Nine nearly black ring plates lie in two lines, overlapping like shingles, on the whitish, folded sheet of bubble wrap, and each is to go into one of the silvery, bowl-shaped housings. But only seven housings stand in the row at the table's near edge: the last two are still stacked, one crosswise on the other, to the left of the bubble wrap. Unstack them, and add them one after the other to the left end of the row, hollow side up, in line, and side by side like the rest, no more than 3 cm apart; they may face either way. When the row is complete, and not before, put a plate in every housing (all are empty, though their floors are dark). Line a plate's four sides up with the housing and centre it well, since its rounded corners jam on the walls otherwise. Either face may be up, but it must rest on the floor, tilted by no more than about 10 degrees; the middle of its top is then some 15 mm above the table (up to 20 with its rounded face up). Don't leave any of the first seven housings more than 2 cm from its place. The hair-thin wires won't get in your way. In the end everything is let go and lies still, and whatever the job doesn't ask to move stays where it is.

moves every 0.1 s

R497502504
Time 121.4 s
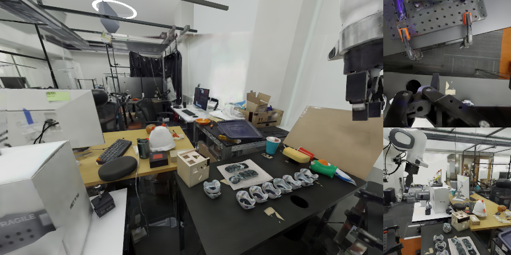C520 R604524324509595471410496458085e658420248

R495505509502500501500
R487512521504500502500
R480518532507500502500
R470527547509500503500
R463533557511500503500
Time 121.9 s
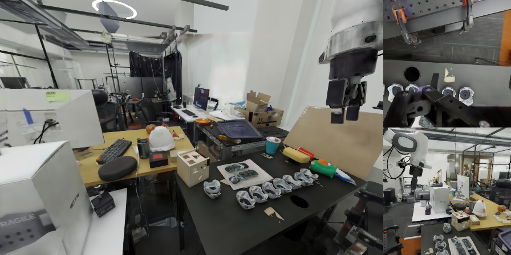C520 R600528331506597477409495458085e656419252

R458537566512500503500
R455538570513500502500
R455538572513500502500
R454538572512501502500
R458535567511501502500
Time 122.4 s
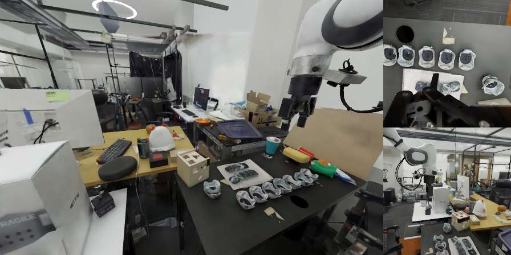C520 R584543356499600496410497457085e642417273

R461532562510501502500
R468527552509501501500
R472521544508501501500
R479514533506500501500
R484508525504500501500
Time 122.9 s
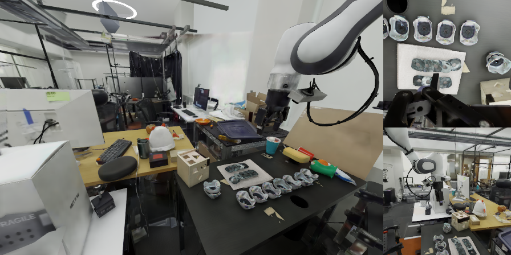C520 R574553371497600505409499457085e632420289

R489503518
R493500513
R495498509
R497498508
R497498507
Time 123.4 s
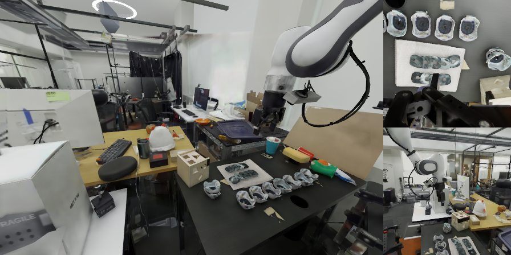C520 R572554373496600506410499457085e631420291

R497498507
R498499506
R498500504
R499501502
hold
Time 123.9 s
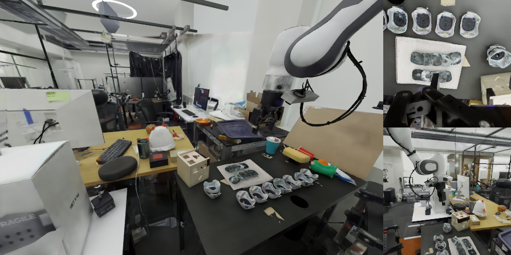C520 R572553375496600507409500458085e630421292

hold
hold
hold
hold
R497504500500497500460
R493509500499494500460
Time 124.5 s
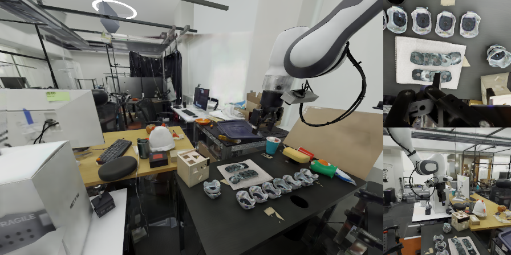C520 R571554375496600508410500457076e629421293

R482523500498484499460
R472535500497476499460
R458552501495465499463
R449565502494458499473
R442574504493453499483
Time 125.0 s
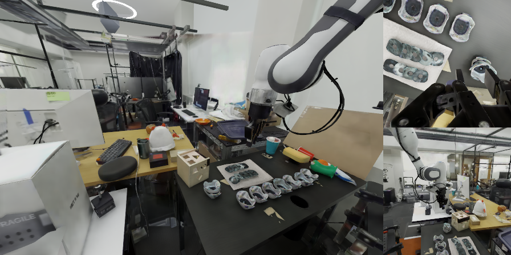C520 R562565373496600503426499433031e623426301

R439579507493451499493
R439580509493450499500
R439579510492450500500
R444572509492454499500
R450566508493458499500
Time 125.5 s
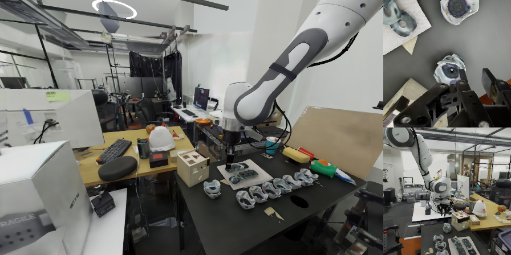C520 R538594373499600493483492402023e607449323

R458554508494465498500
R465544507495470498500
R474531506496477498500
R481521504497482498500
R488511503498488498500
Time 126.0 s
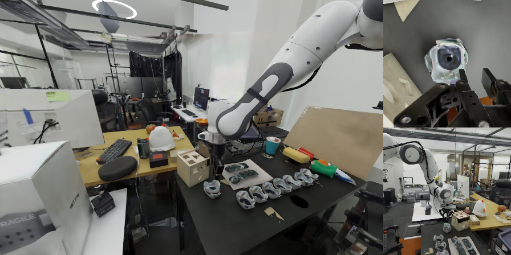C520 R528609374502599488512488401023e600467330

R494505501499492498500
R497501500500495498500
R499500498500495498500
R500500497499496498500
R501500496499496497500
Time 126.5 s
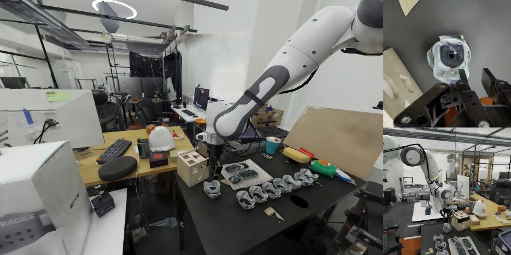C520 R526609375502599488515488402023e600469331

R501500497499497498500
hold
hold
R502501501
hold
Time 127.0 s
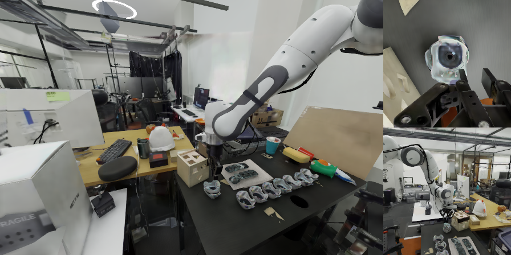C520 R526609375504599488518487402023e599469330

hold
hold
hold
hold
hold
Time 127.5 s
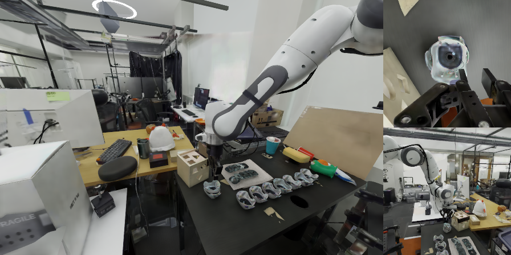C520 R527610375504599487517487402023e599469330

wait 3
R500504500
R500509499
R500521498501500500500
R500532497502500501500
R499540497
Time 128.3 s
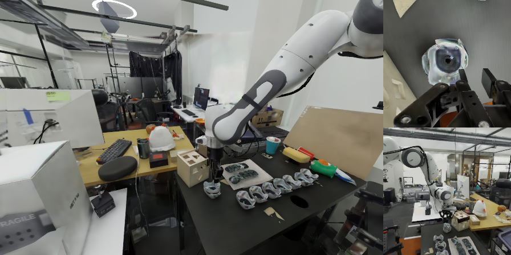C520 R528614373505599487517486403023e597472330

R497543497503500502500
R497538499503500502500
R496532501503500502500
R495522503
R495515505
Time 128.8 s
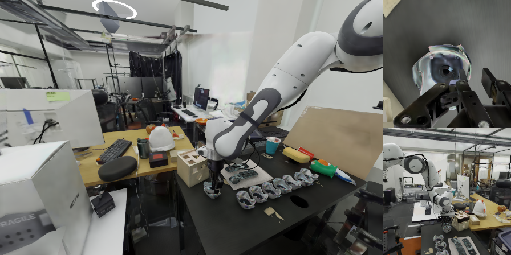C520 R528626371504599487517486403023e595479331

R495509506
R496505505
R496503505
R497502504
R497502504
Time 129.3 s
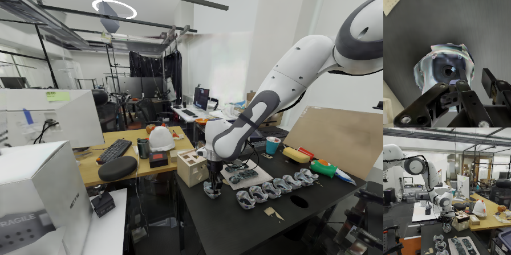C520 R527627372504599487517487402023e595481331

R498503503
R499503503502500501476
R499502501501500500476
R500501501501501500480
R500499501500501500490
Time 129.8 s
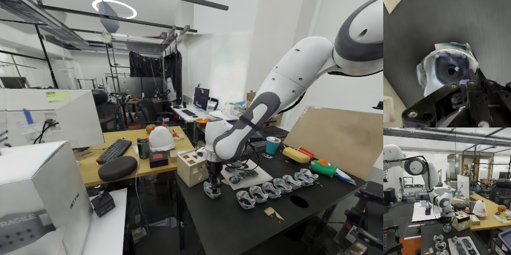C520 R527628372503599489518489402002e595481331

hold
hold
R500493499
R501487498
R503475494501508500497
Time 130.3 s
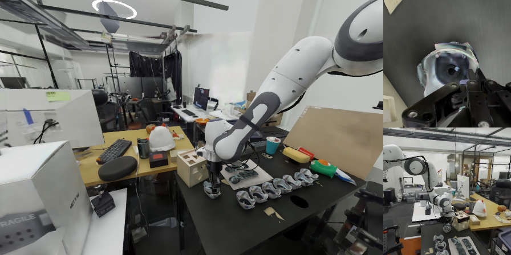C520 R527628373503599489517489402002e594481331

R506465489502515499498
R512465482504527498497
R518469476505536497497
R523478472507544497498
R525486470507547497497
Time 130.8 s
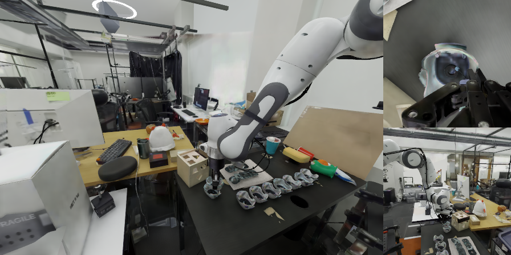C520 R528621370501600496478496402002e592472326

R526491470507549497497
R527493472507550497498
R526496474507550497497
R525497476508550497497
R523502478507546497498
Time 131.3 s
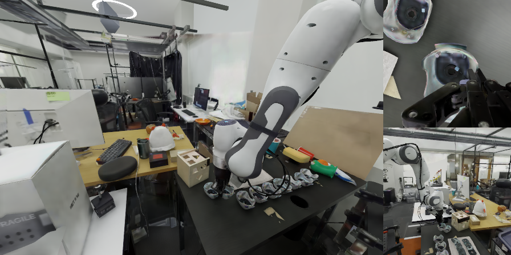C520 R533623363504600504429506429002e585468316

R522505479506542498498
R519513484505532498497
R517522489503524499498
R514523493502515499497
R511522497501509499498
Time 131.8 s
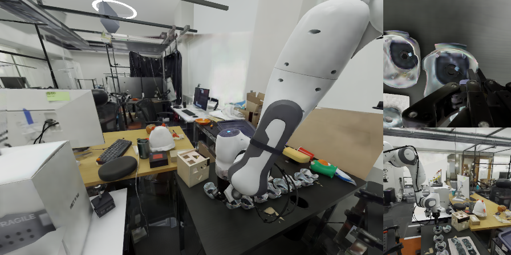C520 R538629357509599508408511462002e578470307

R507513499500505500497
R503506501
R502501501
R502500500
R503500500
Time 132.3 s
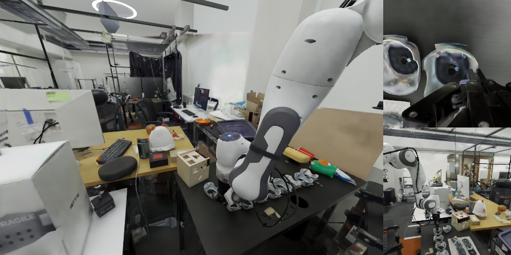C520 R538632357509599509407511464002e577473307

R503500499
R503500499
R503500499
R503500498
R503500498
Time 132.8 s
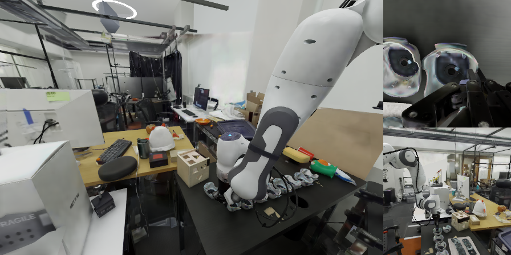C520 R538632358508599508406511467002e577473307

R502500498
R502499498
R502499499
R502499499
R502503498
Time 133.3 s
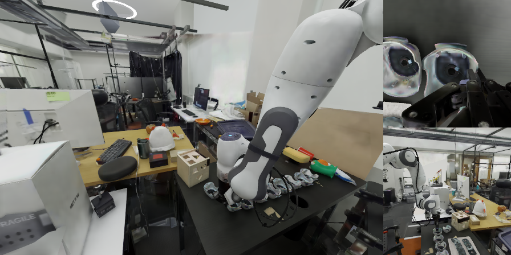C520 R539632358508599508407511466002e577473307

R502507498500499499498
R502511498
R501514499
R499513501500499499498
R497510503
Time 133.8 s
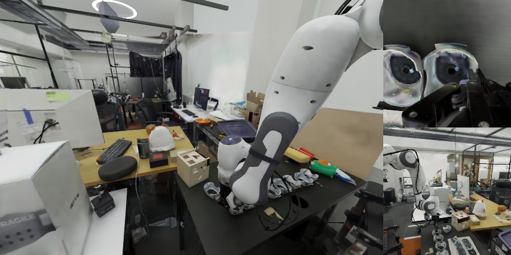C520 R541635356510599507407512465002e576475307

R494507504
R494504504
R494503504
R494503504
R495503504
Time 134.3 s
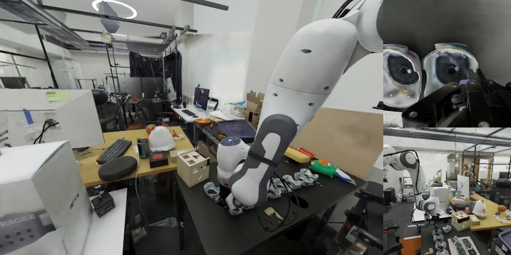C520 R540636356510599507407512464002e576476307

R496503504
R498502503500500500522
R499501501500500500522
R499495500500500500519
R499489499500500500510
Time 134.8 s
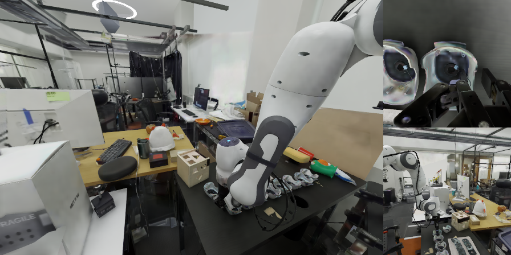C520 R539637357510599508407512464023e576476307

R497473498
R495458497
R482449508503505501500
R472445517506509501500
R466457524508512502500
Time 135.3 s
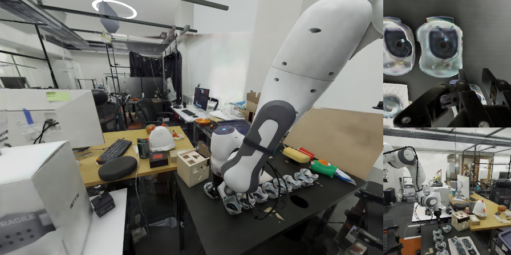C520 R531625363508599513406512468024e576471304

R462471528509514502500
R466486527508513502500
R471495526507512502500
R480502520505509501500
R486505516504507501500
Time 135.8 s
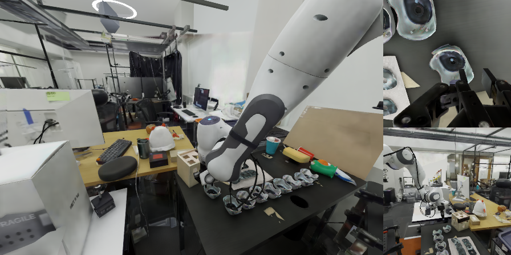C520 R519618371507598521403511479024e573473300

R493506510502506500500
R498504505501504500500
R500503502500504500500
R502502501500503500500
R502501500500503500500
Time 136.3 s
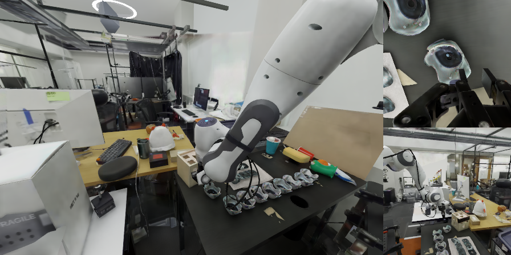C520 R517619373507597522402511481024e572475300

R502501500500503500500
R502501500
hold
hold
hold
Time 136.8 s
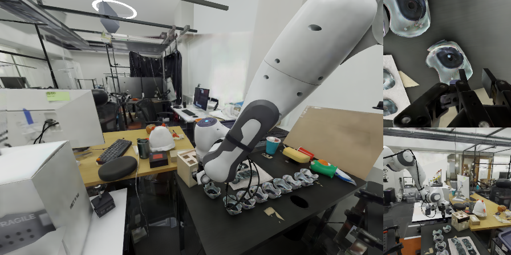C520 R518619373507597522402511484024e572476300

hold
R501501500500497500500
R501503500500494500500
R503507500500484500500
R505511500500475500500
R507517500500467501500
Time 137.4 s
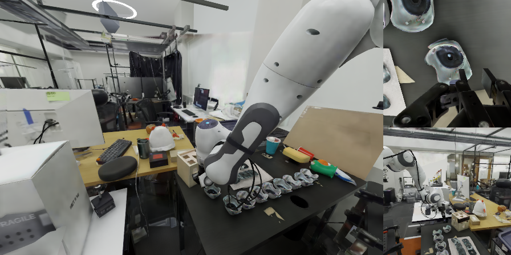C520 R518621374506597523405513471024e572477301

R510522499500463501500
R510528501499465502500
R507531502499468502500
R502531502499477502500
R498529503499485503500
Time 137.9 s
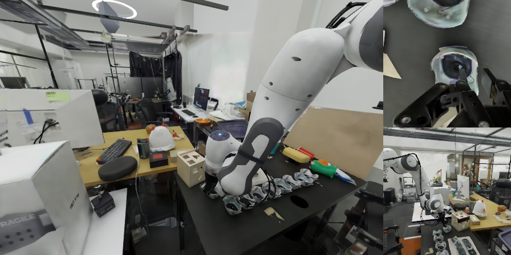C520 R523632375499597523421514440024e575482308

R492522503500490503500
R489516503500493504500
R489509503500495504500
R490503502500495503500
R491500502500496503500
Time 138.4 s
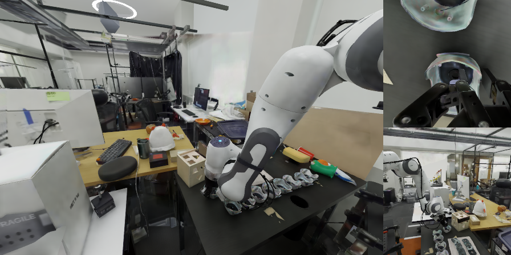C520 R523637375498597523423514437024e575487310

R492499502500496503500
R494499501500496503500
R495499500499496503500
R496499500499497503476
R497499501499498502476
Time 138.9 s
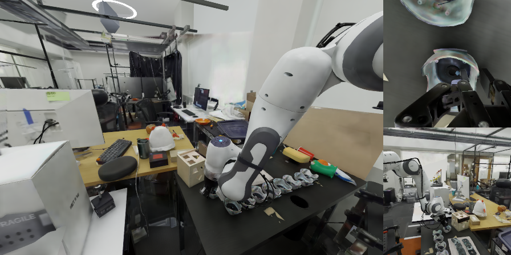C520 R521638376495597523425512435015e576488312

R498498500500499501480
R499498499500499500490
R499498498
R499498498
R500492499
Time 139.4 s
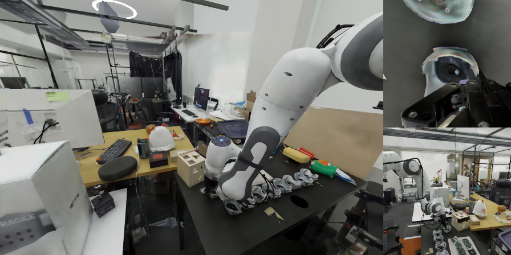C520 R521637376494597522425511434003e576487313

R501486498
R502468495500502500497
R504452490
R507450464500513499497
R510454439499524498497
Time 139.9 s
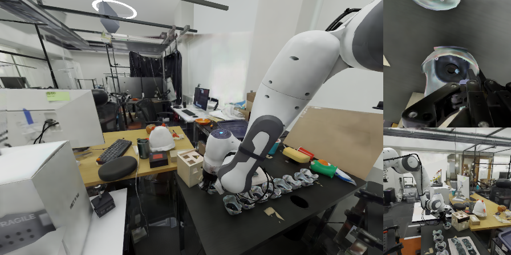C520 R518628374493597523422509438001e576481310

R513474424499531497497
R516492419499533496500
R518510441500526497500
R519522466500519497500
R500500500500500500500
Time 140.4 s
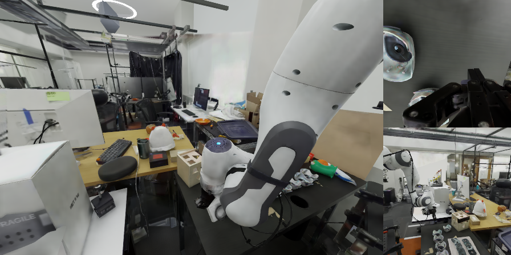C520 R517627349500597522409510460000e570474291

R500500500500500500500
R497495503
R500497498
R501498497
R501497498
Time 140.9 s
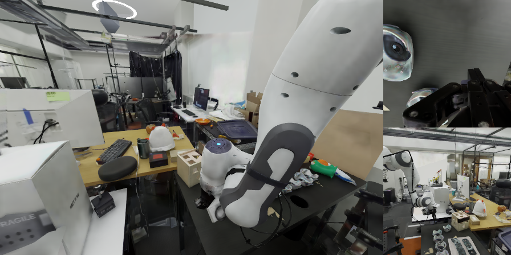C520 R517628350500597523409509459000e570475292

R502497499
R502497499
R502492498500501500524
R502487497500501500524
R502479509500499499520
R504473520500498499510
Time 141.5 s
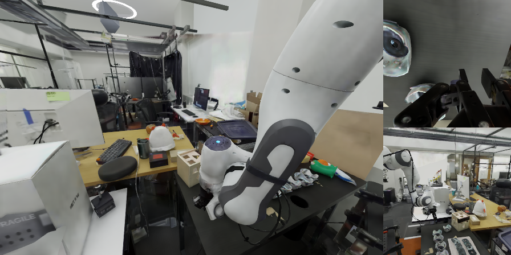C520 R515625351498597523410508458023e570474293

R507475537500495497500
R509480549499493497500
R509487550499493497500
R506493546499493497500
R503498531499495497500
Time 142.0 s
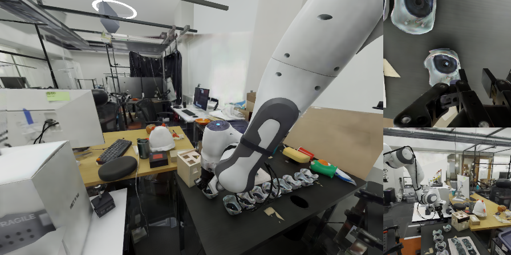C520 R518618367498597524413510452023e574471300

R499501519499496498500
R497503508499497498500
R498505502499498498500
R499506500499498498500
R500507501
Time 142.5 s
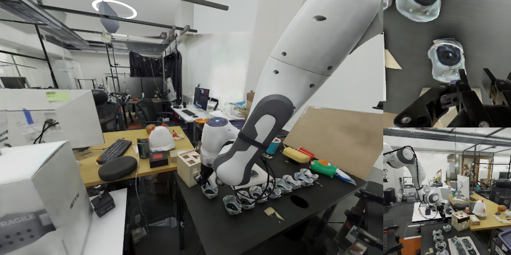C520 R517617370498597524414510451023e575471302

R501506502
R501506502
R500506502
R500504502
R500503502
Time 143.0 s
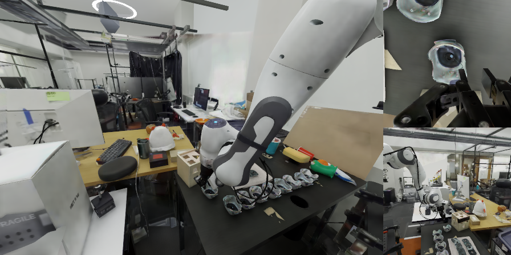C520 R517618371499597524414511449023e575472303

R500501501
hold
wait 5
R501503501500498500500
R501508502499496500500
R501520505499493500500
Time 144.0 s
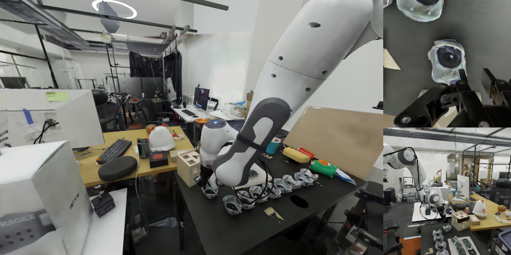C520 R517619371499597523416511447023e575473304

R501531510500491501500
R500539513501492501500
R497543514501493502500
R494539512501495502500
R492534511502497503500
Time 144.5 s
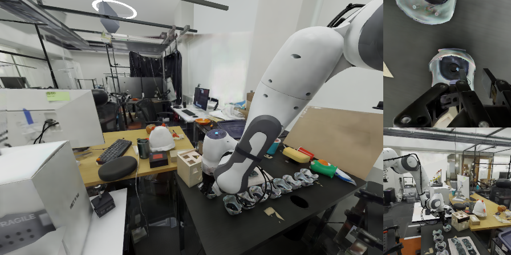C520 R520632373499598521420512441023e575482309

R491524509502498503500
R491517508502499503500
R491510506502499503500
R493505505502499503500
R494502503
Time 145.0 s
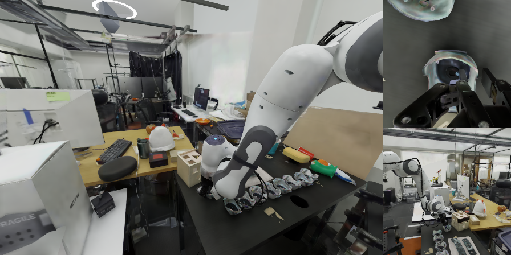C520 R518636375498598522421512440023e575488310

R495502503
R496502502
R496502502
R497502502501500502476
R499502501500500501476
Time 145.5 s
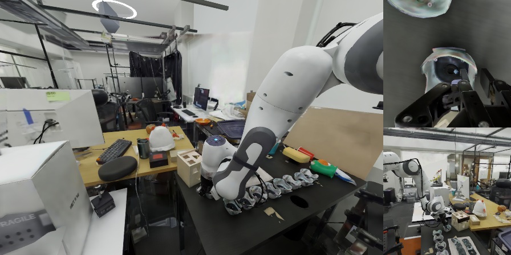C520 R517637375496597523421511440014e575489310

R499501501500500500480
R499499501500500500491
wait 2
R501493499
R501487498
R502469494500501500497
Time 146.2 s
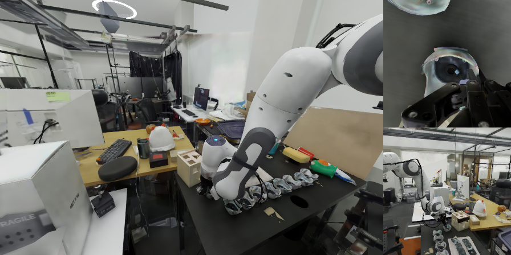C520 R517636376496597523421511440002e575488310

R503452491
R510448465499511499497
R517451438499519498497
R523470422499525497497
R526486417499527497497
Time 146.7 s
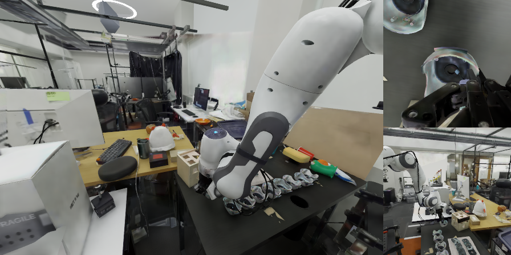C520 R515626363497597523413509451002e573477302

R526505437499522497497
R525517462500516497497
R521516487501511498497
R516514502502508499497
R511507506502506500497
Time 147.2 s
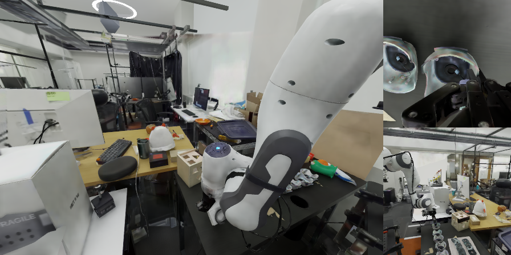C520 R520632349503598522408511463002e569477292

R506501505502505500497
R503498503501504501497
R501496503501504501497
R502496503501504500497
R502496503501504500497
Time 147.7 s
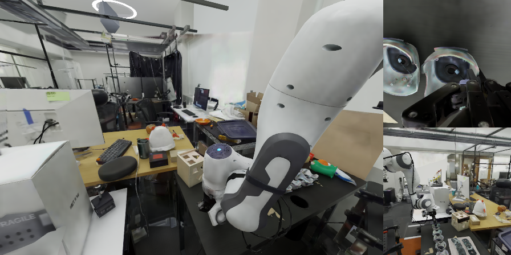C520 R521633350503598522407511465002e569478292

R502497502501503500497
R502497500
R501498499
R501498498
R502499498
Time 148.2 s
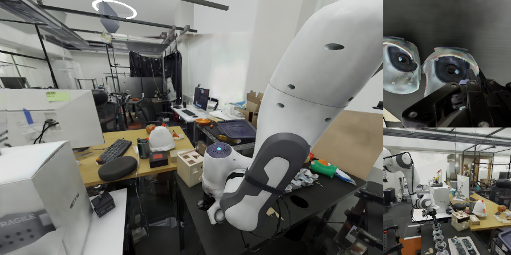C520 R520632351503597523406510467002e568478291

R503499498
R504500499
R504500499
R504500499
R502500499
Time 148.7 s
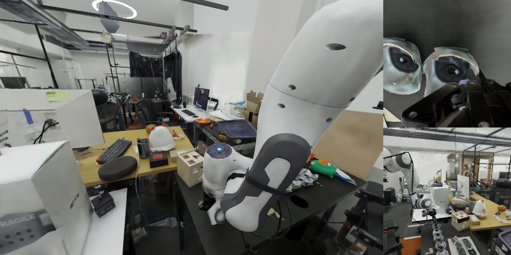C520 R521632350503597523406511467002e568478291

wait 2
R501504499
R501508499499499500497
R502512499499498500497
R501516499
R500516499499497501497
R497514500499497502497
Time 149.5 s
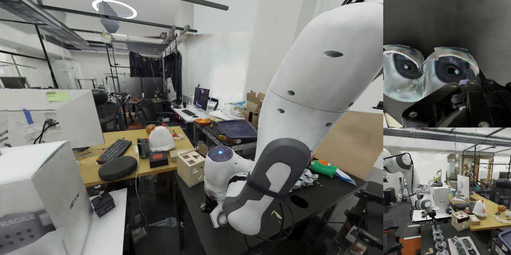C520 R524635350505597522406513467002e568479291

R494511501499497503497
R492508503500497503497
R491506503500497503497
R491506503500497503497
R491505503500497503497
R491505503500497503497
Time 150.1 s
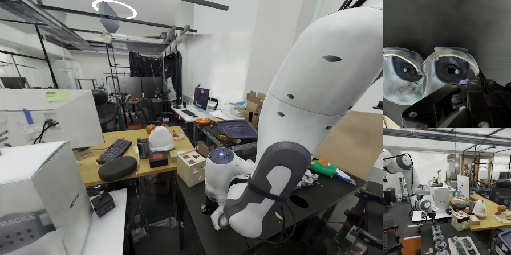C520 R524636349504597523407512466002e568480291

R492505503499498502521
R495505503499499502521
R497503503499499501519
R499502502500499500509
hold
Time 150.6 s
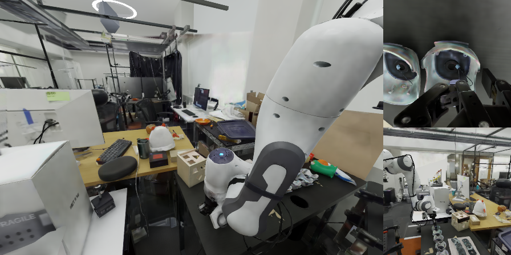C520 R522637351502598522407510465024e568482293

hold
R500500498
hold
hold
hold
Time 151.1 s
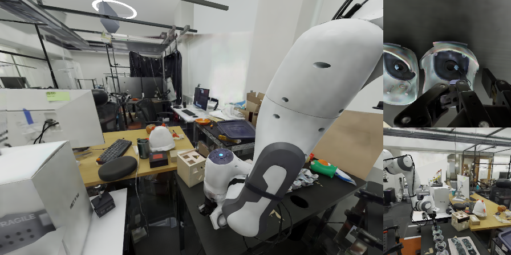C520 R522637350502598522407510464024e568482293

hold
hold
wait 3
R502499501
R502499501
R502493499
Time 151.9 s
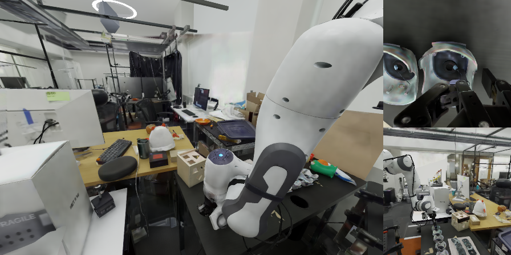C520 R522637350502597522407510464024e568481293

R502487497
R504470495499499500540
R506453492499498500540
R527449508497488500540
R547451524496478499539
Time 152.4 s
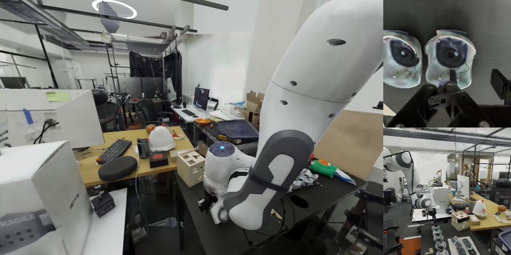C520 R522629352501597524409511459051e571476295

R566465541494469500529
R575478552493465502520
R575487555492463503510
R571490555493461504500
R564490553493461505500
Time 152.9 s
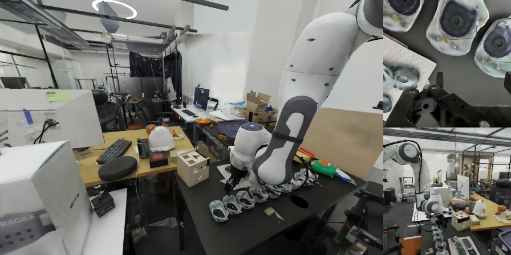C520 R552625374496599515435509425076e592467322

R559489553494460505500
R556489555495460505500
R555489559495460504500
R553491562496461504500
R552494565496461505500
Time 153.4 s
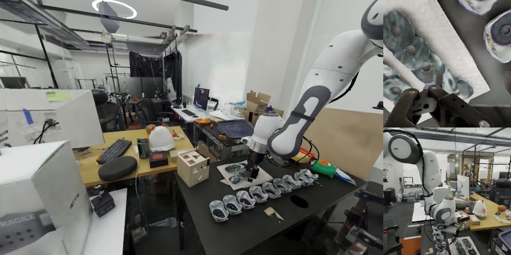C520 R578624394490599503477500403076e627468343

R546498561496464505500
R540500557497467505500
R529501549498473505500
R520501542498477505500
R510500532499482505500
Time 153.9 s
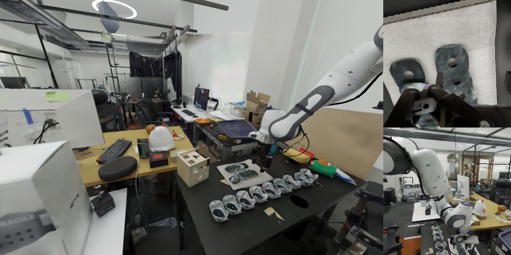C520 R597624411489599493512494401076e648476348

R504499526500486505500
R498498519500491504500
R496497514501494504500
R494495511501496503500
R494494509501497503500
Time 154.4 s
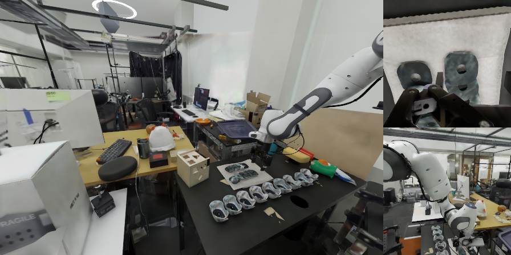C520 R598625414489599491520494402076e650480348

R495493509501498503500
R495493509501498503500
R497494507501498503500
R499497504
hold
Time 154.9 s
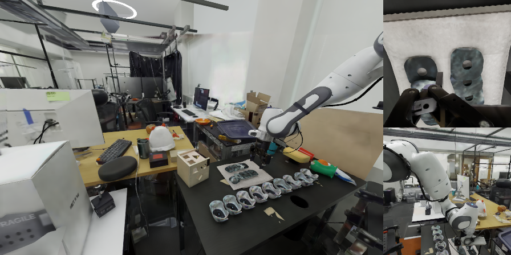C520 R597624416487599492522495403076e651480348

hold
hold
R498500499
hold
hold
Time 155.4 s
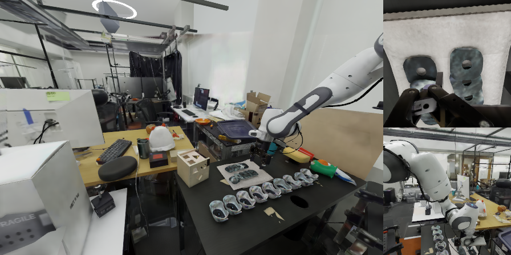C520 R597624416486599492522495403076e652481348

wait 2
R500504500
R499509500
R497521499
R496531499500499500500
R495535500
R495535502
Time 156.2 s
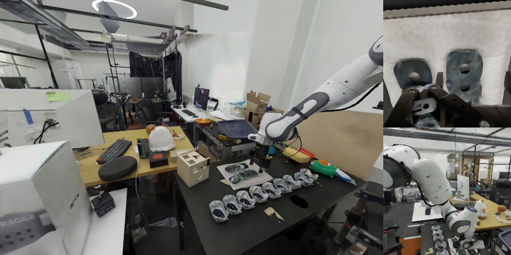C520 R596629414485598490522493403076e652485349

R496528504
R497521506
R499513507
R500507507502499499500
R501504507502499498500
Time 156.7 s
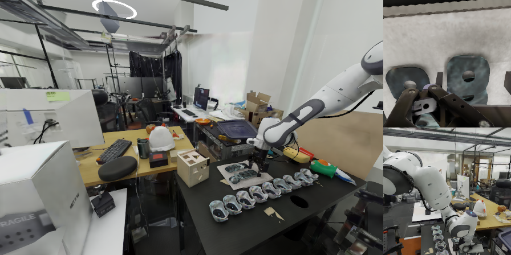C520 R595636414485598489523493403076e650491350

R501503506502499498500
R501503504
R501503503
R501503502
R501502502
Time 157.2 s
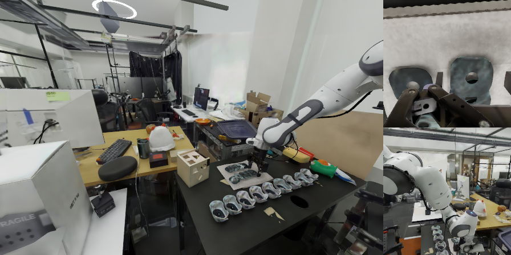C520 R595637415486599490523494403076e649491350

R501501501501500500460
R501500501501500500460
R500500501501500501460
R500499500500500501460
R499493499500500501460
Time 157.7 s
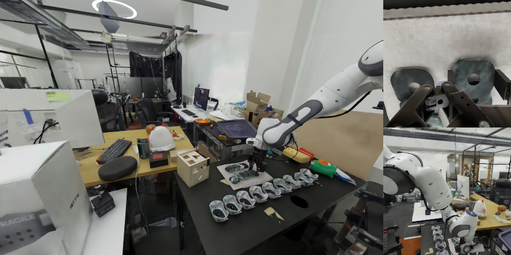C520 R595637416487599491524494403051e648491350

R500487499500500501460
R502470499500500500460
R506454498
R530448494500500499490
R555449487499500497490
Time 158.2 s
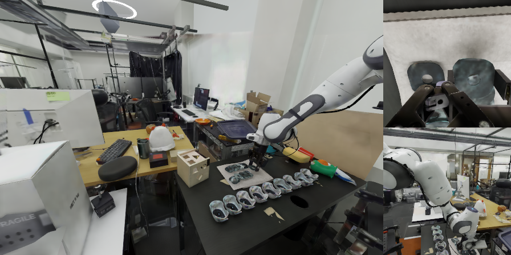C520 R598629419487599494524498403051e650486349

R579462480499501496490
R593474475499500496490
R597484473500499495490
R594488474501499496490
R590489476501499496490
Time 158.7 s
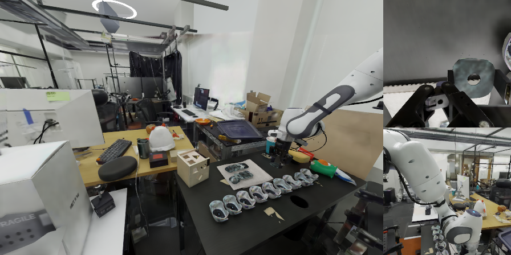C520 R632624417493600496522498403051e664475345

R587488478501499496490
R585488480501499496490
R583488481502499496490
R575490482502499497490
R567492483501499497490
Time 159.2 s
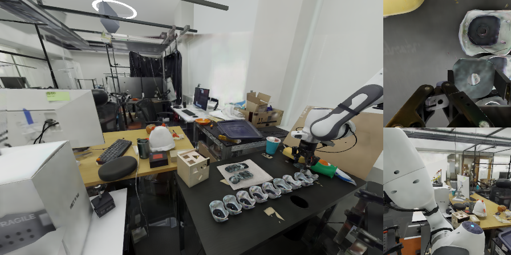C520 R666623414499600499522499402051e676471340

R548501485
R533509487500499499490
R515512490
R503514493
R498511496
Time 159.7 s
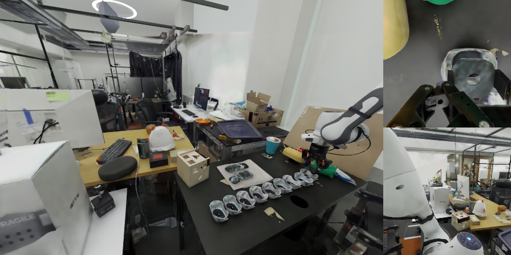C520 R677626411501600499522499402051e680473338

R498507498
R499503500
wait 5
R500504499500499500490
R501508500
R501512500500498500490
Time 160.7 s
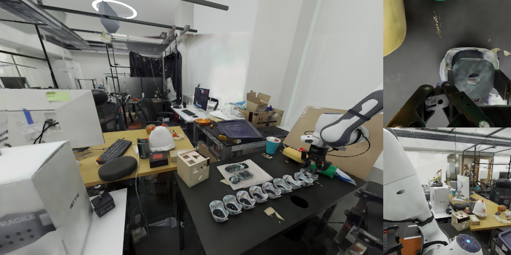C520 R676628410500600499523499403051e680474338

R502514501
R502512501
R502510502500499500490
R502505502
R502502502
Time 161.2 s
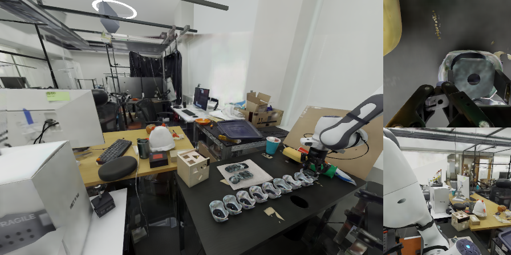C520 R677632410500600499525499403051e681478339

R502501502
hold
R501500501500500500514
R501500500500500500507
R500494500500500500507
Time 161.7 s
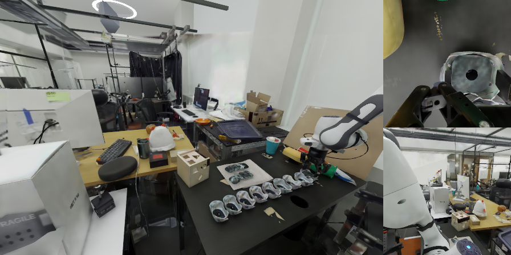C520 R677632411500600499525499403058e681478339

R500488499
R491475500500499500513
R483463499499498501513
R457464498498496503509
R434470494497494505500
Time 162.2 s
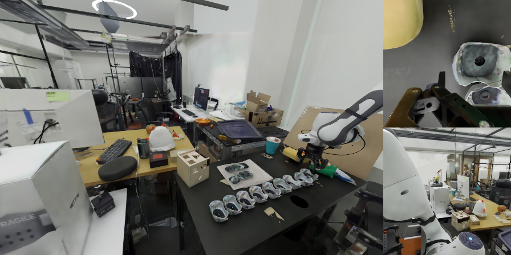C520 R671626415499600502528502404071e679475339

R417480490496493506500
R410488488495492506500
R409492488494493506500
R410494489494494506500
R411496492494495506500
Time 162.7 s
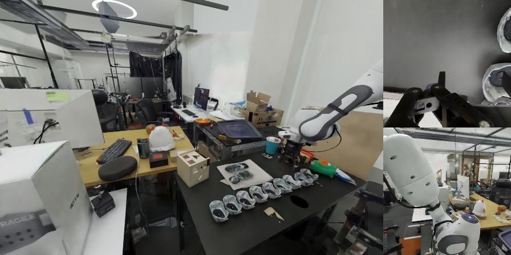C520 R638623414491600499541502409071e670473342

R412498493495495507500
R414500496495495507500
R416501499495495507500
R424502501495496506500
R430502502495496505500
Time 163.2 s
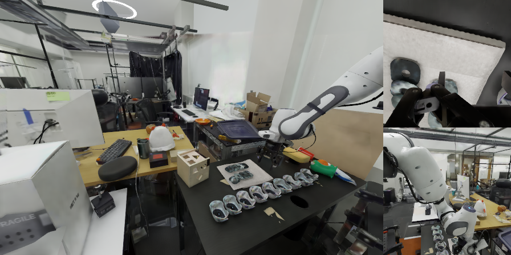C520 R606623413483598494550503413071e660477346

R443502503496497504500
R452502503496498504500
R466501502496499503500
R477500501496500502500
R487499500497500502500
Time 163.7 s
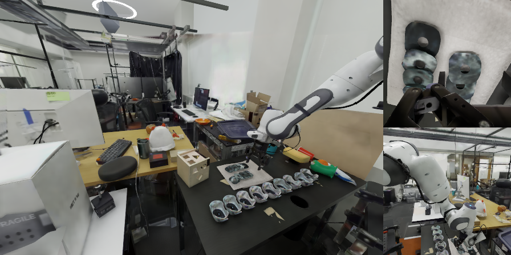C520 R591624414480598492553504415071e653482349

R492498499497501501500
R495497498497501501500
R495497497497501501500
R495496497497500501500
R495496497497500501500
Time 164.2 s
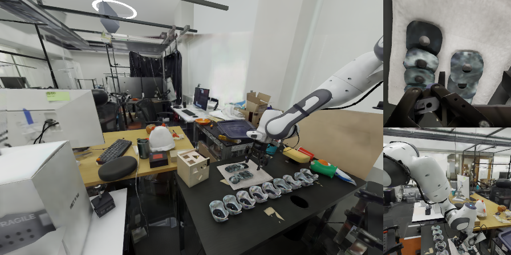C520 R590625415480598492553504415071e653483349

R496497498
R497498498
R499499499
hold
hold
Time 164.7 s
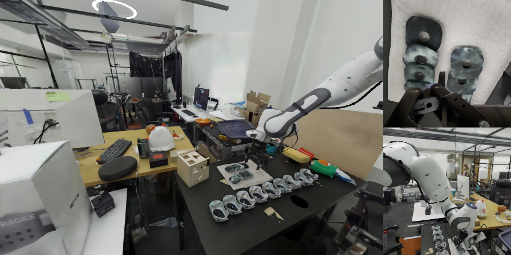C520 R589624414479597490553502415071e653483349

hold
R499505499
R498510499
R496522498501500499500
R494531498
R493535499502500497500
R493535502503500497500
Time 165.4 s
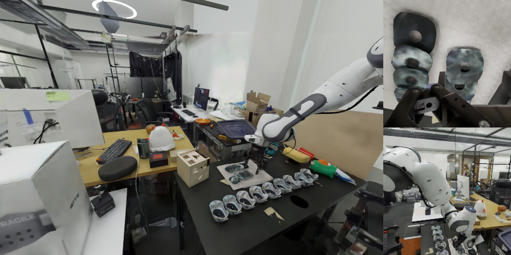C520 R588630412480597488553500415071e651487350

R495527505504500498500
R497519507504501498500
R500511508504501499500
R502506508504501499500
R502503507504501499500
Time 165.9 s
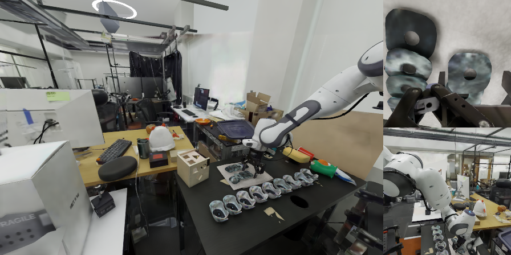C520 R586637411481597488554500416071e648493350

R502502506503501499500
R502503505503501499500
R502503505503501499500
R502503504503501499500
R501502502
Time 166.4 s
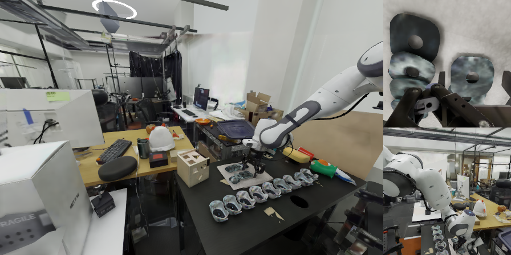C520 R586637413481598490553502416071e648493350

R500501501501501499460
R500500500500500499460
R501499500500500499460
R501499500500500500460
R501493500500500500460
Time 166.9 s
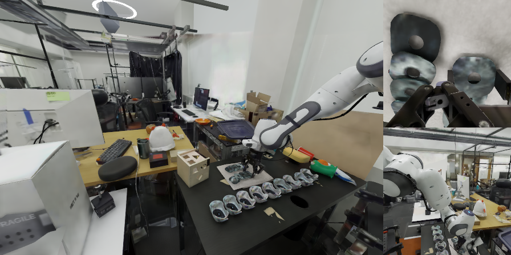C520 R586637413482598491553502415052e647493350

R501488500500500500460
R503472500500500500460
R505457499
R526450493500502498490
R547448484499504497490
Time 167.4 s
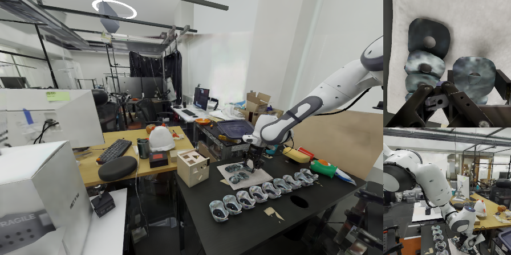C520 R588630416482598494552504415052e649487350

R571460475499505495490
R586472470499506494490
R592483467500507494490
R591488466500508494490
R587489467500508494490
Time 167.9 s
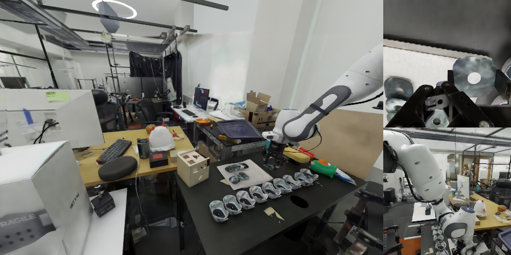C520 R619624412490599497544501410052e660474345

R585488468501507494490
R581487471501507494490
R579487471501507495490
R570489473500506495490
R562492475500506496490
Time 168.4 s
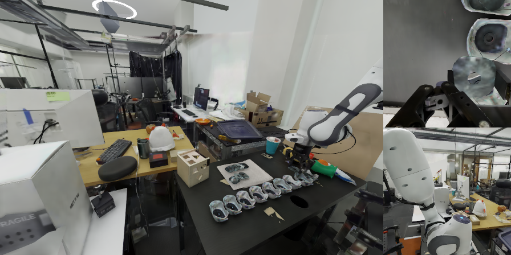C520 R651624406498600499535500406052e668467341

R543501479500504498490
R528510482
R512512485
R502513488
R497510491
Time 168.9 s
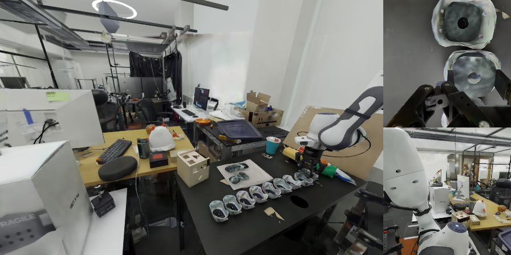C520 R662627403501600500532500405052e671468340

R496506493
R498503495
R499502496
R499501496
R499501496
R499501496
R499501496
R499501497
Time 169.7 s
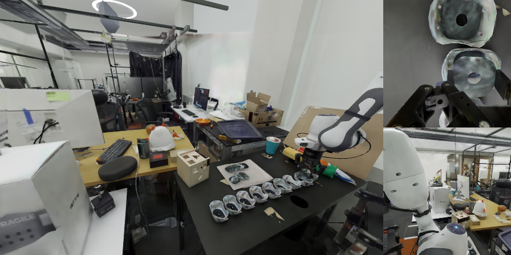C520 R661628402500600499532499405052e671469340

R499500497
R499499498
R499499498
R499498499
R498498500
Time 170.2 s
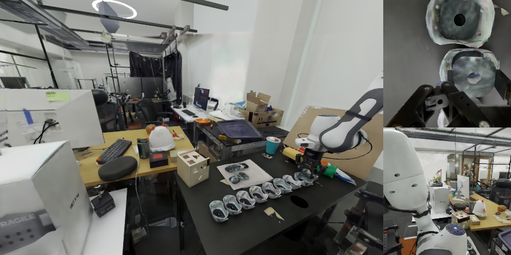C520 R661628401500600499532500405052e672469340

R499498500
hold
hold
hold
R500503499500500499490
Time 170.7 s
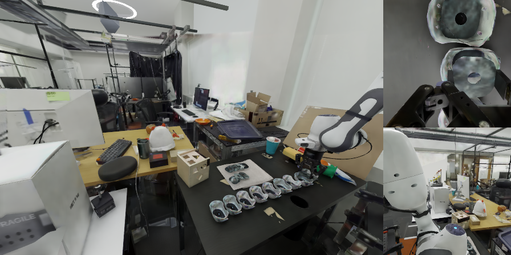C520 R661628401499600500533500405052e672469340

R500506499
R500510499
R501513500501501499490
R501513501
R502512502
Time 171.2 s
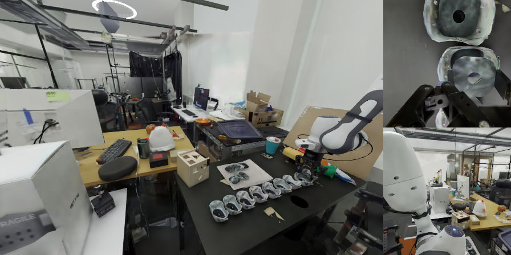C520 R661630400498600500533500406052e672470340

R502510503
R502507505
R502506506
R502506506
R502506506501501498514
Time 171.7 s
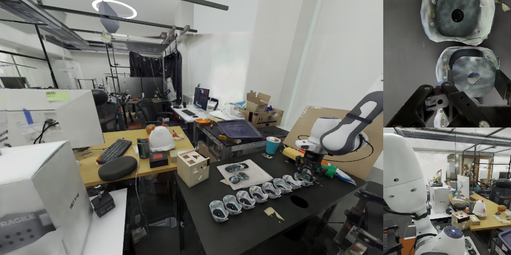C520 R661631400498600500533500406052e672471341

R502505506501501498506
R501498505500501498506
R501490503
R490477503500500500513
R481464501499500501513
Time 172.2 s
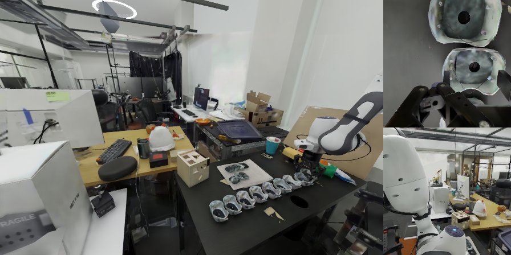C520 R660630403499600502533502405065e670471341

R454466502498498504510
R431472499496497506500
R415482497494497507500
R409490496493497508500
R408495498493496508500
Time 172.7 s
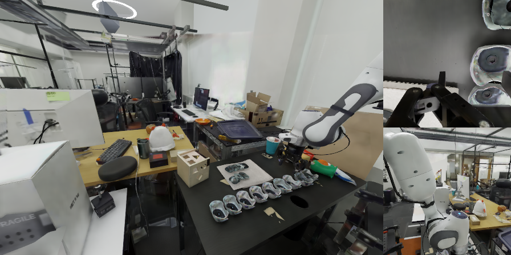C520 R632623406492600500538503407071e664468342

R409499502494496508500
R412502506494497509500
R413504508494497509500
R420504509494498508500
R426504510495498508500
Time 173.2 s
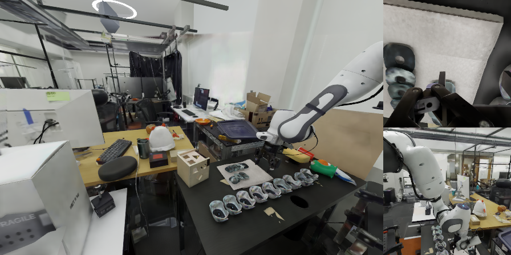C520 R601623407483598496543504410071e655474346

R439503509495498506500
R449503508496499506500
R465501506496499504500
R476500505496500503500
R487499503496500502500
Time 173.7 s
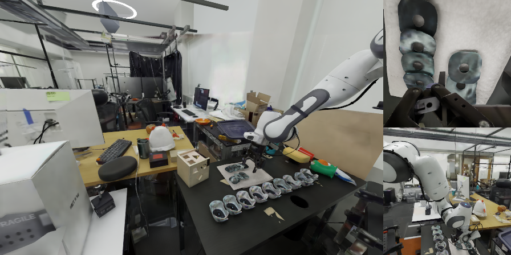C520 R582625410478597494545505411071e649481349

R493497502496500502500
R496496500497500502500
R497495499497500502500
R497495498497500502500
R497495498497500502500
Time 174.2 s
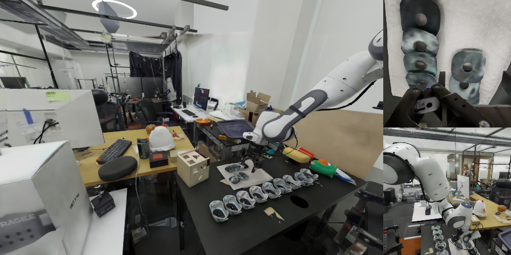C520 R581625411477597493544504410071e648482349

R498495498497499501500
R499496499
R501497499
R502499499
R502500499
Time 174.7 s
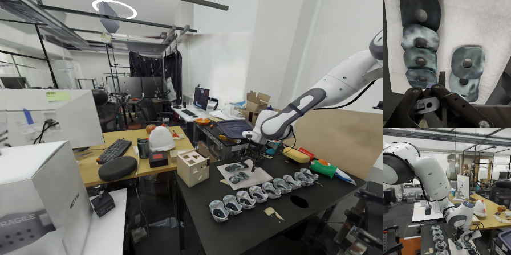C520 R581624410476597491545503411071e648482349

hold
hold
hold
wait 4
R499505499
R498509499500501500500
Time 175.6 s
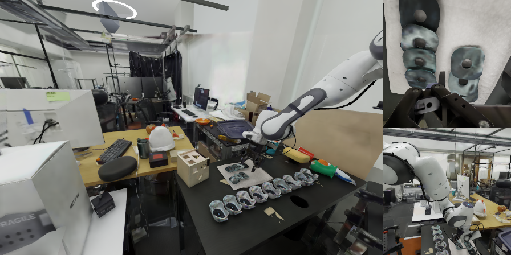C520 R581624410476597490545502411071e648483349

R496520498499502499500
R493530499499502498500
R492534502499503497500
R492534504500503496500
R493528507500503496500
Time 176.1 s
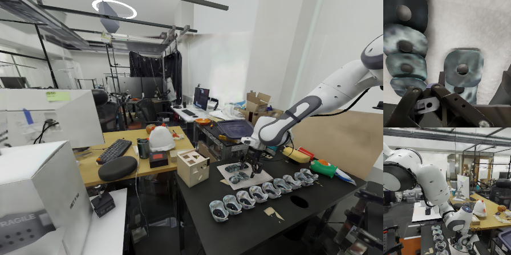C520 R579633407477596487545499410071e647488350

R495520509501503496500
R498512510501503497500
R500507510501503497500
R502504509501502497500
R502503508501502497500
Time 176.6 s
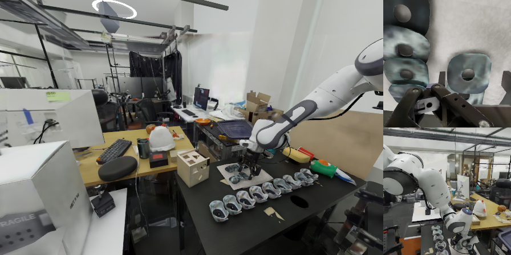C520 R578636408477596488544499410071e644492350

R502503506501502497500
R501504506501502497500
R501503504501501497500
R500503503
R500501502500500499460
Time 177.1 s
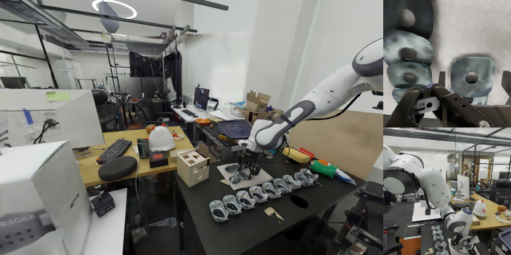C520 R578637409479597489543499410069e643492350

R500500501500500499460
R501500500500501500460
R501500500500500500460
R501494499500500500460
R501489499500500500460
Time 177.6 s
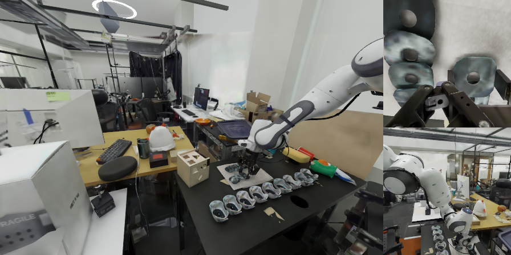C520 R578637409480597489542498409052e642492350

R503473499500500500460
R505457498
R526449491501500498490
R547447482501500496490
R571459472502500494490
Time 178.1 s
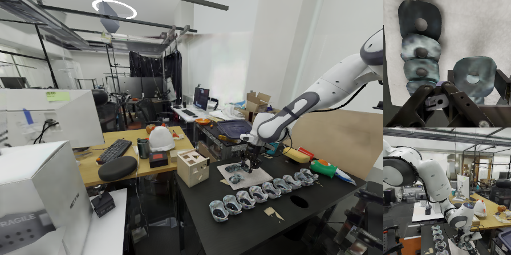C520 R583627412482598491541499409052e645483349

R587472467503500492490
R593482464504499491490
R592486462505498492490
R586487463505498493490
R581486464505498493490
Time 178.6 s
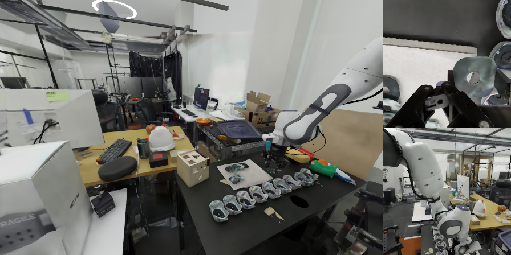C520 R618624405494600495540498408052e654470345

R571488467505498494490
R562490470504498495490
R542500475504498497490
R526508479503498498490
R510511483502498500490
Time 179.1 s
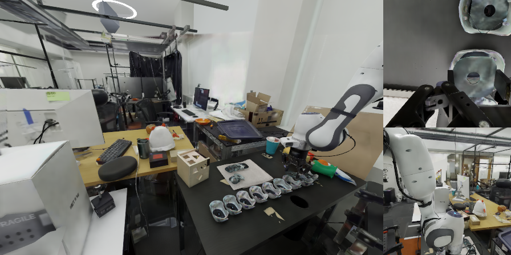C520 R640626399501600498540498408052e658465343

R499511487
R493508491501498502490
R492505493502498502490
R493502495502498502490
R495501496
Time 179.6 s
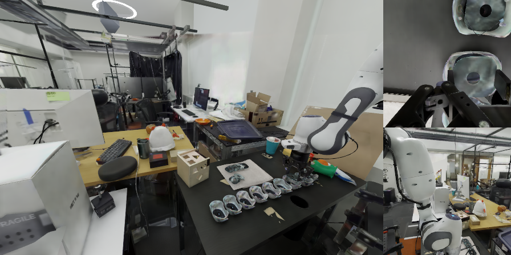C520 R640628397501600498540498408052e657467343

R495500496
R495500496
R496500495
R497500494
R499500495
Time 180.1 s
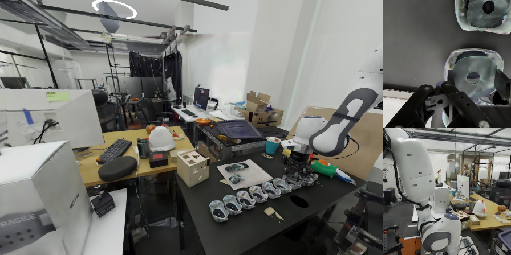C520 R639629396500600500542500409052e658467343

R500499497
R501498498
R501498499
R501498500
R501498500
R500498500
R500498500
R499498500
R499498500
R499498500
R499498500
hold
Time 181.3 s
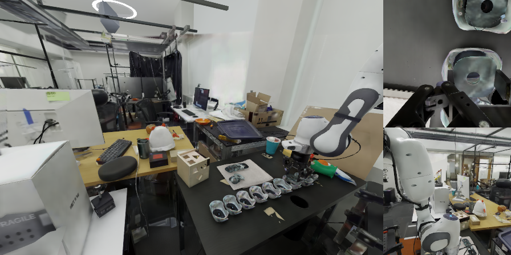C520 R639628396500600500541500409052e658467343

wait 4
R501504500
R500508500500501499490
R500511500
R501515500
R501516501
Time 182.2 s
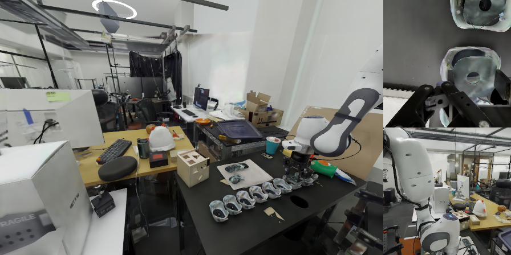C520 R639629395500600500541500409052e658467343

R501516502
R500514504
R500512506
R500510507
R500510508
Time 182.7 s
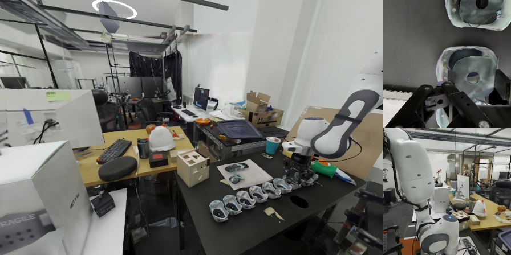C520 R639630394500600499540499409052e658468344

R501510508501501499514
R500509507501501499506
R500501506500500499506
R499491504
R489475503500501500513
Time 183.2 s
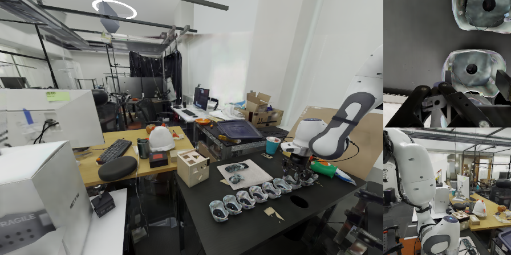C520 R639632396500600500540500408057e657469344

R480461503499501501513
R453463505497502504510
R431470504495503506500
R416480502493504508500
R411490504493504508500
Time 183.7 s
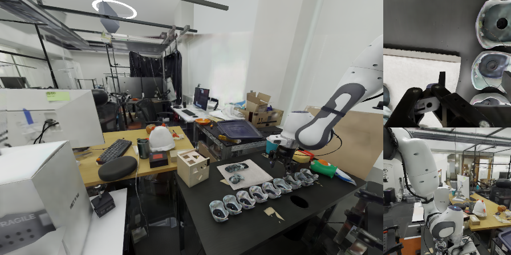C520 R617623401493600500538502408071e653466344

R411496508493504508500
R410502511493504508500
R417504512494504508500
R424505513494504508500
R438505511494504506500
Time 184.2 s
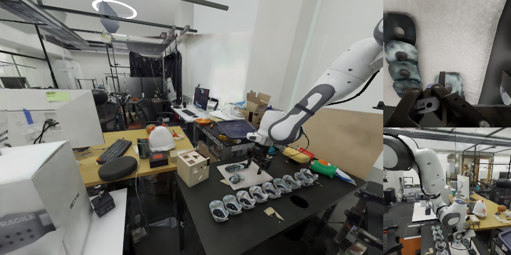C520 R587623404484599496536502407071e644473347

R449503510494503506500
R464502508495503504500
R474500506496502503500
R486498504496502502500
R492497501496501501500
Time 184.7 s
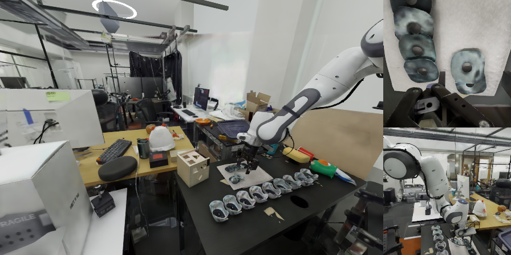C520 R573625407480598495533502406071e639480348

R496495500496501501500
R498495499497501501500
R497494498497501501500
R497494497497501501500
R498495497497500501500
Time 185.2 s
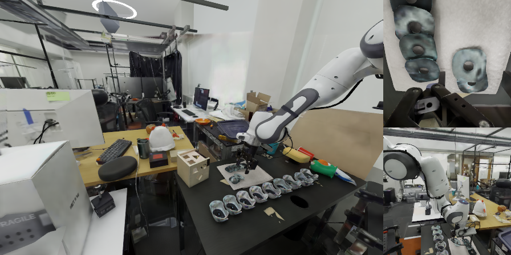C520 R572625407479598494531500405071e639480348

R500495498
R501496499
R503497499
R503498499
R503499499
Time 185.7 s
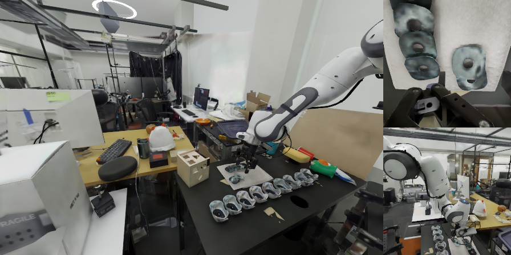C520 R572624407479597492532499405071e639480348

R501499499
R500499498
R500499498
R500499498
R501500498
R501500498
R501500498
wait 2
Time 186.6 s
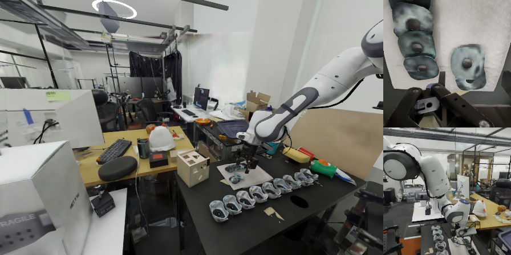C520 R572624407479597492532499405071e640480349

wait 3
R499504500499500500500
R498509500499499499500
R496520499497498499500
R493531499495497499500
R491537501495497499500
R488540504496497500500
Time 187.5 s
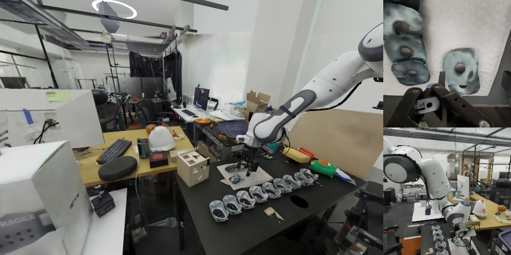C520 R573627404480597487535495406071e639483349

R487535507497497500500
R489529508
R490521509
R492514509
R493511508
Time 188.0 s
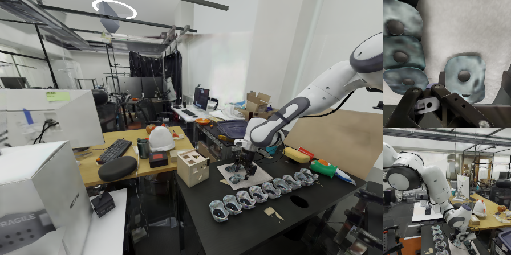C520 R571634404480597484537492407071e638490350

R494509507
R494509506
R494510506
R494509506
R496507506
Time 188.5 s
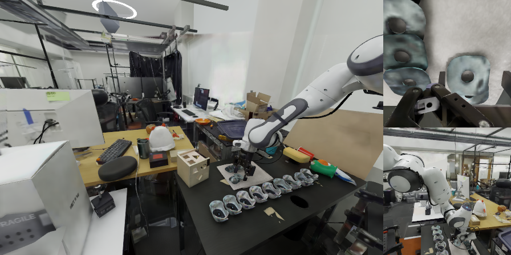C520 R570636405481597483537492408071e637492350

R499504505500501500460
R501501504500500500460
R502498503500500500460
R501497501500500500460
R501492498500500500460
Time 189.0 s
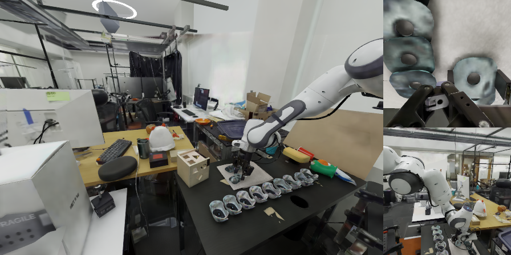C520 R569637406480597484537492407052e636493350

R501486498500500500460
R504469496500500499460
R508452495
R534449485502502496490
R559451474504503493490
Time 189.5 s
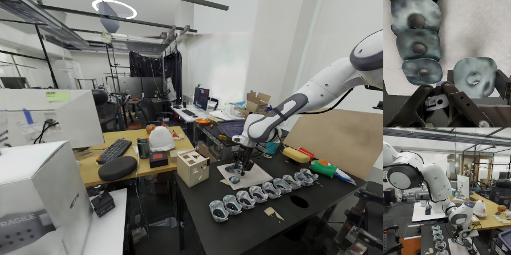C520 R569630408481597485537493407052e637489350

R584464463505505491490
R598476457507505489490
R601483453508506489490
R597486452508506489490
R585487454507505491490
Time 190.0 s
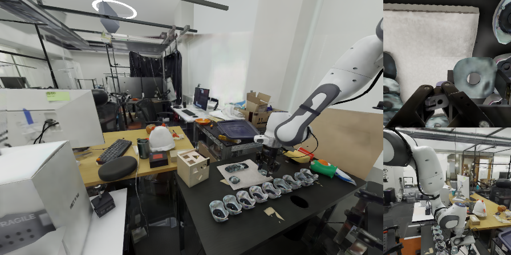C520 R604625399493600493532496405052e645469345

R574487458507505492490
R553495466506504494490
R536504472505503496490
R516507479503502498490
R504508485
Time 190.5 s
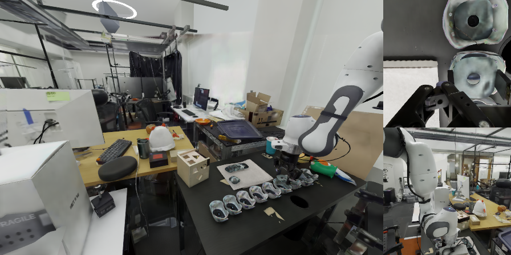C520 R623627391501600498529498404052e645464343

R497504489
R497502491
R498500493
R499499494
R499498494
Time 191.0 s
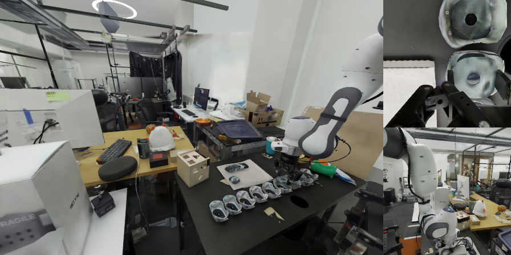C520 R623628390501600498529498404052e644465344

R498498494
R499499493
R499499493
R500498495
R500497498
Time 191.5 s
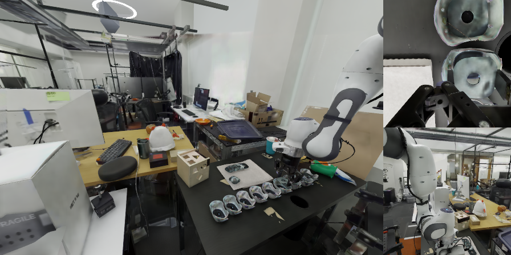C520 R622629389500600499528500404052e644465344

R500497500
R500497501
R501497501
R501497501
R501497500
R501498499
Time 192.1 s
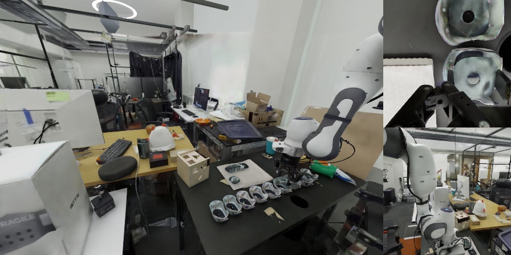C520 R622628389500600500528500404052e644465344

hold
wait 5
R500504500
R500508500
R500512500500499499490
R499515500
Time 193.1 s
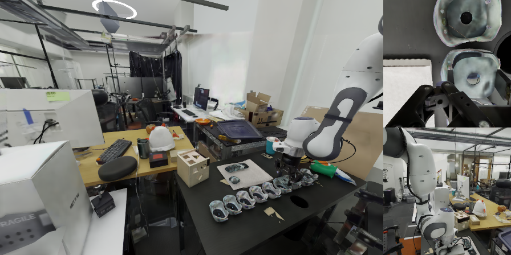C520 R623628389500600500528500404052e644464343

R498516500
R497516502
R497514504
R497512506
R497510507
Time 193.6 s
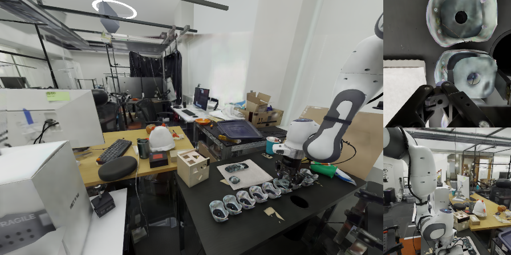C520 R623630387502600499529498404052e642466344

R496510508
R496509507502500501514
R497507505501500501506
R498499503501500500506
R499489501
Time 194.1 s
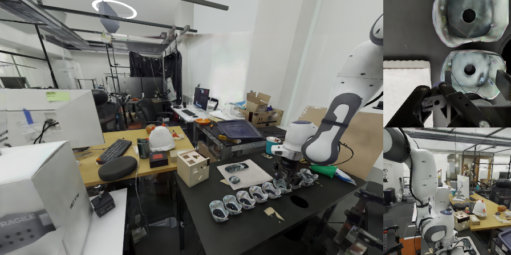C520 R622633389501600500528500404057e642468345

R492473502500499500513
R484460502500498500513
R459461505500494499509
R440467504498491497500
R425479504498489496500
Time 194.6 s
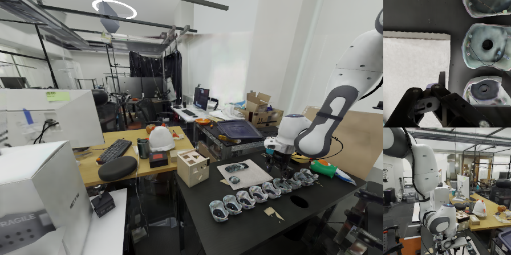C520 R609625393500600503534502406071e638464343

R416488507498488495500
R415495511498488495500
R417500514498489495500
R426504515497490496500
R434506514497492497500
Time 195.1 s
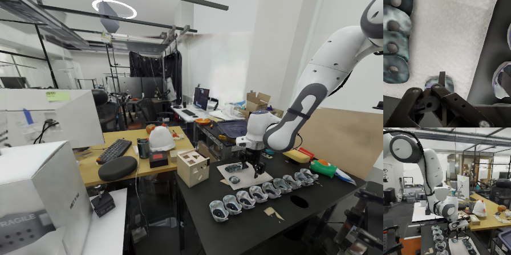C520 R576622397505600504550501413071e622468341

R447507512497493498500
R457506511497494498500
R470504508497495499500
R479502505496496499500
R489500502496498499500
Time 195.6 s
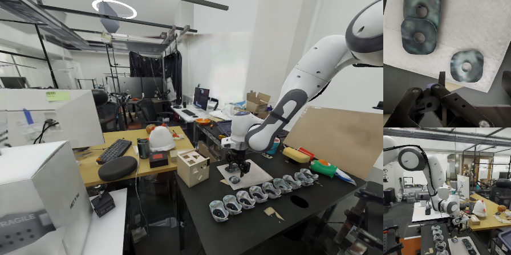C520 R562625401506600505555501416071e615475342

R496498500496499500500
R499497498496499500500
R500497497496499500500
R501496496496499500500
R501496496496499500500
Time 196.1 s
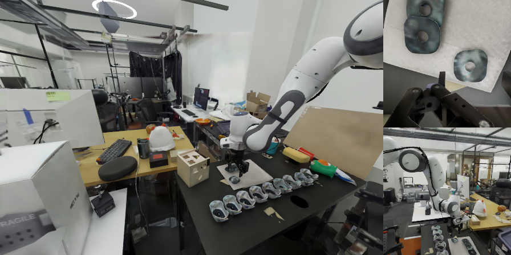C520 R561625401506600504555500416071e614477342

R500496496496499500500
R500496497
R501497498
R502498499
R502498500
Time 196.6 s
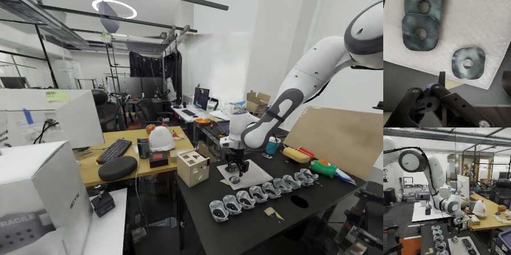C520 R561625401506600501556498417071e615477342

R501499499
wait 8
R502504499
R502510499
R502521500
R503533501501500499500
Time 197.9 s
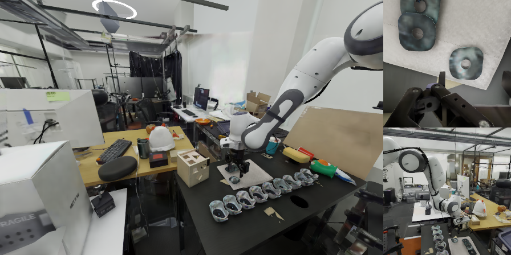C520 R561626399506600500556497417071e615478342

R502538503
R499539507
R495532510504499500500
R494525512504499501500
R493517513504499501500
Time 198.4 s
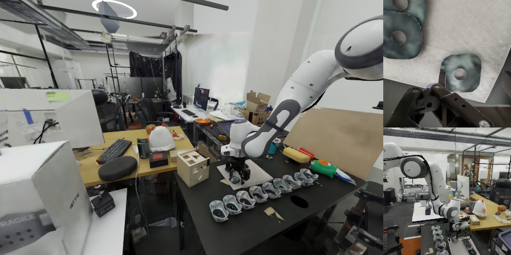C520 R563635397508600498555494417071e614484343

R494511513504499501500
R494508513504499501500
R495508512504499501500
R495508511504499501500
R495508510504499500500
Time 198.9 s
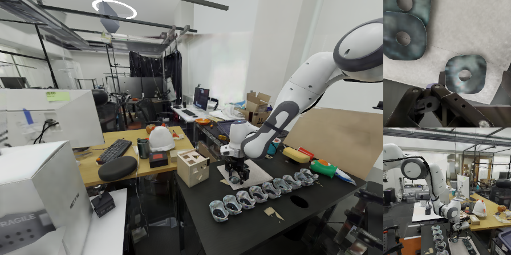C520 R563636399507600499555496417071e613485343

R496508508503499500500
R497506506
R498503504502500500460
R500501503501500500460
R501499501501501500460
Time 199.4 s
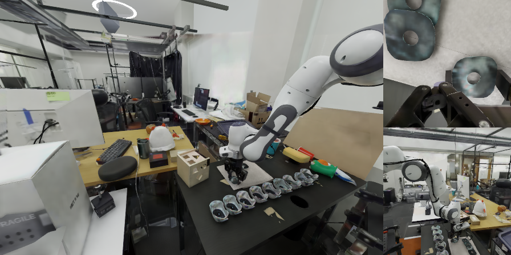C520 R561638401507600502557498418054e612488343

R501498500500501500460
R502493498500501500460
R501488498500501500460
R502472498500501500460
R504457497
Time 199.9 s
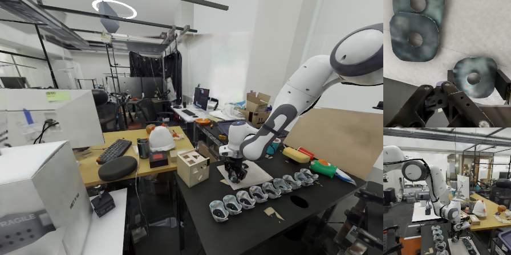C520 R561638402507600503556499417052e612488343

R522447486499502500490
R540443473497504501490
R563455459496507502490
R579468450496508503490
R585479445496509504490
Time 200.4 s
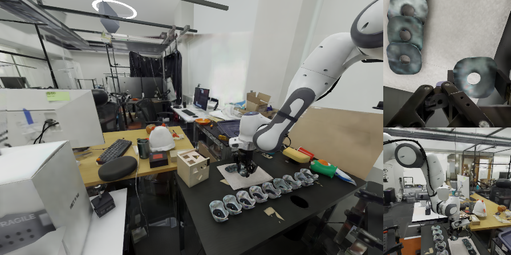C520 R575625398505600503550500414052e620471342

R585484443497509504490
R574487446497508504490
R563489451497507503490
R544496461498505502490
R528504470498504502490
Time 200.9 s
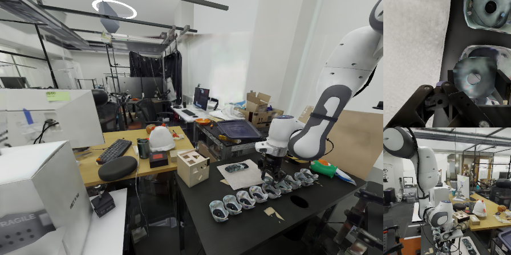C520 R599626386502600501543500410052e630463342

R514506479
R505507485
R501504490
R500501492
R500499494
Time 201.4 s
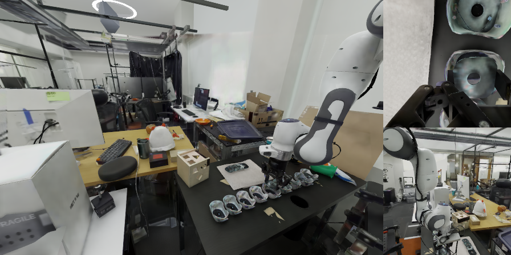C520 R603629382501600500541500409052e631465342

R500498495
R500498495
R500498495
R500498495
R500498495
R501498495
R501497496
R501497498
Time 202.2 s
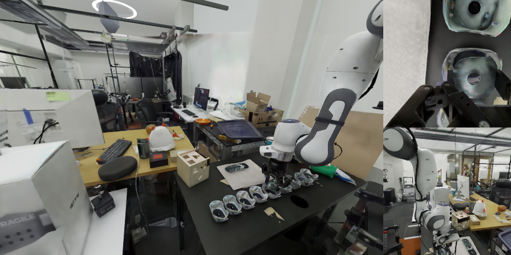C520 R602629381500600499541499409052e631465342

R501497500
R501497501
R501497501
R501497500
R501498500
hold
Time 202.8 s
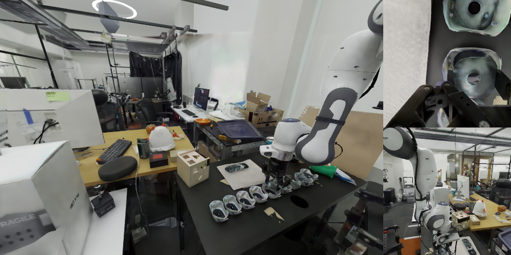C520 R602628381500600500541500409052e631464342

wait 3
R500504499
R500508499
R499512499500500499490
R499515500
R498516500
R497516502
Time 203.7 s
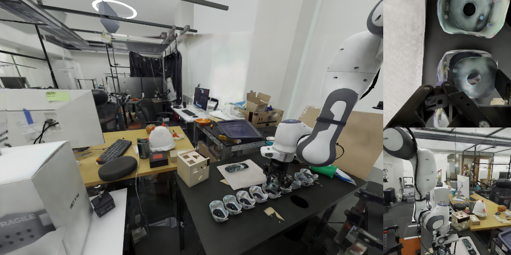C520 R604629379501600499540498408052e631464342

R495513504
R495511506
R495510507
R495510507
R495510507502500500514
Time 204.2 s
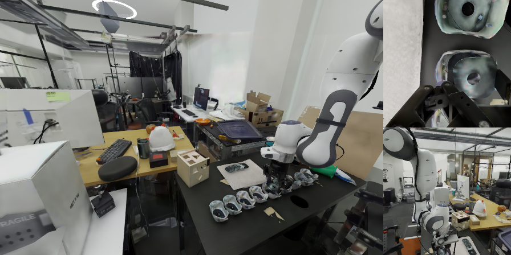C520 R604630379501600499540498408052e630465342

R495509506502500500506
R496502504501500500506
R498493503
R494477507500500499513
R490463511500500498513
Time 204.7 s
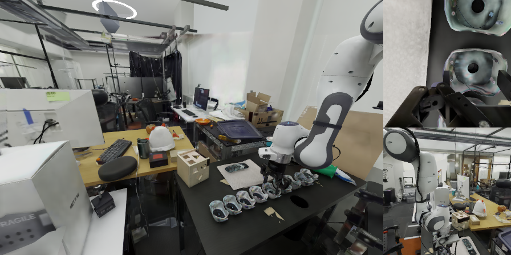C520 R601631382501600501541501409066e628467342

R473463526500499496509
R459467539500498493500
R447478550500498492500
R440489555500498491500
R437498556500498491500
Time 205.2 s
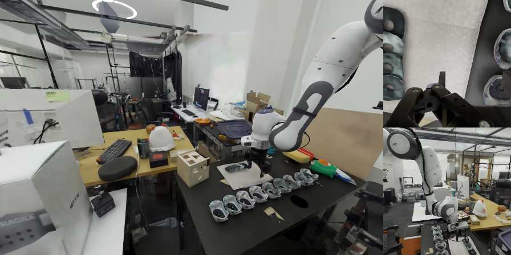C520 R584621399509599505545501411070e622466340

R438506556499498492500
R444511552499499493500
R450512549498499494500
R460512542498499495500
R467510536497499496500
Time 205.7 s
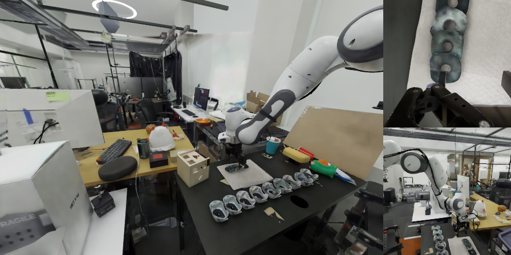C520 R564621416518598509547500412070e610481341

R477508526496499498500
R484506518496499499500
R491504510495500500500
R496502504495500501500
R499500500495500501500
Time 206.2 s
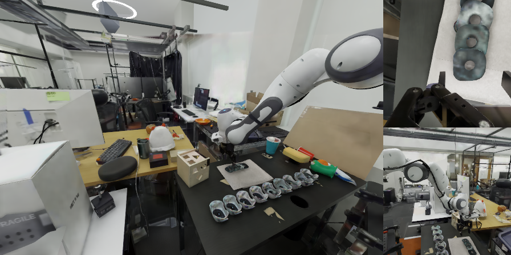C520 R559624423520597511548500412070e606491341

R501499497495500501500
R501498496494500501500
R501498496494500501500
R501498497495500501500
R501499498497500501500
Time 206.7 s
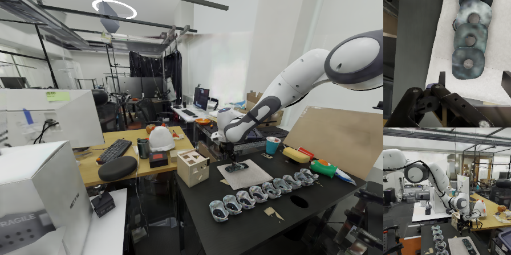C520 R559623423520598508548497412070e606491341

R501500499
R502501499
hold
hold
hold
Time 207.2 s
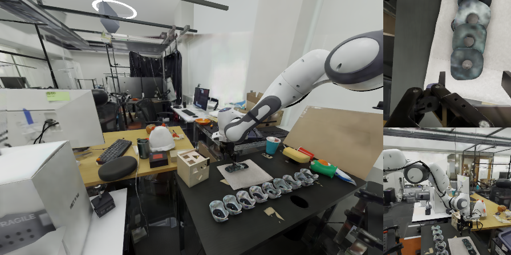C520 R559623422520598506547496412070e607492341

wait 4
R501505500
R502510500
R504521501
R506531503
R506535506
R506535508501500501500
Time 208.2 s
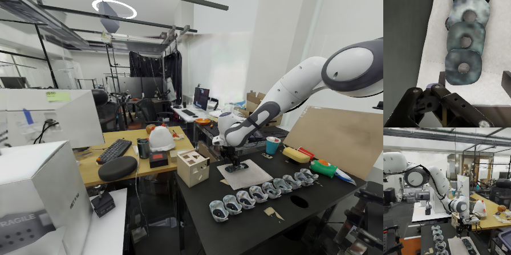C520 R561631420521598504547494412070e607497342

R503527510
R501519511
R499511511
R498505509
R498503508
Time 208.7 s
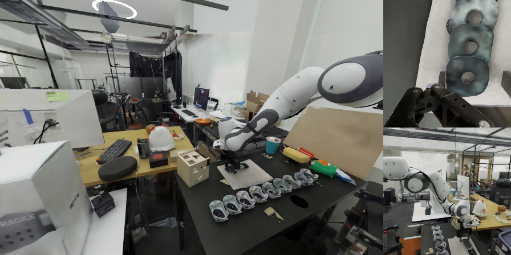C520 R562636422520598504547494412070e608503342

R498502506
R498502505
R498502505
R499502504
R499502503
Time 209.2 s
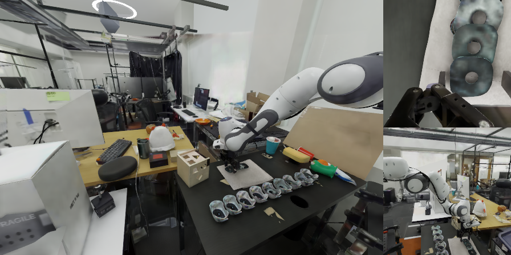C520 R562637423519598505547495412070e608504342

R500501502501499500460
R499500501500499500460
R499499500500500500460
R499499500500500499460
R500493499500500499460
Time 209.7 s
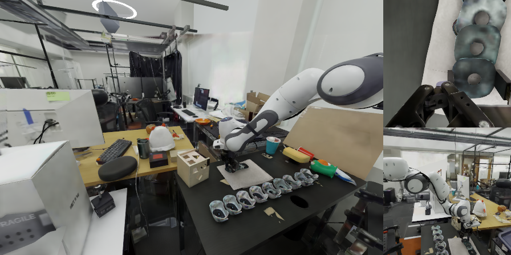C520 R562637423519598505548496412052e608504342

R500487499500500499460
R502471496500501500460
R504455493
R515450469499504502490
R527452444498507504490
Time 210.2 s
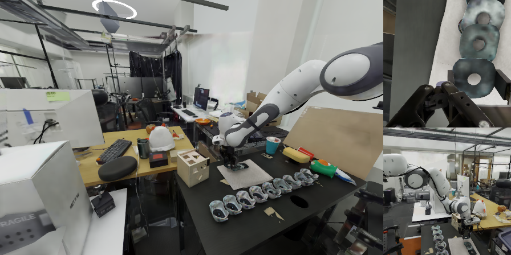C520 R560629424516598508547499412052e608496342

R541464418496510506490
R552475400495512507490
R559485383493512507490
R562494370491512507490
R557498371491510506490
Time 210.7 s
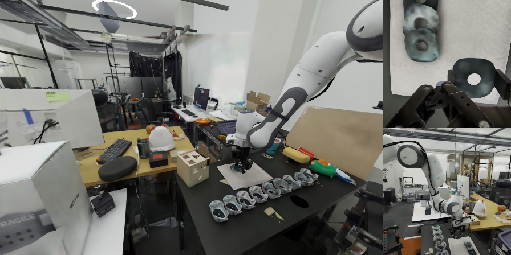C520 R569623406506600506536504407052e615473341

R549494385493509506490
R535494415496507505490
R525497439498505503490
R515499460499503502490
R507501474
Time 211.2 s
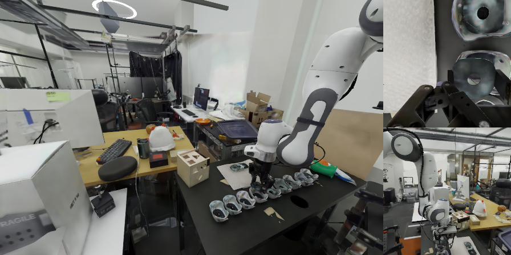C520 R583628378500600500528500404052e618465339

R502498481
R499496485
R499496485
R499495485
R500495486
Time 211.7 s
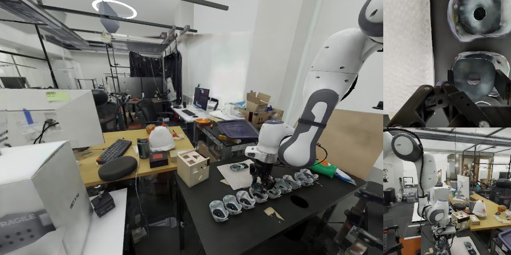C520 R583629378500600500528500404052e617465339

R500495486
R500495487
R500494491
R500494495
R500494499
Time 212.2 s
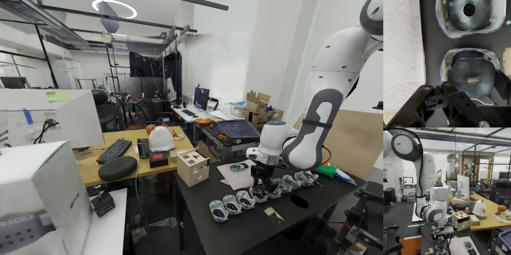C520 R583628374500600500528500404052e617464338

R500496501
R501498501
hold
hold
R501502500
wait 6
R500506500
R500509501500501500490
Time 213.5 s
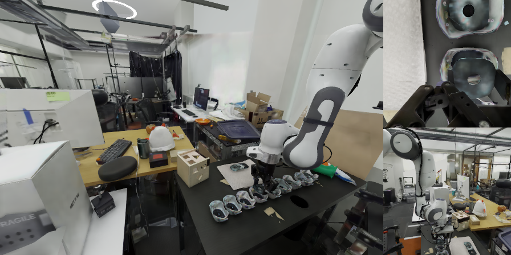C520 R583627374500600500528500404052e617463338

R500513501
R500515502500502500490
R498514504
R495513505
R494510506
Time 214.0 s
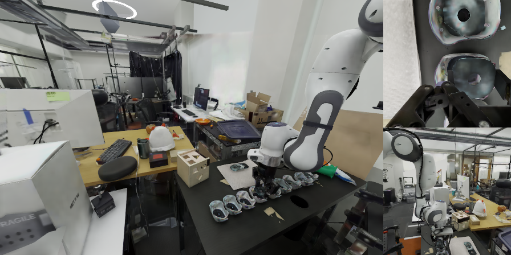C520 R585630373501600499526498404052e617465339

R494508506
R494506506
R494505506
R494504505501501501514
R495503503501501501506
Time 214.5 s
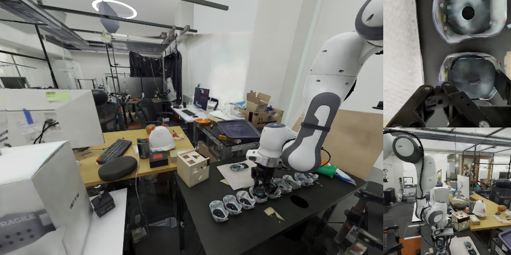C520 R584632374501600500526499403055e616467339

R497495502501501501506
R499487501
R497474511500499499513
R495461522500498498513
R489464546500496495510
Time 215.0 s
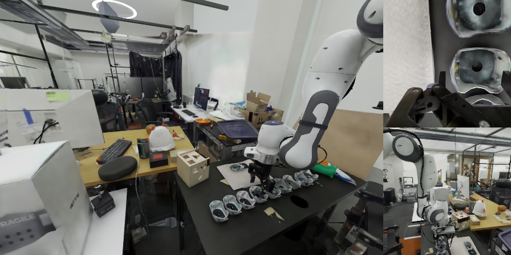C520 R581628379501600502526502403070e616466339

R484471566500494494500
R481483580500492493500
R478494586499491493500
R478504581498492494500
R478511576498492495500
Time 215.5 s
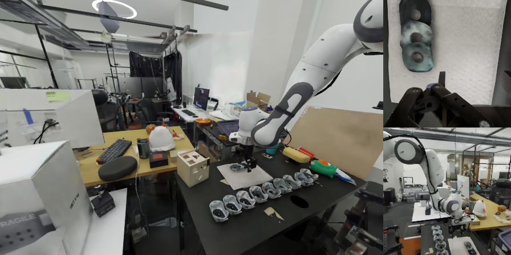C520 R574620408510599507535503406071e616471340

R481514563497494496500
R484513554497495497500
R488511539497496498500
R490507528497497499500
R494505516497498500500
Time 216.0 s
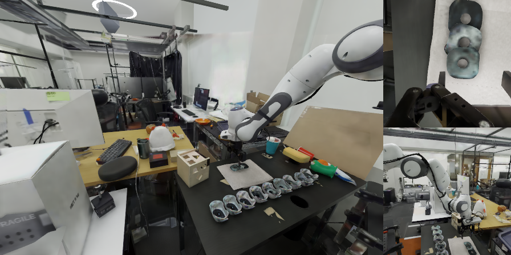C520 R569623425514599509540502408071e614485343

R497502508496498500500
R500500503496499500500
R501499500496499500500
R501498499496499500500
R502498498496499500500
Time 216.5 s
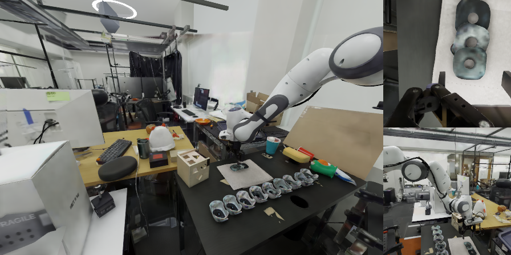C520 R568624427515599508540501409071e613488344

R501497498497500501500
R501498499
R502499499
R502500499
R502500500
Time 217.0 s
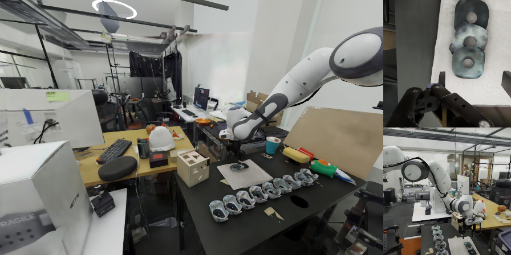C520 R568623427514599506540500409071e613489344

hold
hold
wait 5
R501505499
R502510500
R504522501
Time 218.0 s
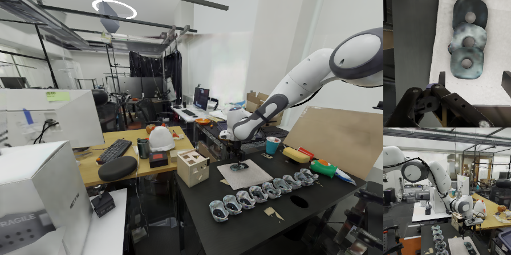C520 R569625426514599505540499408071e614490344

R505531503501500499500
R505534506
R504534509503500499500
R502526511504500499500
R500518513504499499500
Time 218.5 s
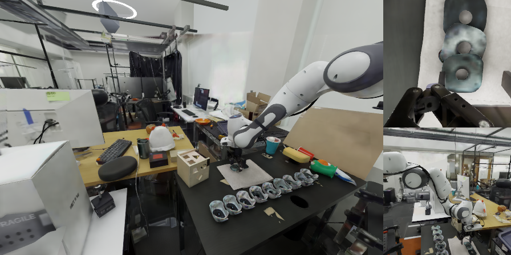C520 R571635424515599503539497408071e614497345

R498509513505499499500
R497504512505498499500
R497501511504498499500
R497500510504498499500
R498501509504498499500
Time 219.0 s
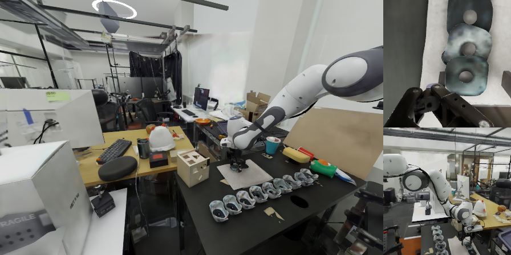C520 R571637425514599504539498408071e613500344

R498501508504499499500
R499502507503499499500
R499501505
R500501503501500500460
R500500502501500500460
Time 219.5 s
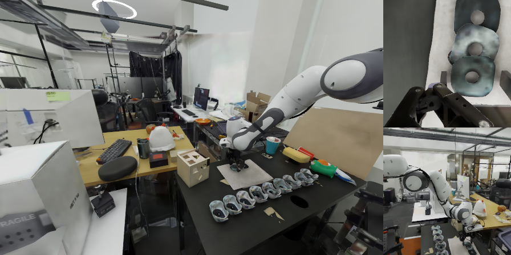C520 R570637427515599507540500409062e612501344

R501499501501500500460
R501499500500500500460
R501494500500501500460
R501488499500501500460
R501473497500501500460
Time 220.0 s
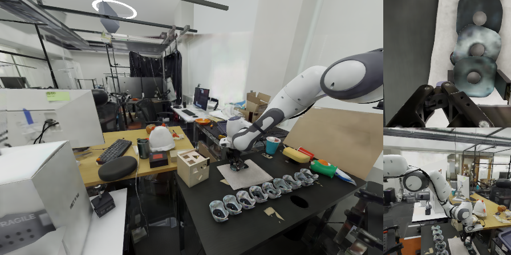C520 R570636428515599507541501409052e612499344

R501458494
R499451471498501501490
R499450446497502502490
R498462419495502504490
R499473401495503505490
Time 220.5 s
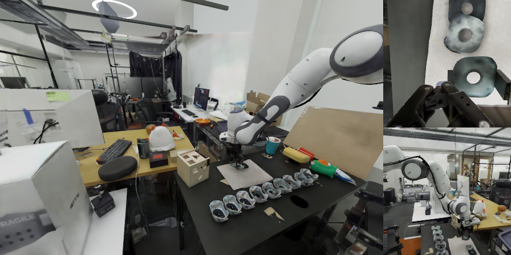C520 R566626420511599508539503408052e612486343

R501481391494503505490
R502483387494503505490
R503483390495503505490
R503481394495503505490
R505483406496503504490
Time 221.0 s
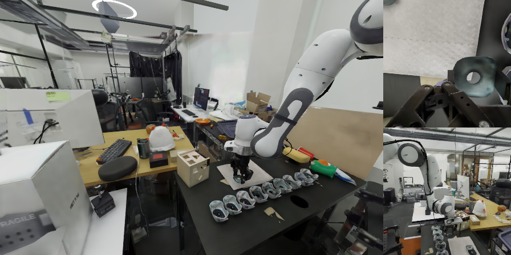C520 R562626386503600502537501407052e611470338

R506485417497502503490
R508495438498502502490
R509503455
R509506472
R508506484
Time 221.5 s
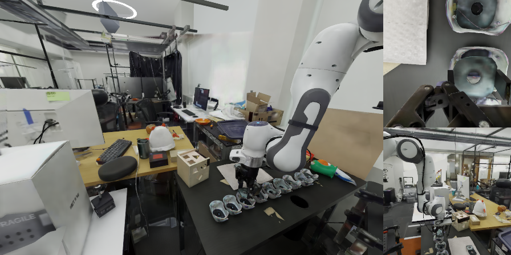C520 R563628368500600500536500407052e607466334

R505503490
R504500492
R503498493
R502496493
R502496493
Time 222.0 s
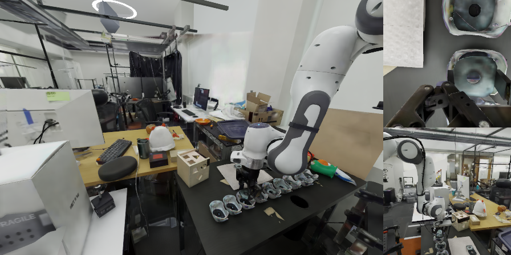C520 R563629368500600500535500406052e607467334

R502496493
R502496493
R502496494
R502496496
R502495498
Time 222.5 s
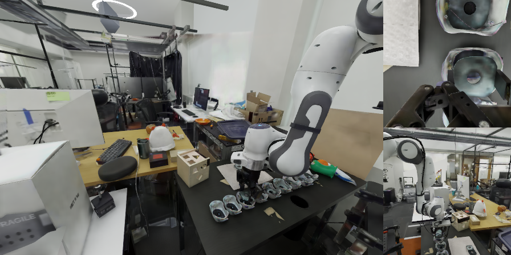C520 R563629366500600500535500406052e607467334

R502495500
R501496500
R501498500
hold
hold
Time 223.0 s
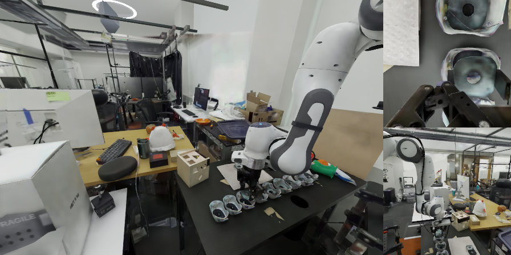C520 R564628366500600500535500406052e607465334

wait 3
R499505500
R499509500
R499513500
R498516500
R497516501
R496515503
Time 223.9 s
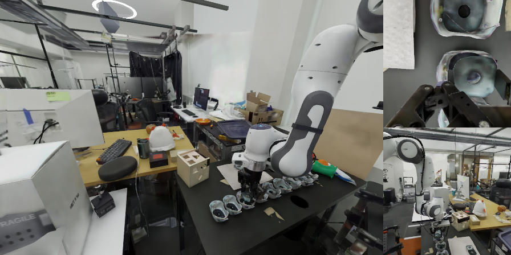C520 R565630365501600500535499406052e606466334

R495512505
R494510506
R494509506
R494509506
R494509505501500501514
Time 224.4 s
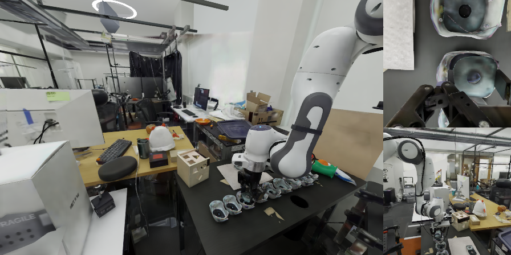C520 R565630365501600500535499406052e606467334

R495508504501500501506
R497500503500500501506
R498491502
R501475510500501500513
R504461518500502499513
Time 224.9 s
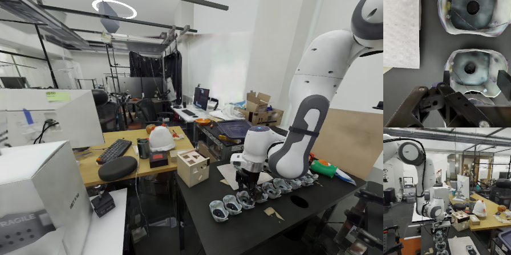C520 R563631368500600501535501406065e606468334

R511462541501504497510
R519468562501506495500
R523479577501507494500
R523489584501507494500
R521497584500507494500
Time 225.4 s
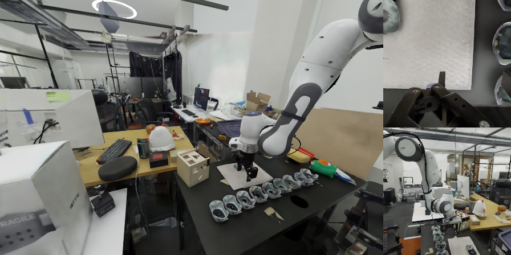C520 R570621394507599508527506404071e612467337

R517504583500507495500
R513508575499506496500
R512510570499506496500
R510510558499505497500
R508508549498504498500
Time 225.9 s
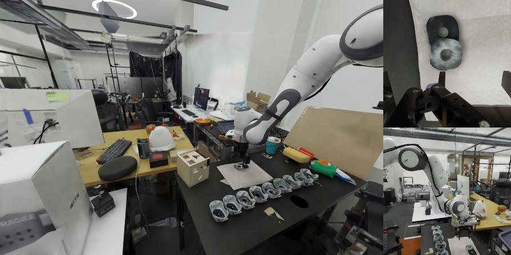C520 R575622421514598511519509402071e614478342

R505507535497503499500
R504505524497502500500
R503504513496501500500
R503502505496500501500
R503501501496500501500
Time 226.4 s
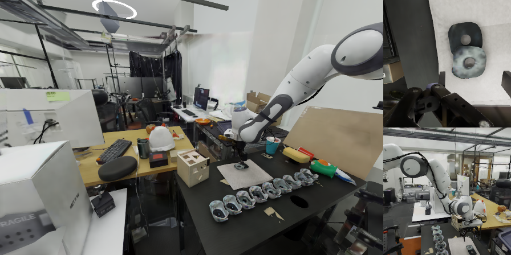C520 R576623429516598513517510402071e614485343

R503500499496500501500
R503499498495500501500
R503499497495500501500
R503498498496500501500
R501499498
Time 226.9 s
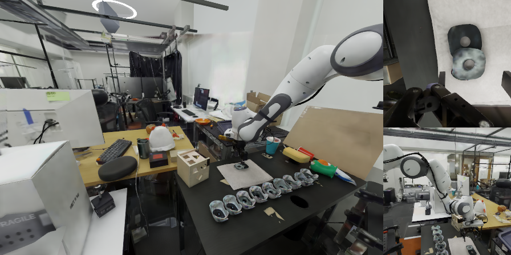C520 R577623430515598510517507402071e614486344

R500500498
R498500497
R498500498
hold
hold
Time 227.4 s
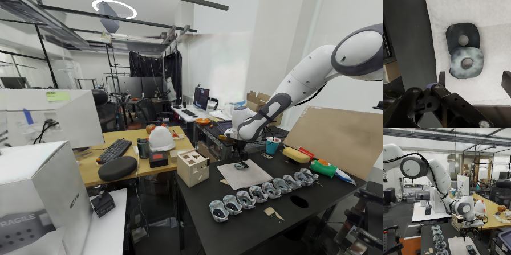C520 R576623429515599508517506402071e615486344

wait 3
R502505501
R503511501
R504522502499501498500
R505532504
R505535506499501498500
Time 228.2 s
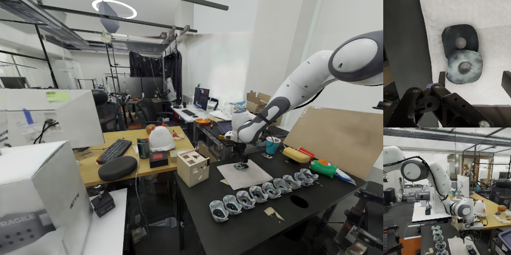C520 R578628428516599506516504401071e614490344

R504535507
R504526508500500498500
R503518509
R501509509
R500503508
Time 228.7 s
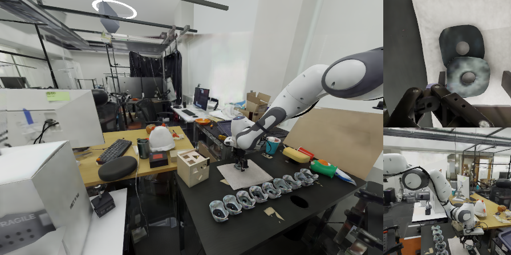C520 R579637428517598505516502401071e614499345

R500500506
R500499505
R500500503
R500500503
R500501502
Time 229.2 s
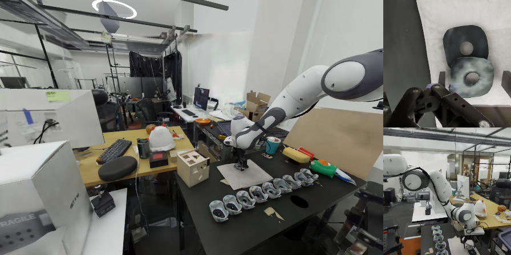C520 R579637430517598505516503401071e614500345

hold
R500500501501500499460
R500499500500500499460
R500499500500500499460
R500499500500500500460
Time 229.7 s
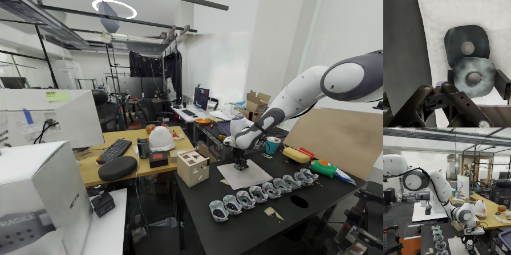C520 R579637430518598506517503401052e613501344

R501494500500500500460
R501488500500500500460
R500472498500500500460
R499456495
R490451472499498502490
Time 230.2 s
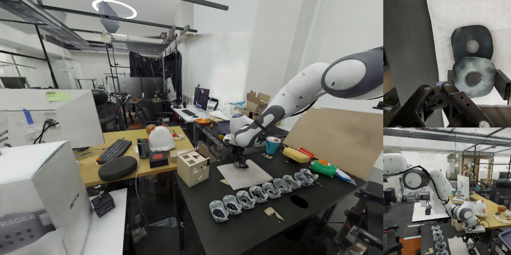C520 R578634432517598507517504401052e613499344

R483451447497497503490
R474463422496495504490
R470475406496495505490
R469483399496495506490
R471487397497494506490
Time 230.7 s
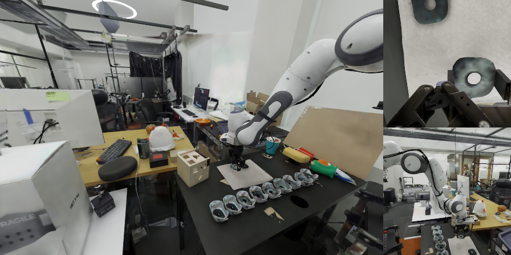C520 R565625410512599504523501403052e609479340

R472486400497494506490
R473485402498494506490
R473483405498494506490
R473483408499494506490
R475484416499494506490
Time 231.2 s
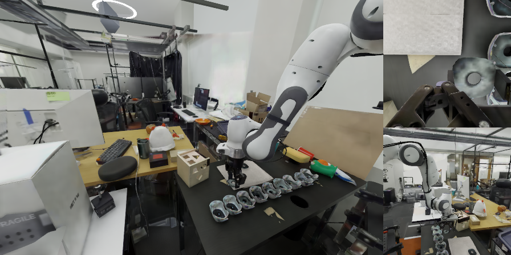C520 R552625378505600501530499405052e603470334

R478487423499495506490
R485495440499496505490
R492504455500497504490
R498506472500498503490
R501507483
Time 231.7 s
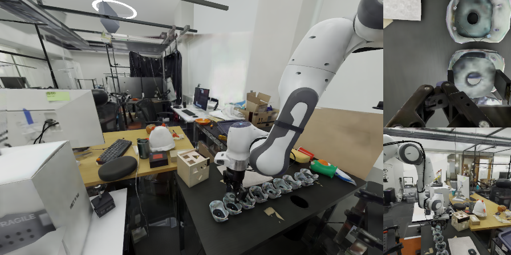C520 R546627361503600499535498406052e599467329

R501504490
R500501492
R498498492
R497496493
R497496493
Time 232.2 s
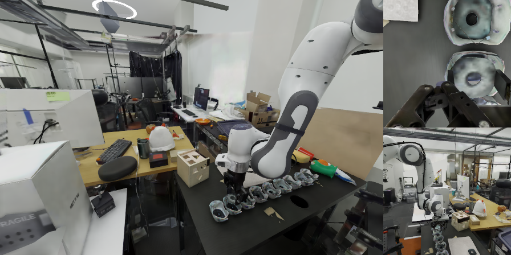C520 R547629361502600499535498406052e598469330

R499497492
R500497492
R501497494
R501496497
R501495499
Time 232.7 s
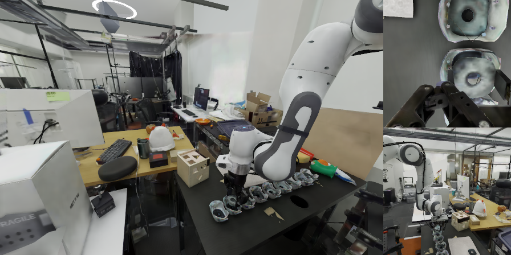C520 R546629359500600500535500406052e598468330

R500495500
R500496500
R500498500
hold
hold
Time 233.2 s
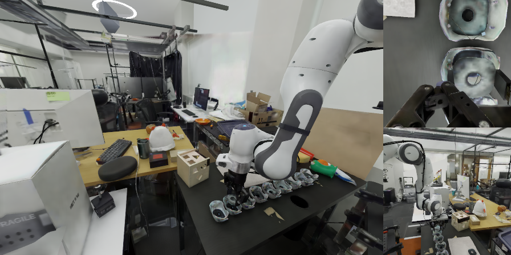C520 R546628359500600500535500406052e599467329

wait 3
R501505500
R501508500
R501512500500499499490
R500515500
R500516501
R499515503
R497512505
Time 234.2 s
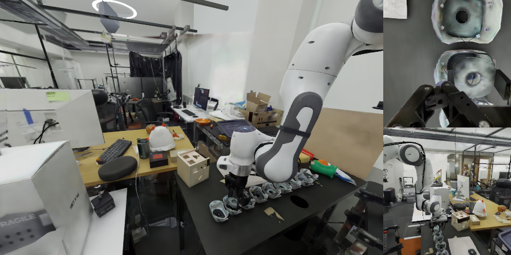C520 R547630357501600499535498406052e598469330

R496510506
R495509507
R495509508
R495509508502498501514
R496508507502498500506
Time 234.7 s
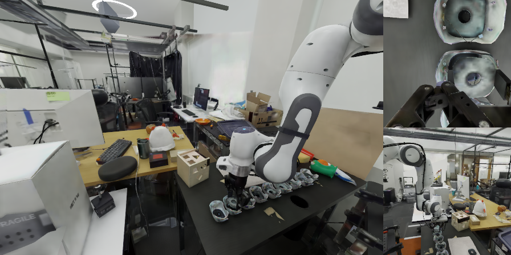C520 R547631358501600499536499407055e598469330

R497501504501499500506
R497493502
R502478508500500501513
R508465514500500501513
R521465534499500500510
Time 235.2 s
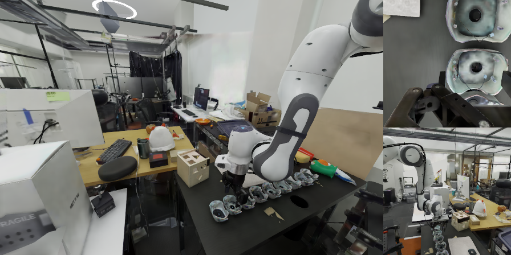C520 R546629362500600502536501407070e599469330

R535469550
R546479562497500500500
R549488569496500501500
R547495569496500501500
R542499568496500501500
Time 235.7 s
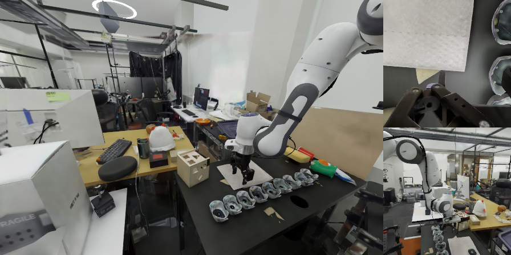C520 R563622389502600503535502406071e613468338

R537502567495500502500
R534504568495500502500
R532505568495500503500
R532506569495501503500
R528506562495501504500
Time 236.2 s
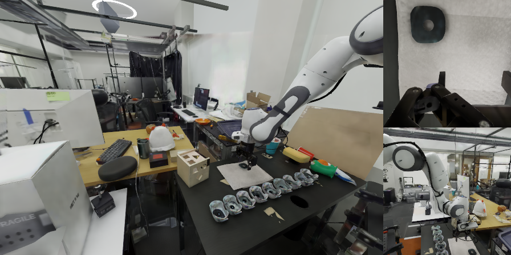C520 R580623416503600501534500406071e625477345

R524506557496500504500
R517505546496500504500
R512504538496500504500
R505503527496500504500
R502502519496500504500
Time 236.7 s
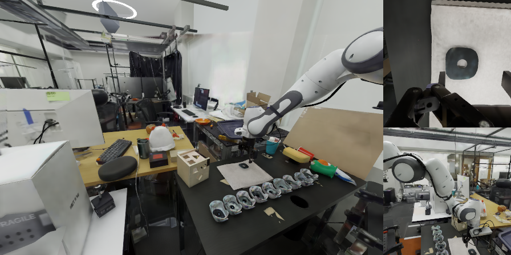C520 R588624432503600501534500406071e629487348

R498501510496500504500
R497500503496500504500
R496499500496500504500
R496498498496499504500
R497497497496499504500
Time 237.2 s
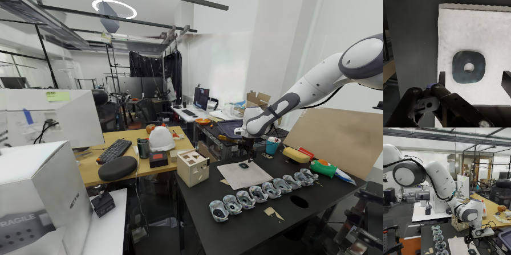C520 R588625434503600500534499406071e629490349

R497497497496499504500
R498497498497500504500
R499498499498500503500
hold
hold
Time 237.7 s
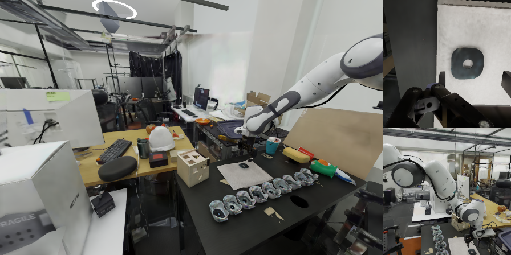C520 R588624434499600497534498406071e631490349

hold
hold
hold
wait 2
R501505500
R501510500
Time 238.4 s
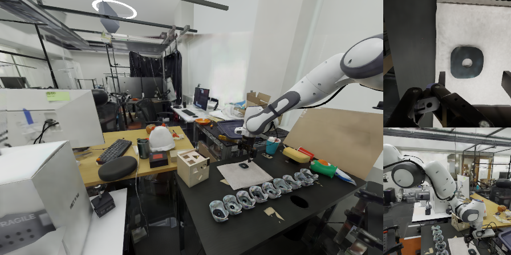C520 R587625433499600497534497406071e631491349

R501522500502500499500
R500532501
R500535503503500498500
R500535505504500498500
R499527507505499498500
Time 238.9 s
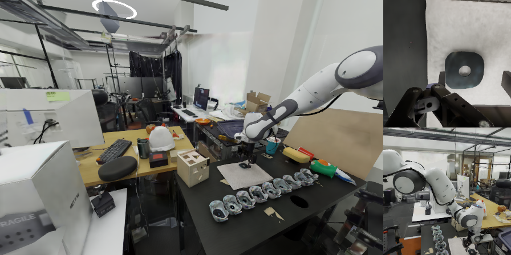C520 R587635431499600495534496406071e630498349

R499519509505499498500
R500510509505499498500
R501505510504499498500
R501502509504499499500
R502501508504499499500
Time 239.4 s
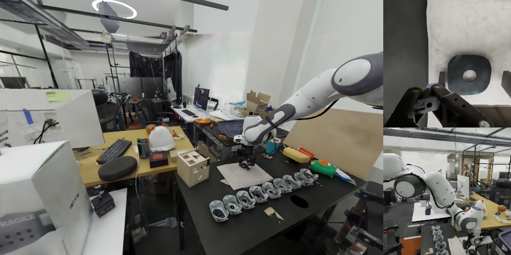C520 R587638432499600497533497406071e629502349

R502501506503499498500
R502502505503499498500
R501502504503499498500
R500502503
R500501502502500499460
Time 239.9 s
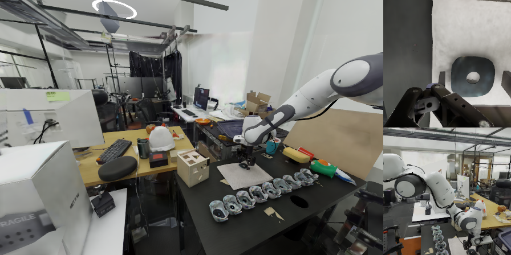C520 R587638433500600499535499406069e628502349

R501500501501501500460
R501499501500501500460
R502499500500501500460
R501494499500501500460
R501488499500501500460
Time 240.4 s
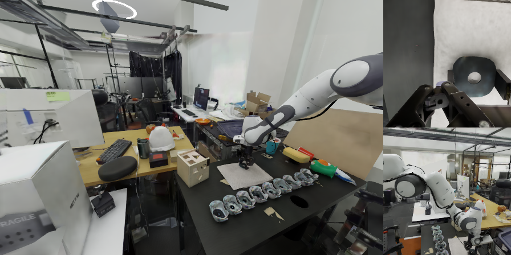C520 R587638434500600500535500406052e628502349

R500472498499501500460
R500457496
R488448477
R478445456
R466458432497499500490
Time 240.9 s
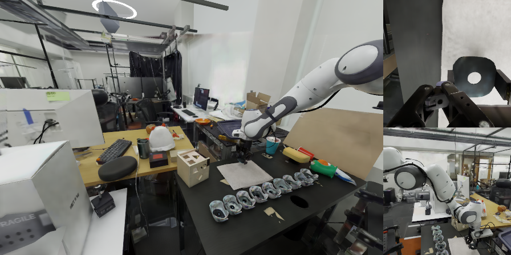C520 R582627433500600502534502406052e627492348

R459471417497499499490
R457482408497499499490
R458487407
R462488410
R465487415
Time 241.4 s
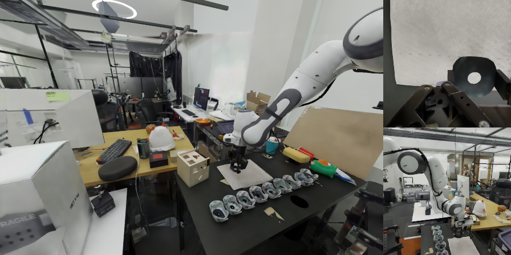C520 R561625405499600500534500406052e617478343

R466485418
R466485419
R465485420
R465485421
R466486424
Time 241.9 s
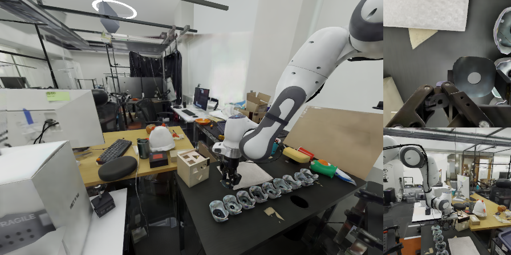C520 R543624376499600499534500406052e604471335

R467487427
R472489435
R476492442
R486501458
R494509470
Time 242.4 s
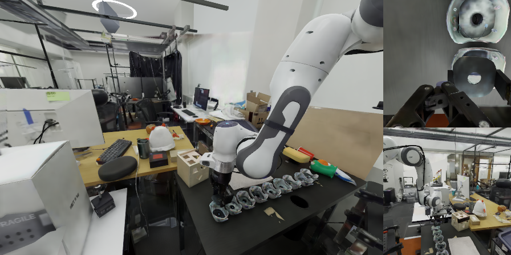C520 R529624354500600499535500406052e593469326

R502511484
R505513492
R506509496
R505504498
R502501499
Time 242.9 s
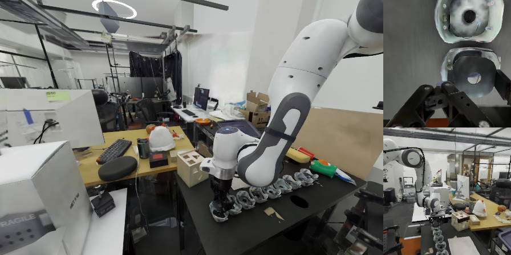C520 R529628352500600499534499406052e591471324

R501499499
R501498498
R501499498
R501499498
R501499498
R501499498
R501499498
R501499498
R502499499
R502499499
R502499499
R502502499500499499490
R501506499
R501509499501498499490
R500512499
R499512500
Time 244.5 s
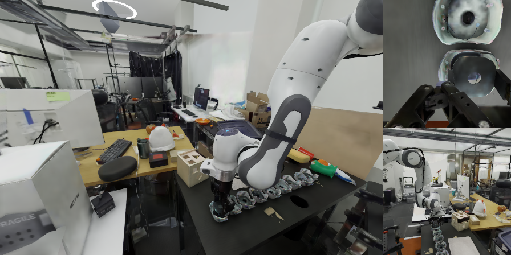C520 R530629351501600500536500407052e590472324

R498511501501499500490
R497509503
R496506504
R495505504
R494504504
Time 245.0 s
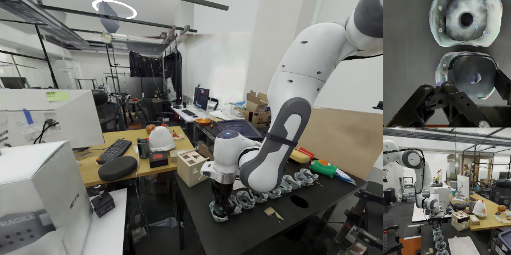C520 R531631350502600501536500407052e589473324

R494504504500500501514
R495504503500500500506
R497499502500500500506
R498493500
R495479498500499500528
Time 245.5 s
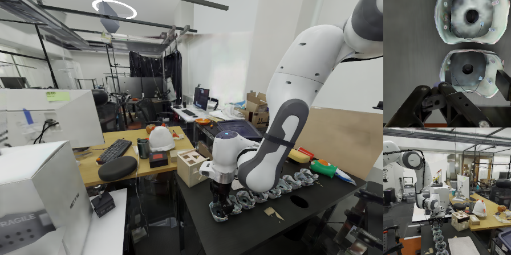C520 R529631352501600501536501407059e589473323

R491467495500499500528
R479463489500500499524
R470464483499500498515
R470472479499500497505
R471481480498500497500
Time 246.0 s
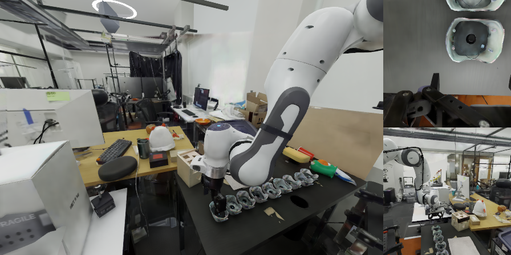C520 R518622349499600503538503407085e588470321

R480489485498501498500
R488493489498502498500
R496496494497502498500
R501498496497502498500
R503499496497502498500
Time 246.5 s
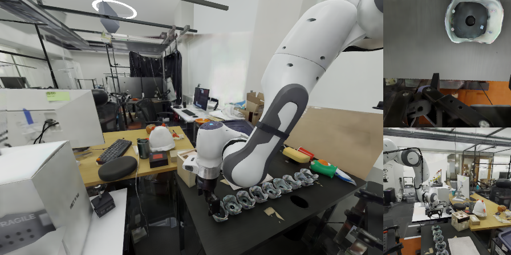C520 R513621346499600504538504408085e586469318

R503499496497501498500
R503499496497501498500
R503498496497501498500
R502498496497501498500
R501498497
R501498499
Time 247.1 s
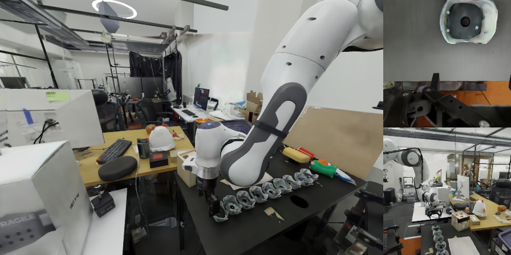C520 R514620345502600501536501407085e586469318

hold
hold
hold
hold
hold
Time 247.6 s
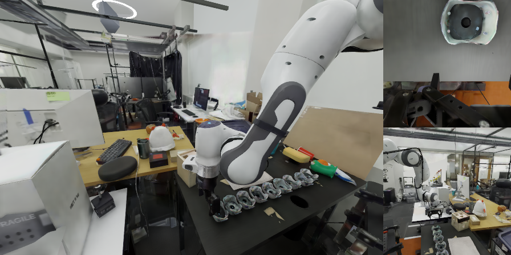C520 R514620346502600501537500407085e586469319

hold
hold
hold
hold
hold
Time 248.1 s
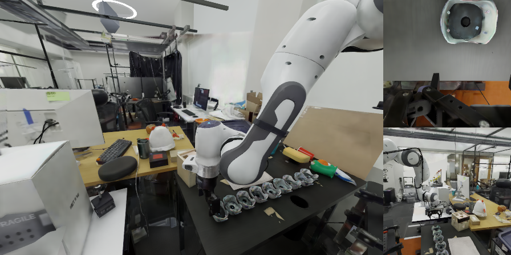C520 R514620345502600501537500407085e586469319

hold
hold
hold
hold
hold
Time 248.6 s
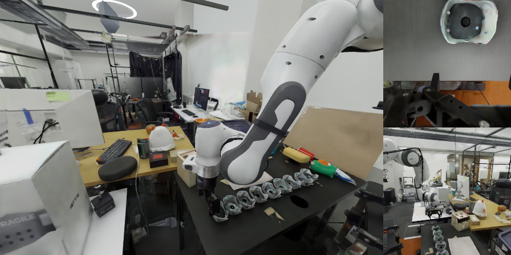C520 R514620345502600501537500407085e586469319

done
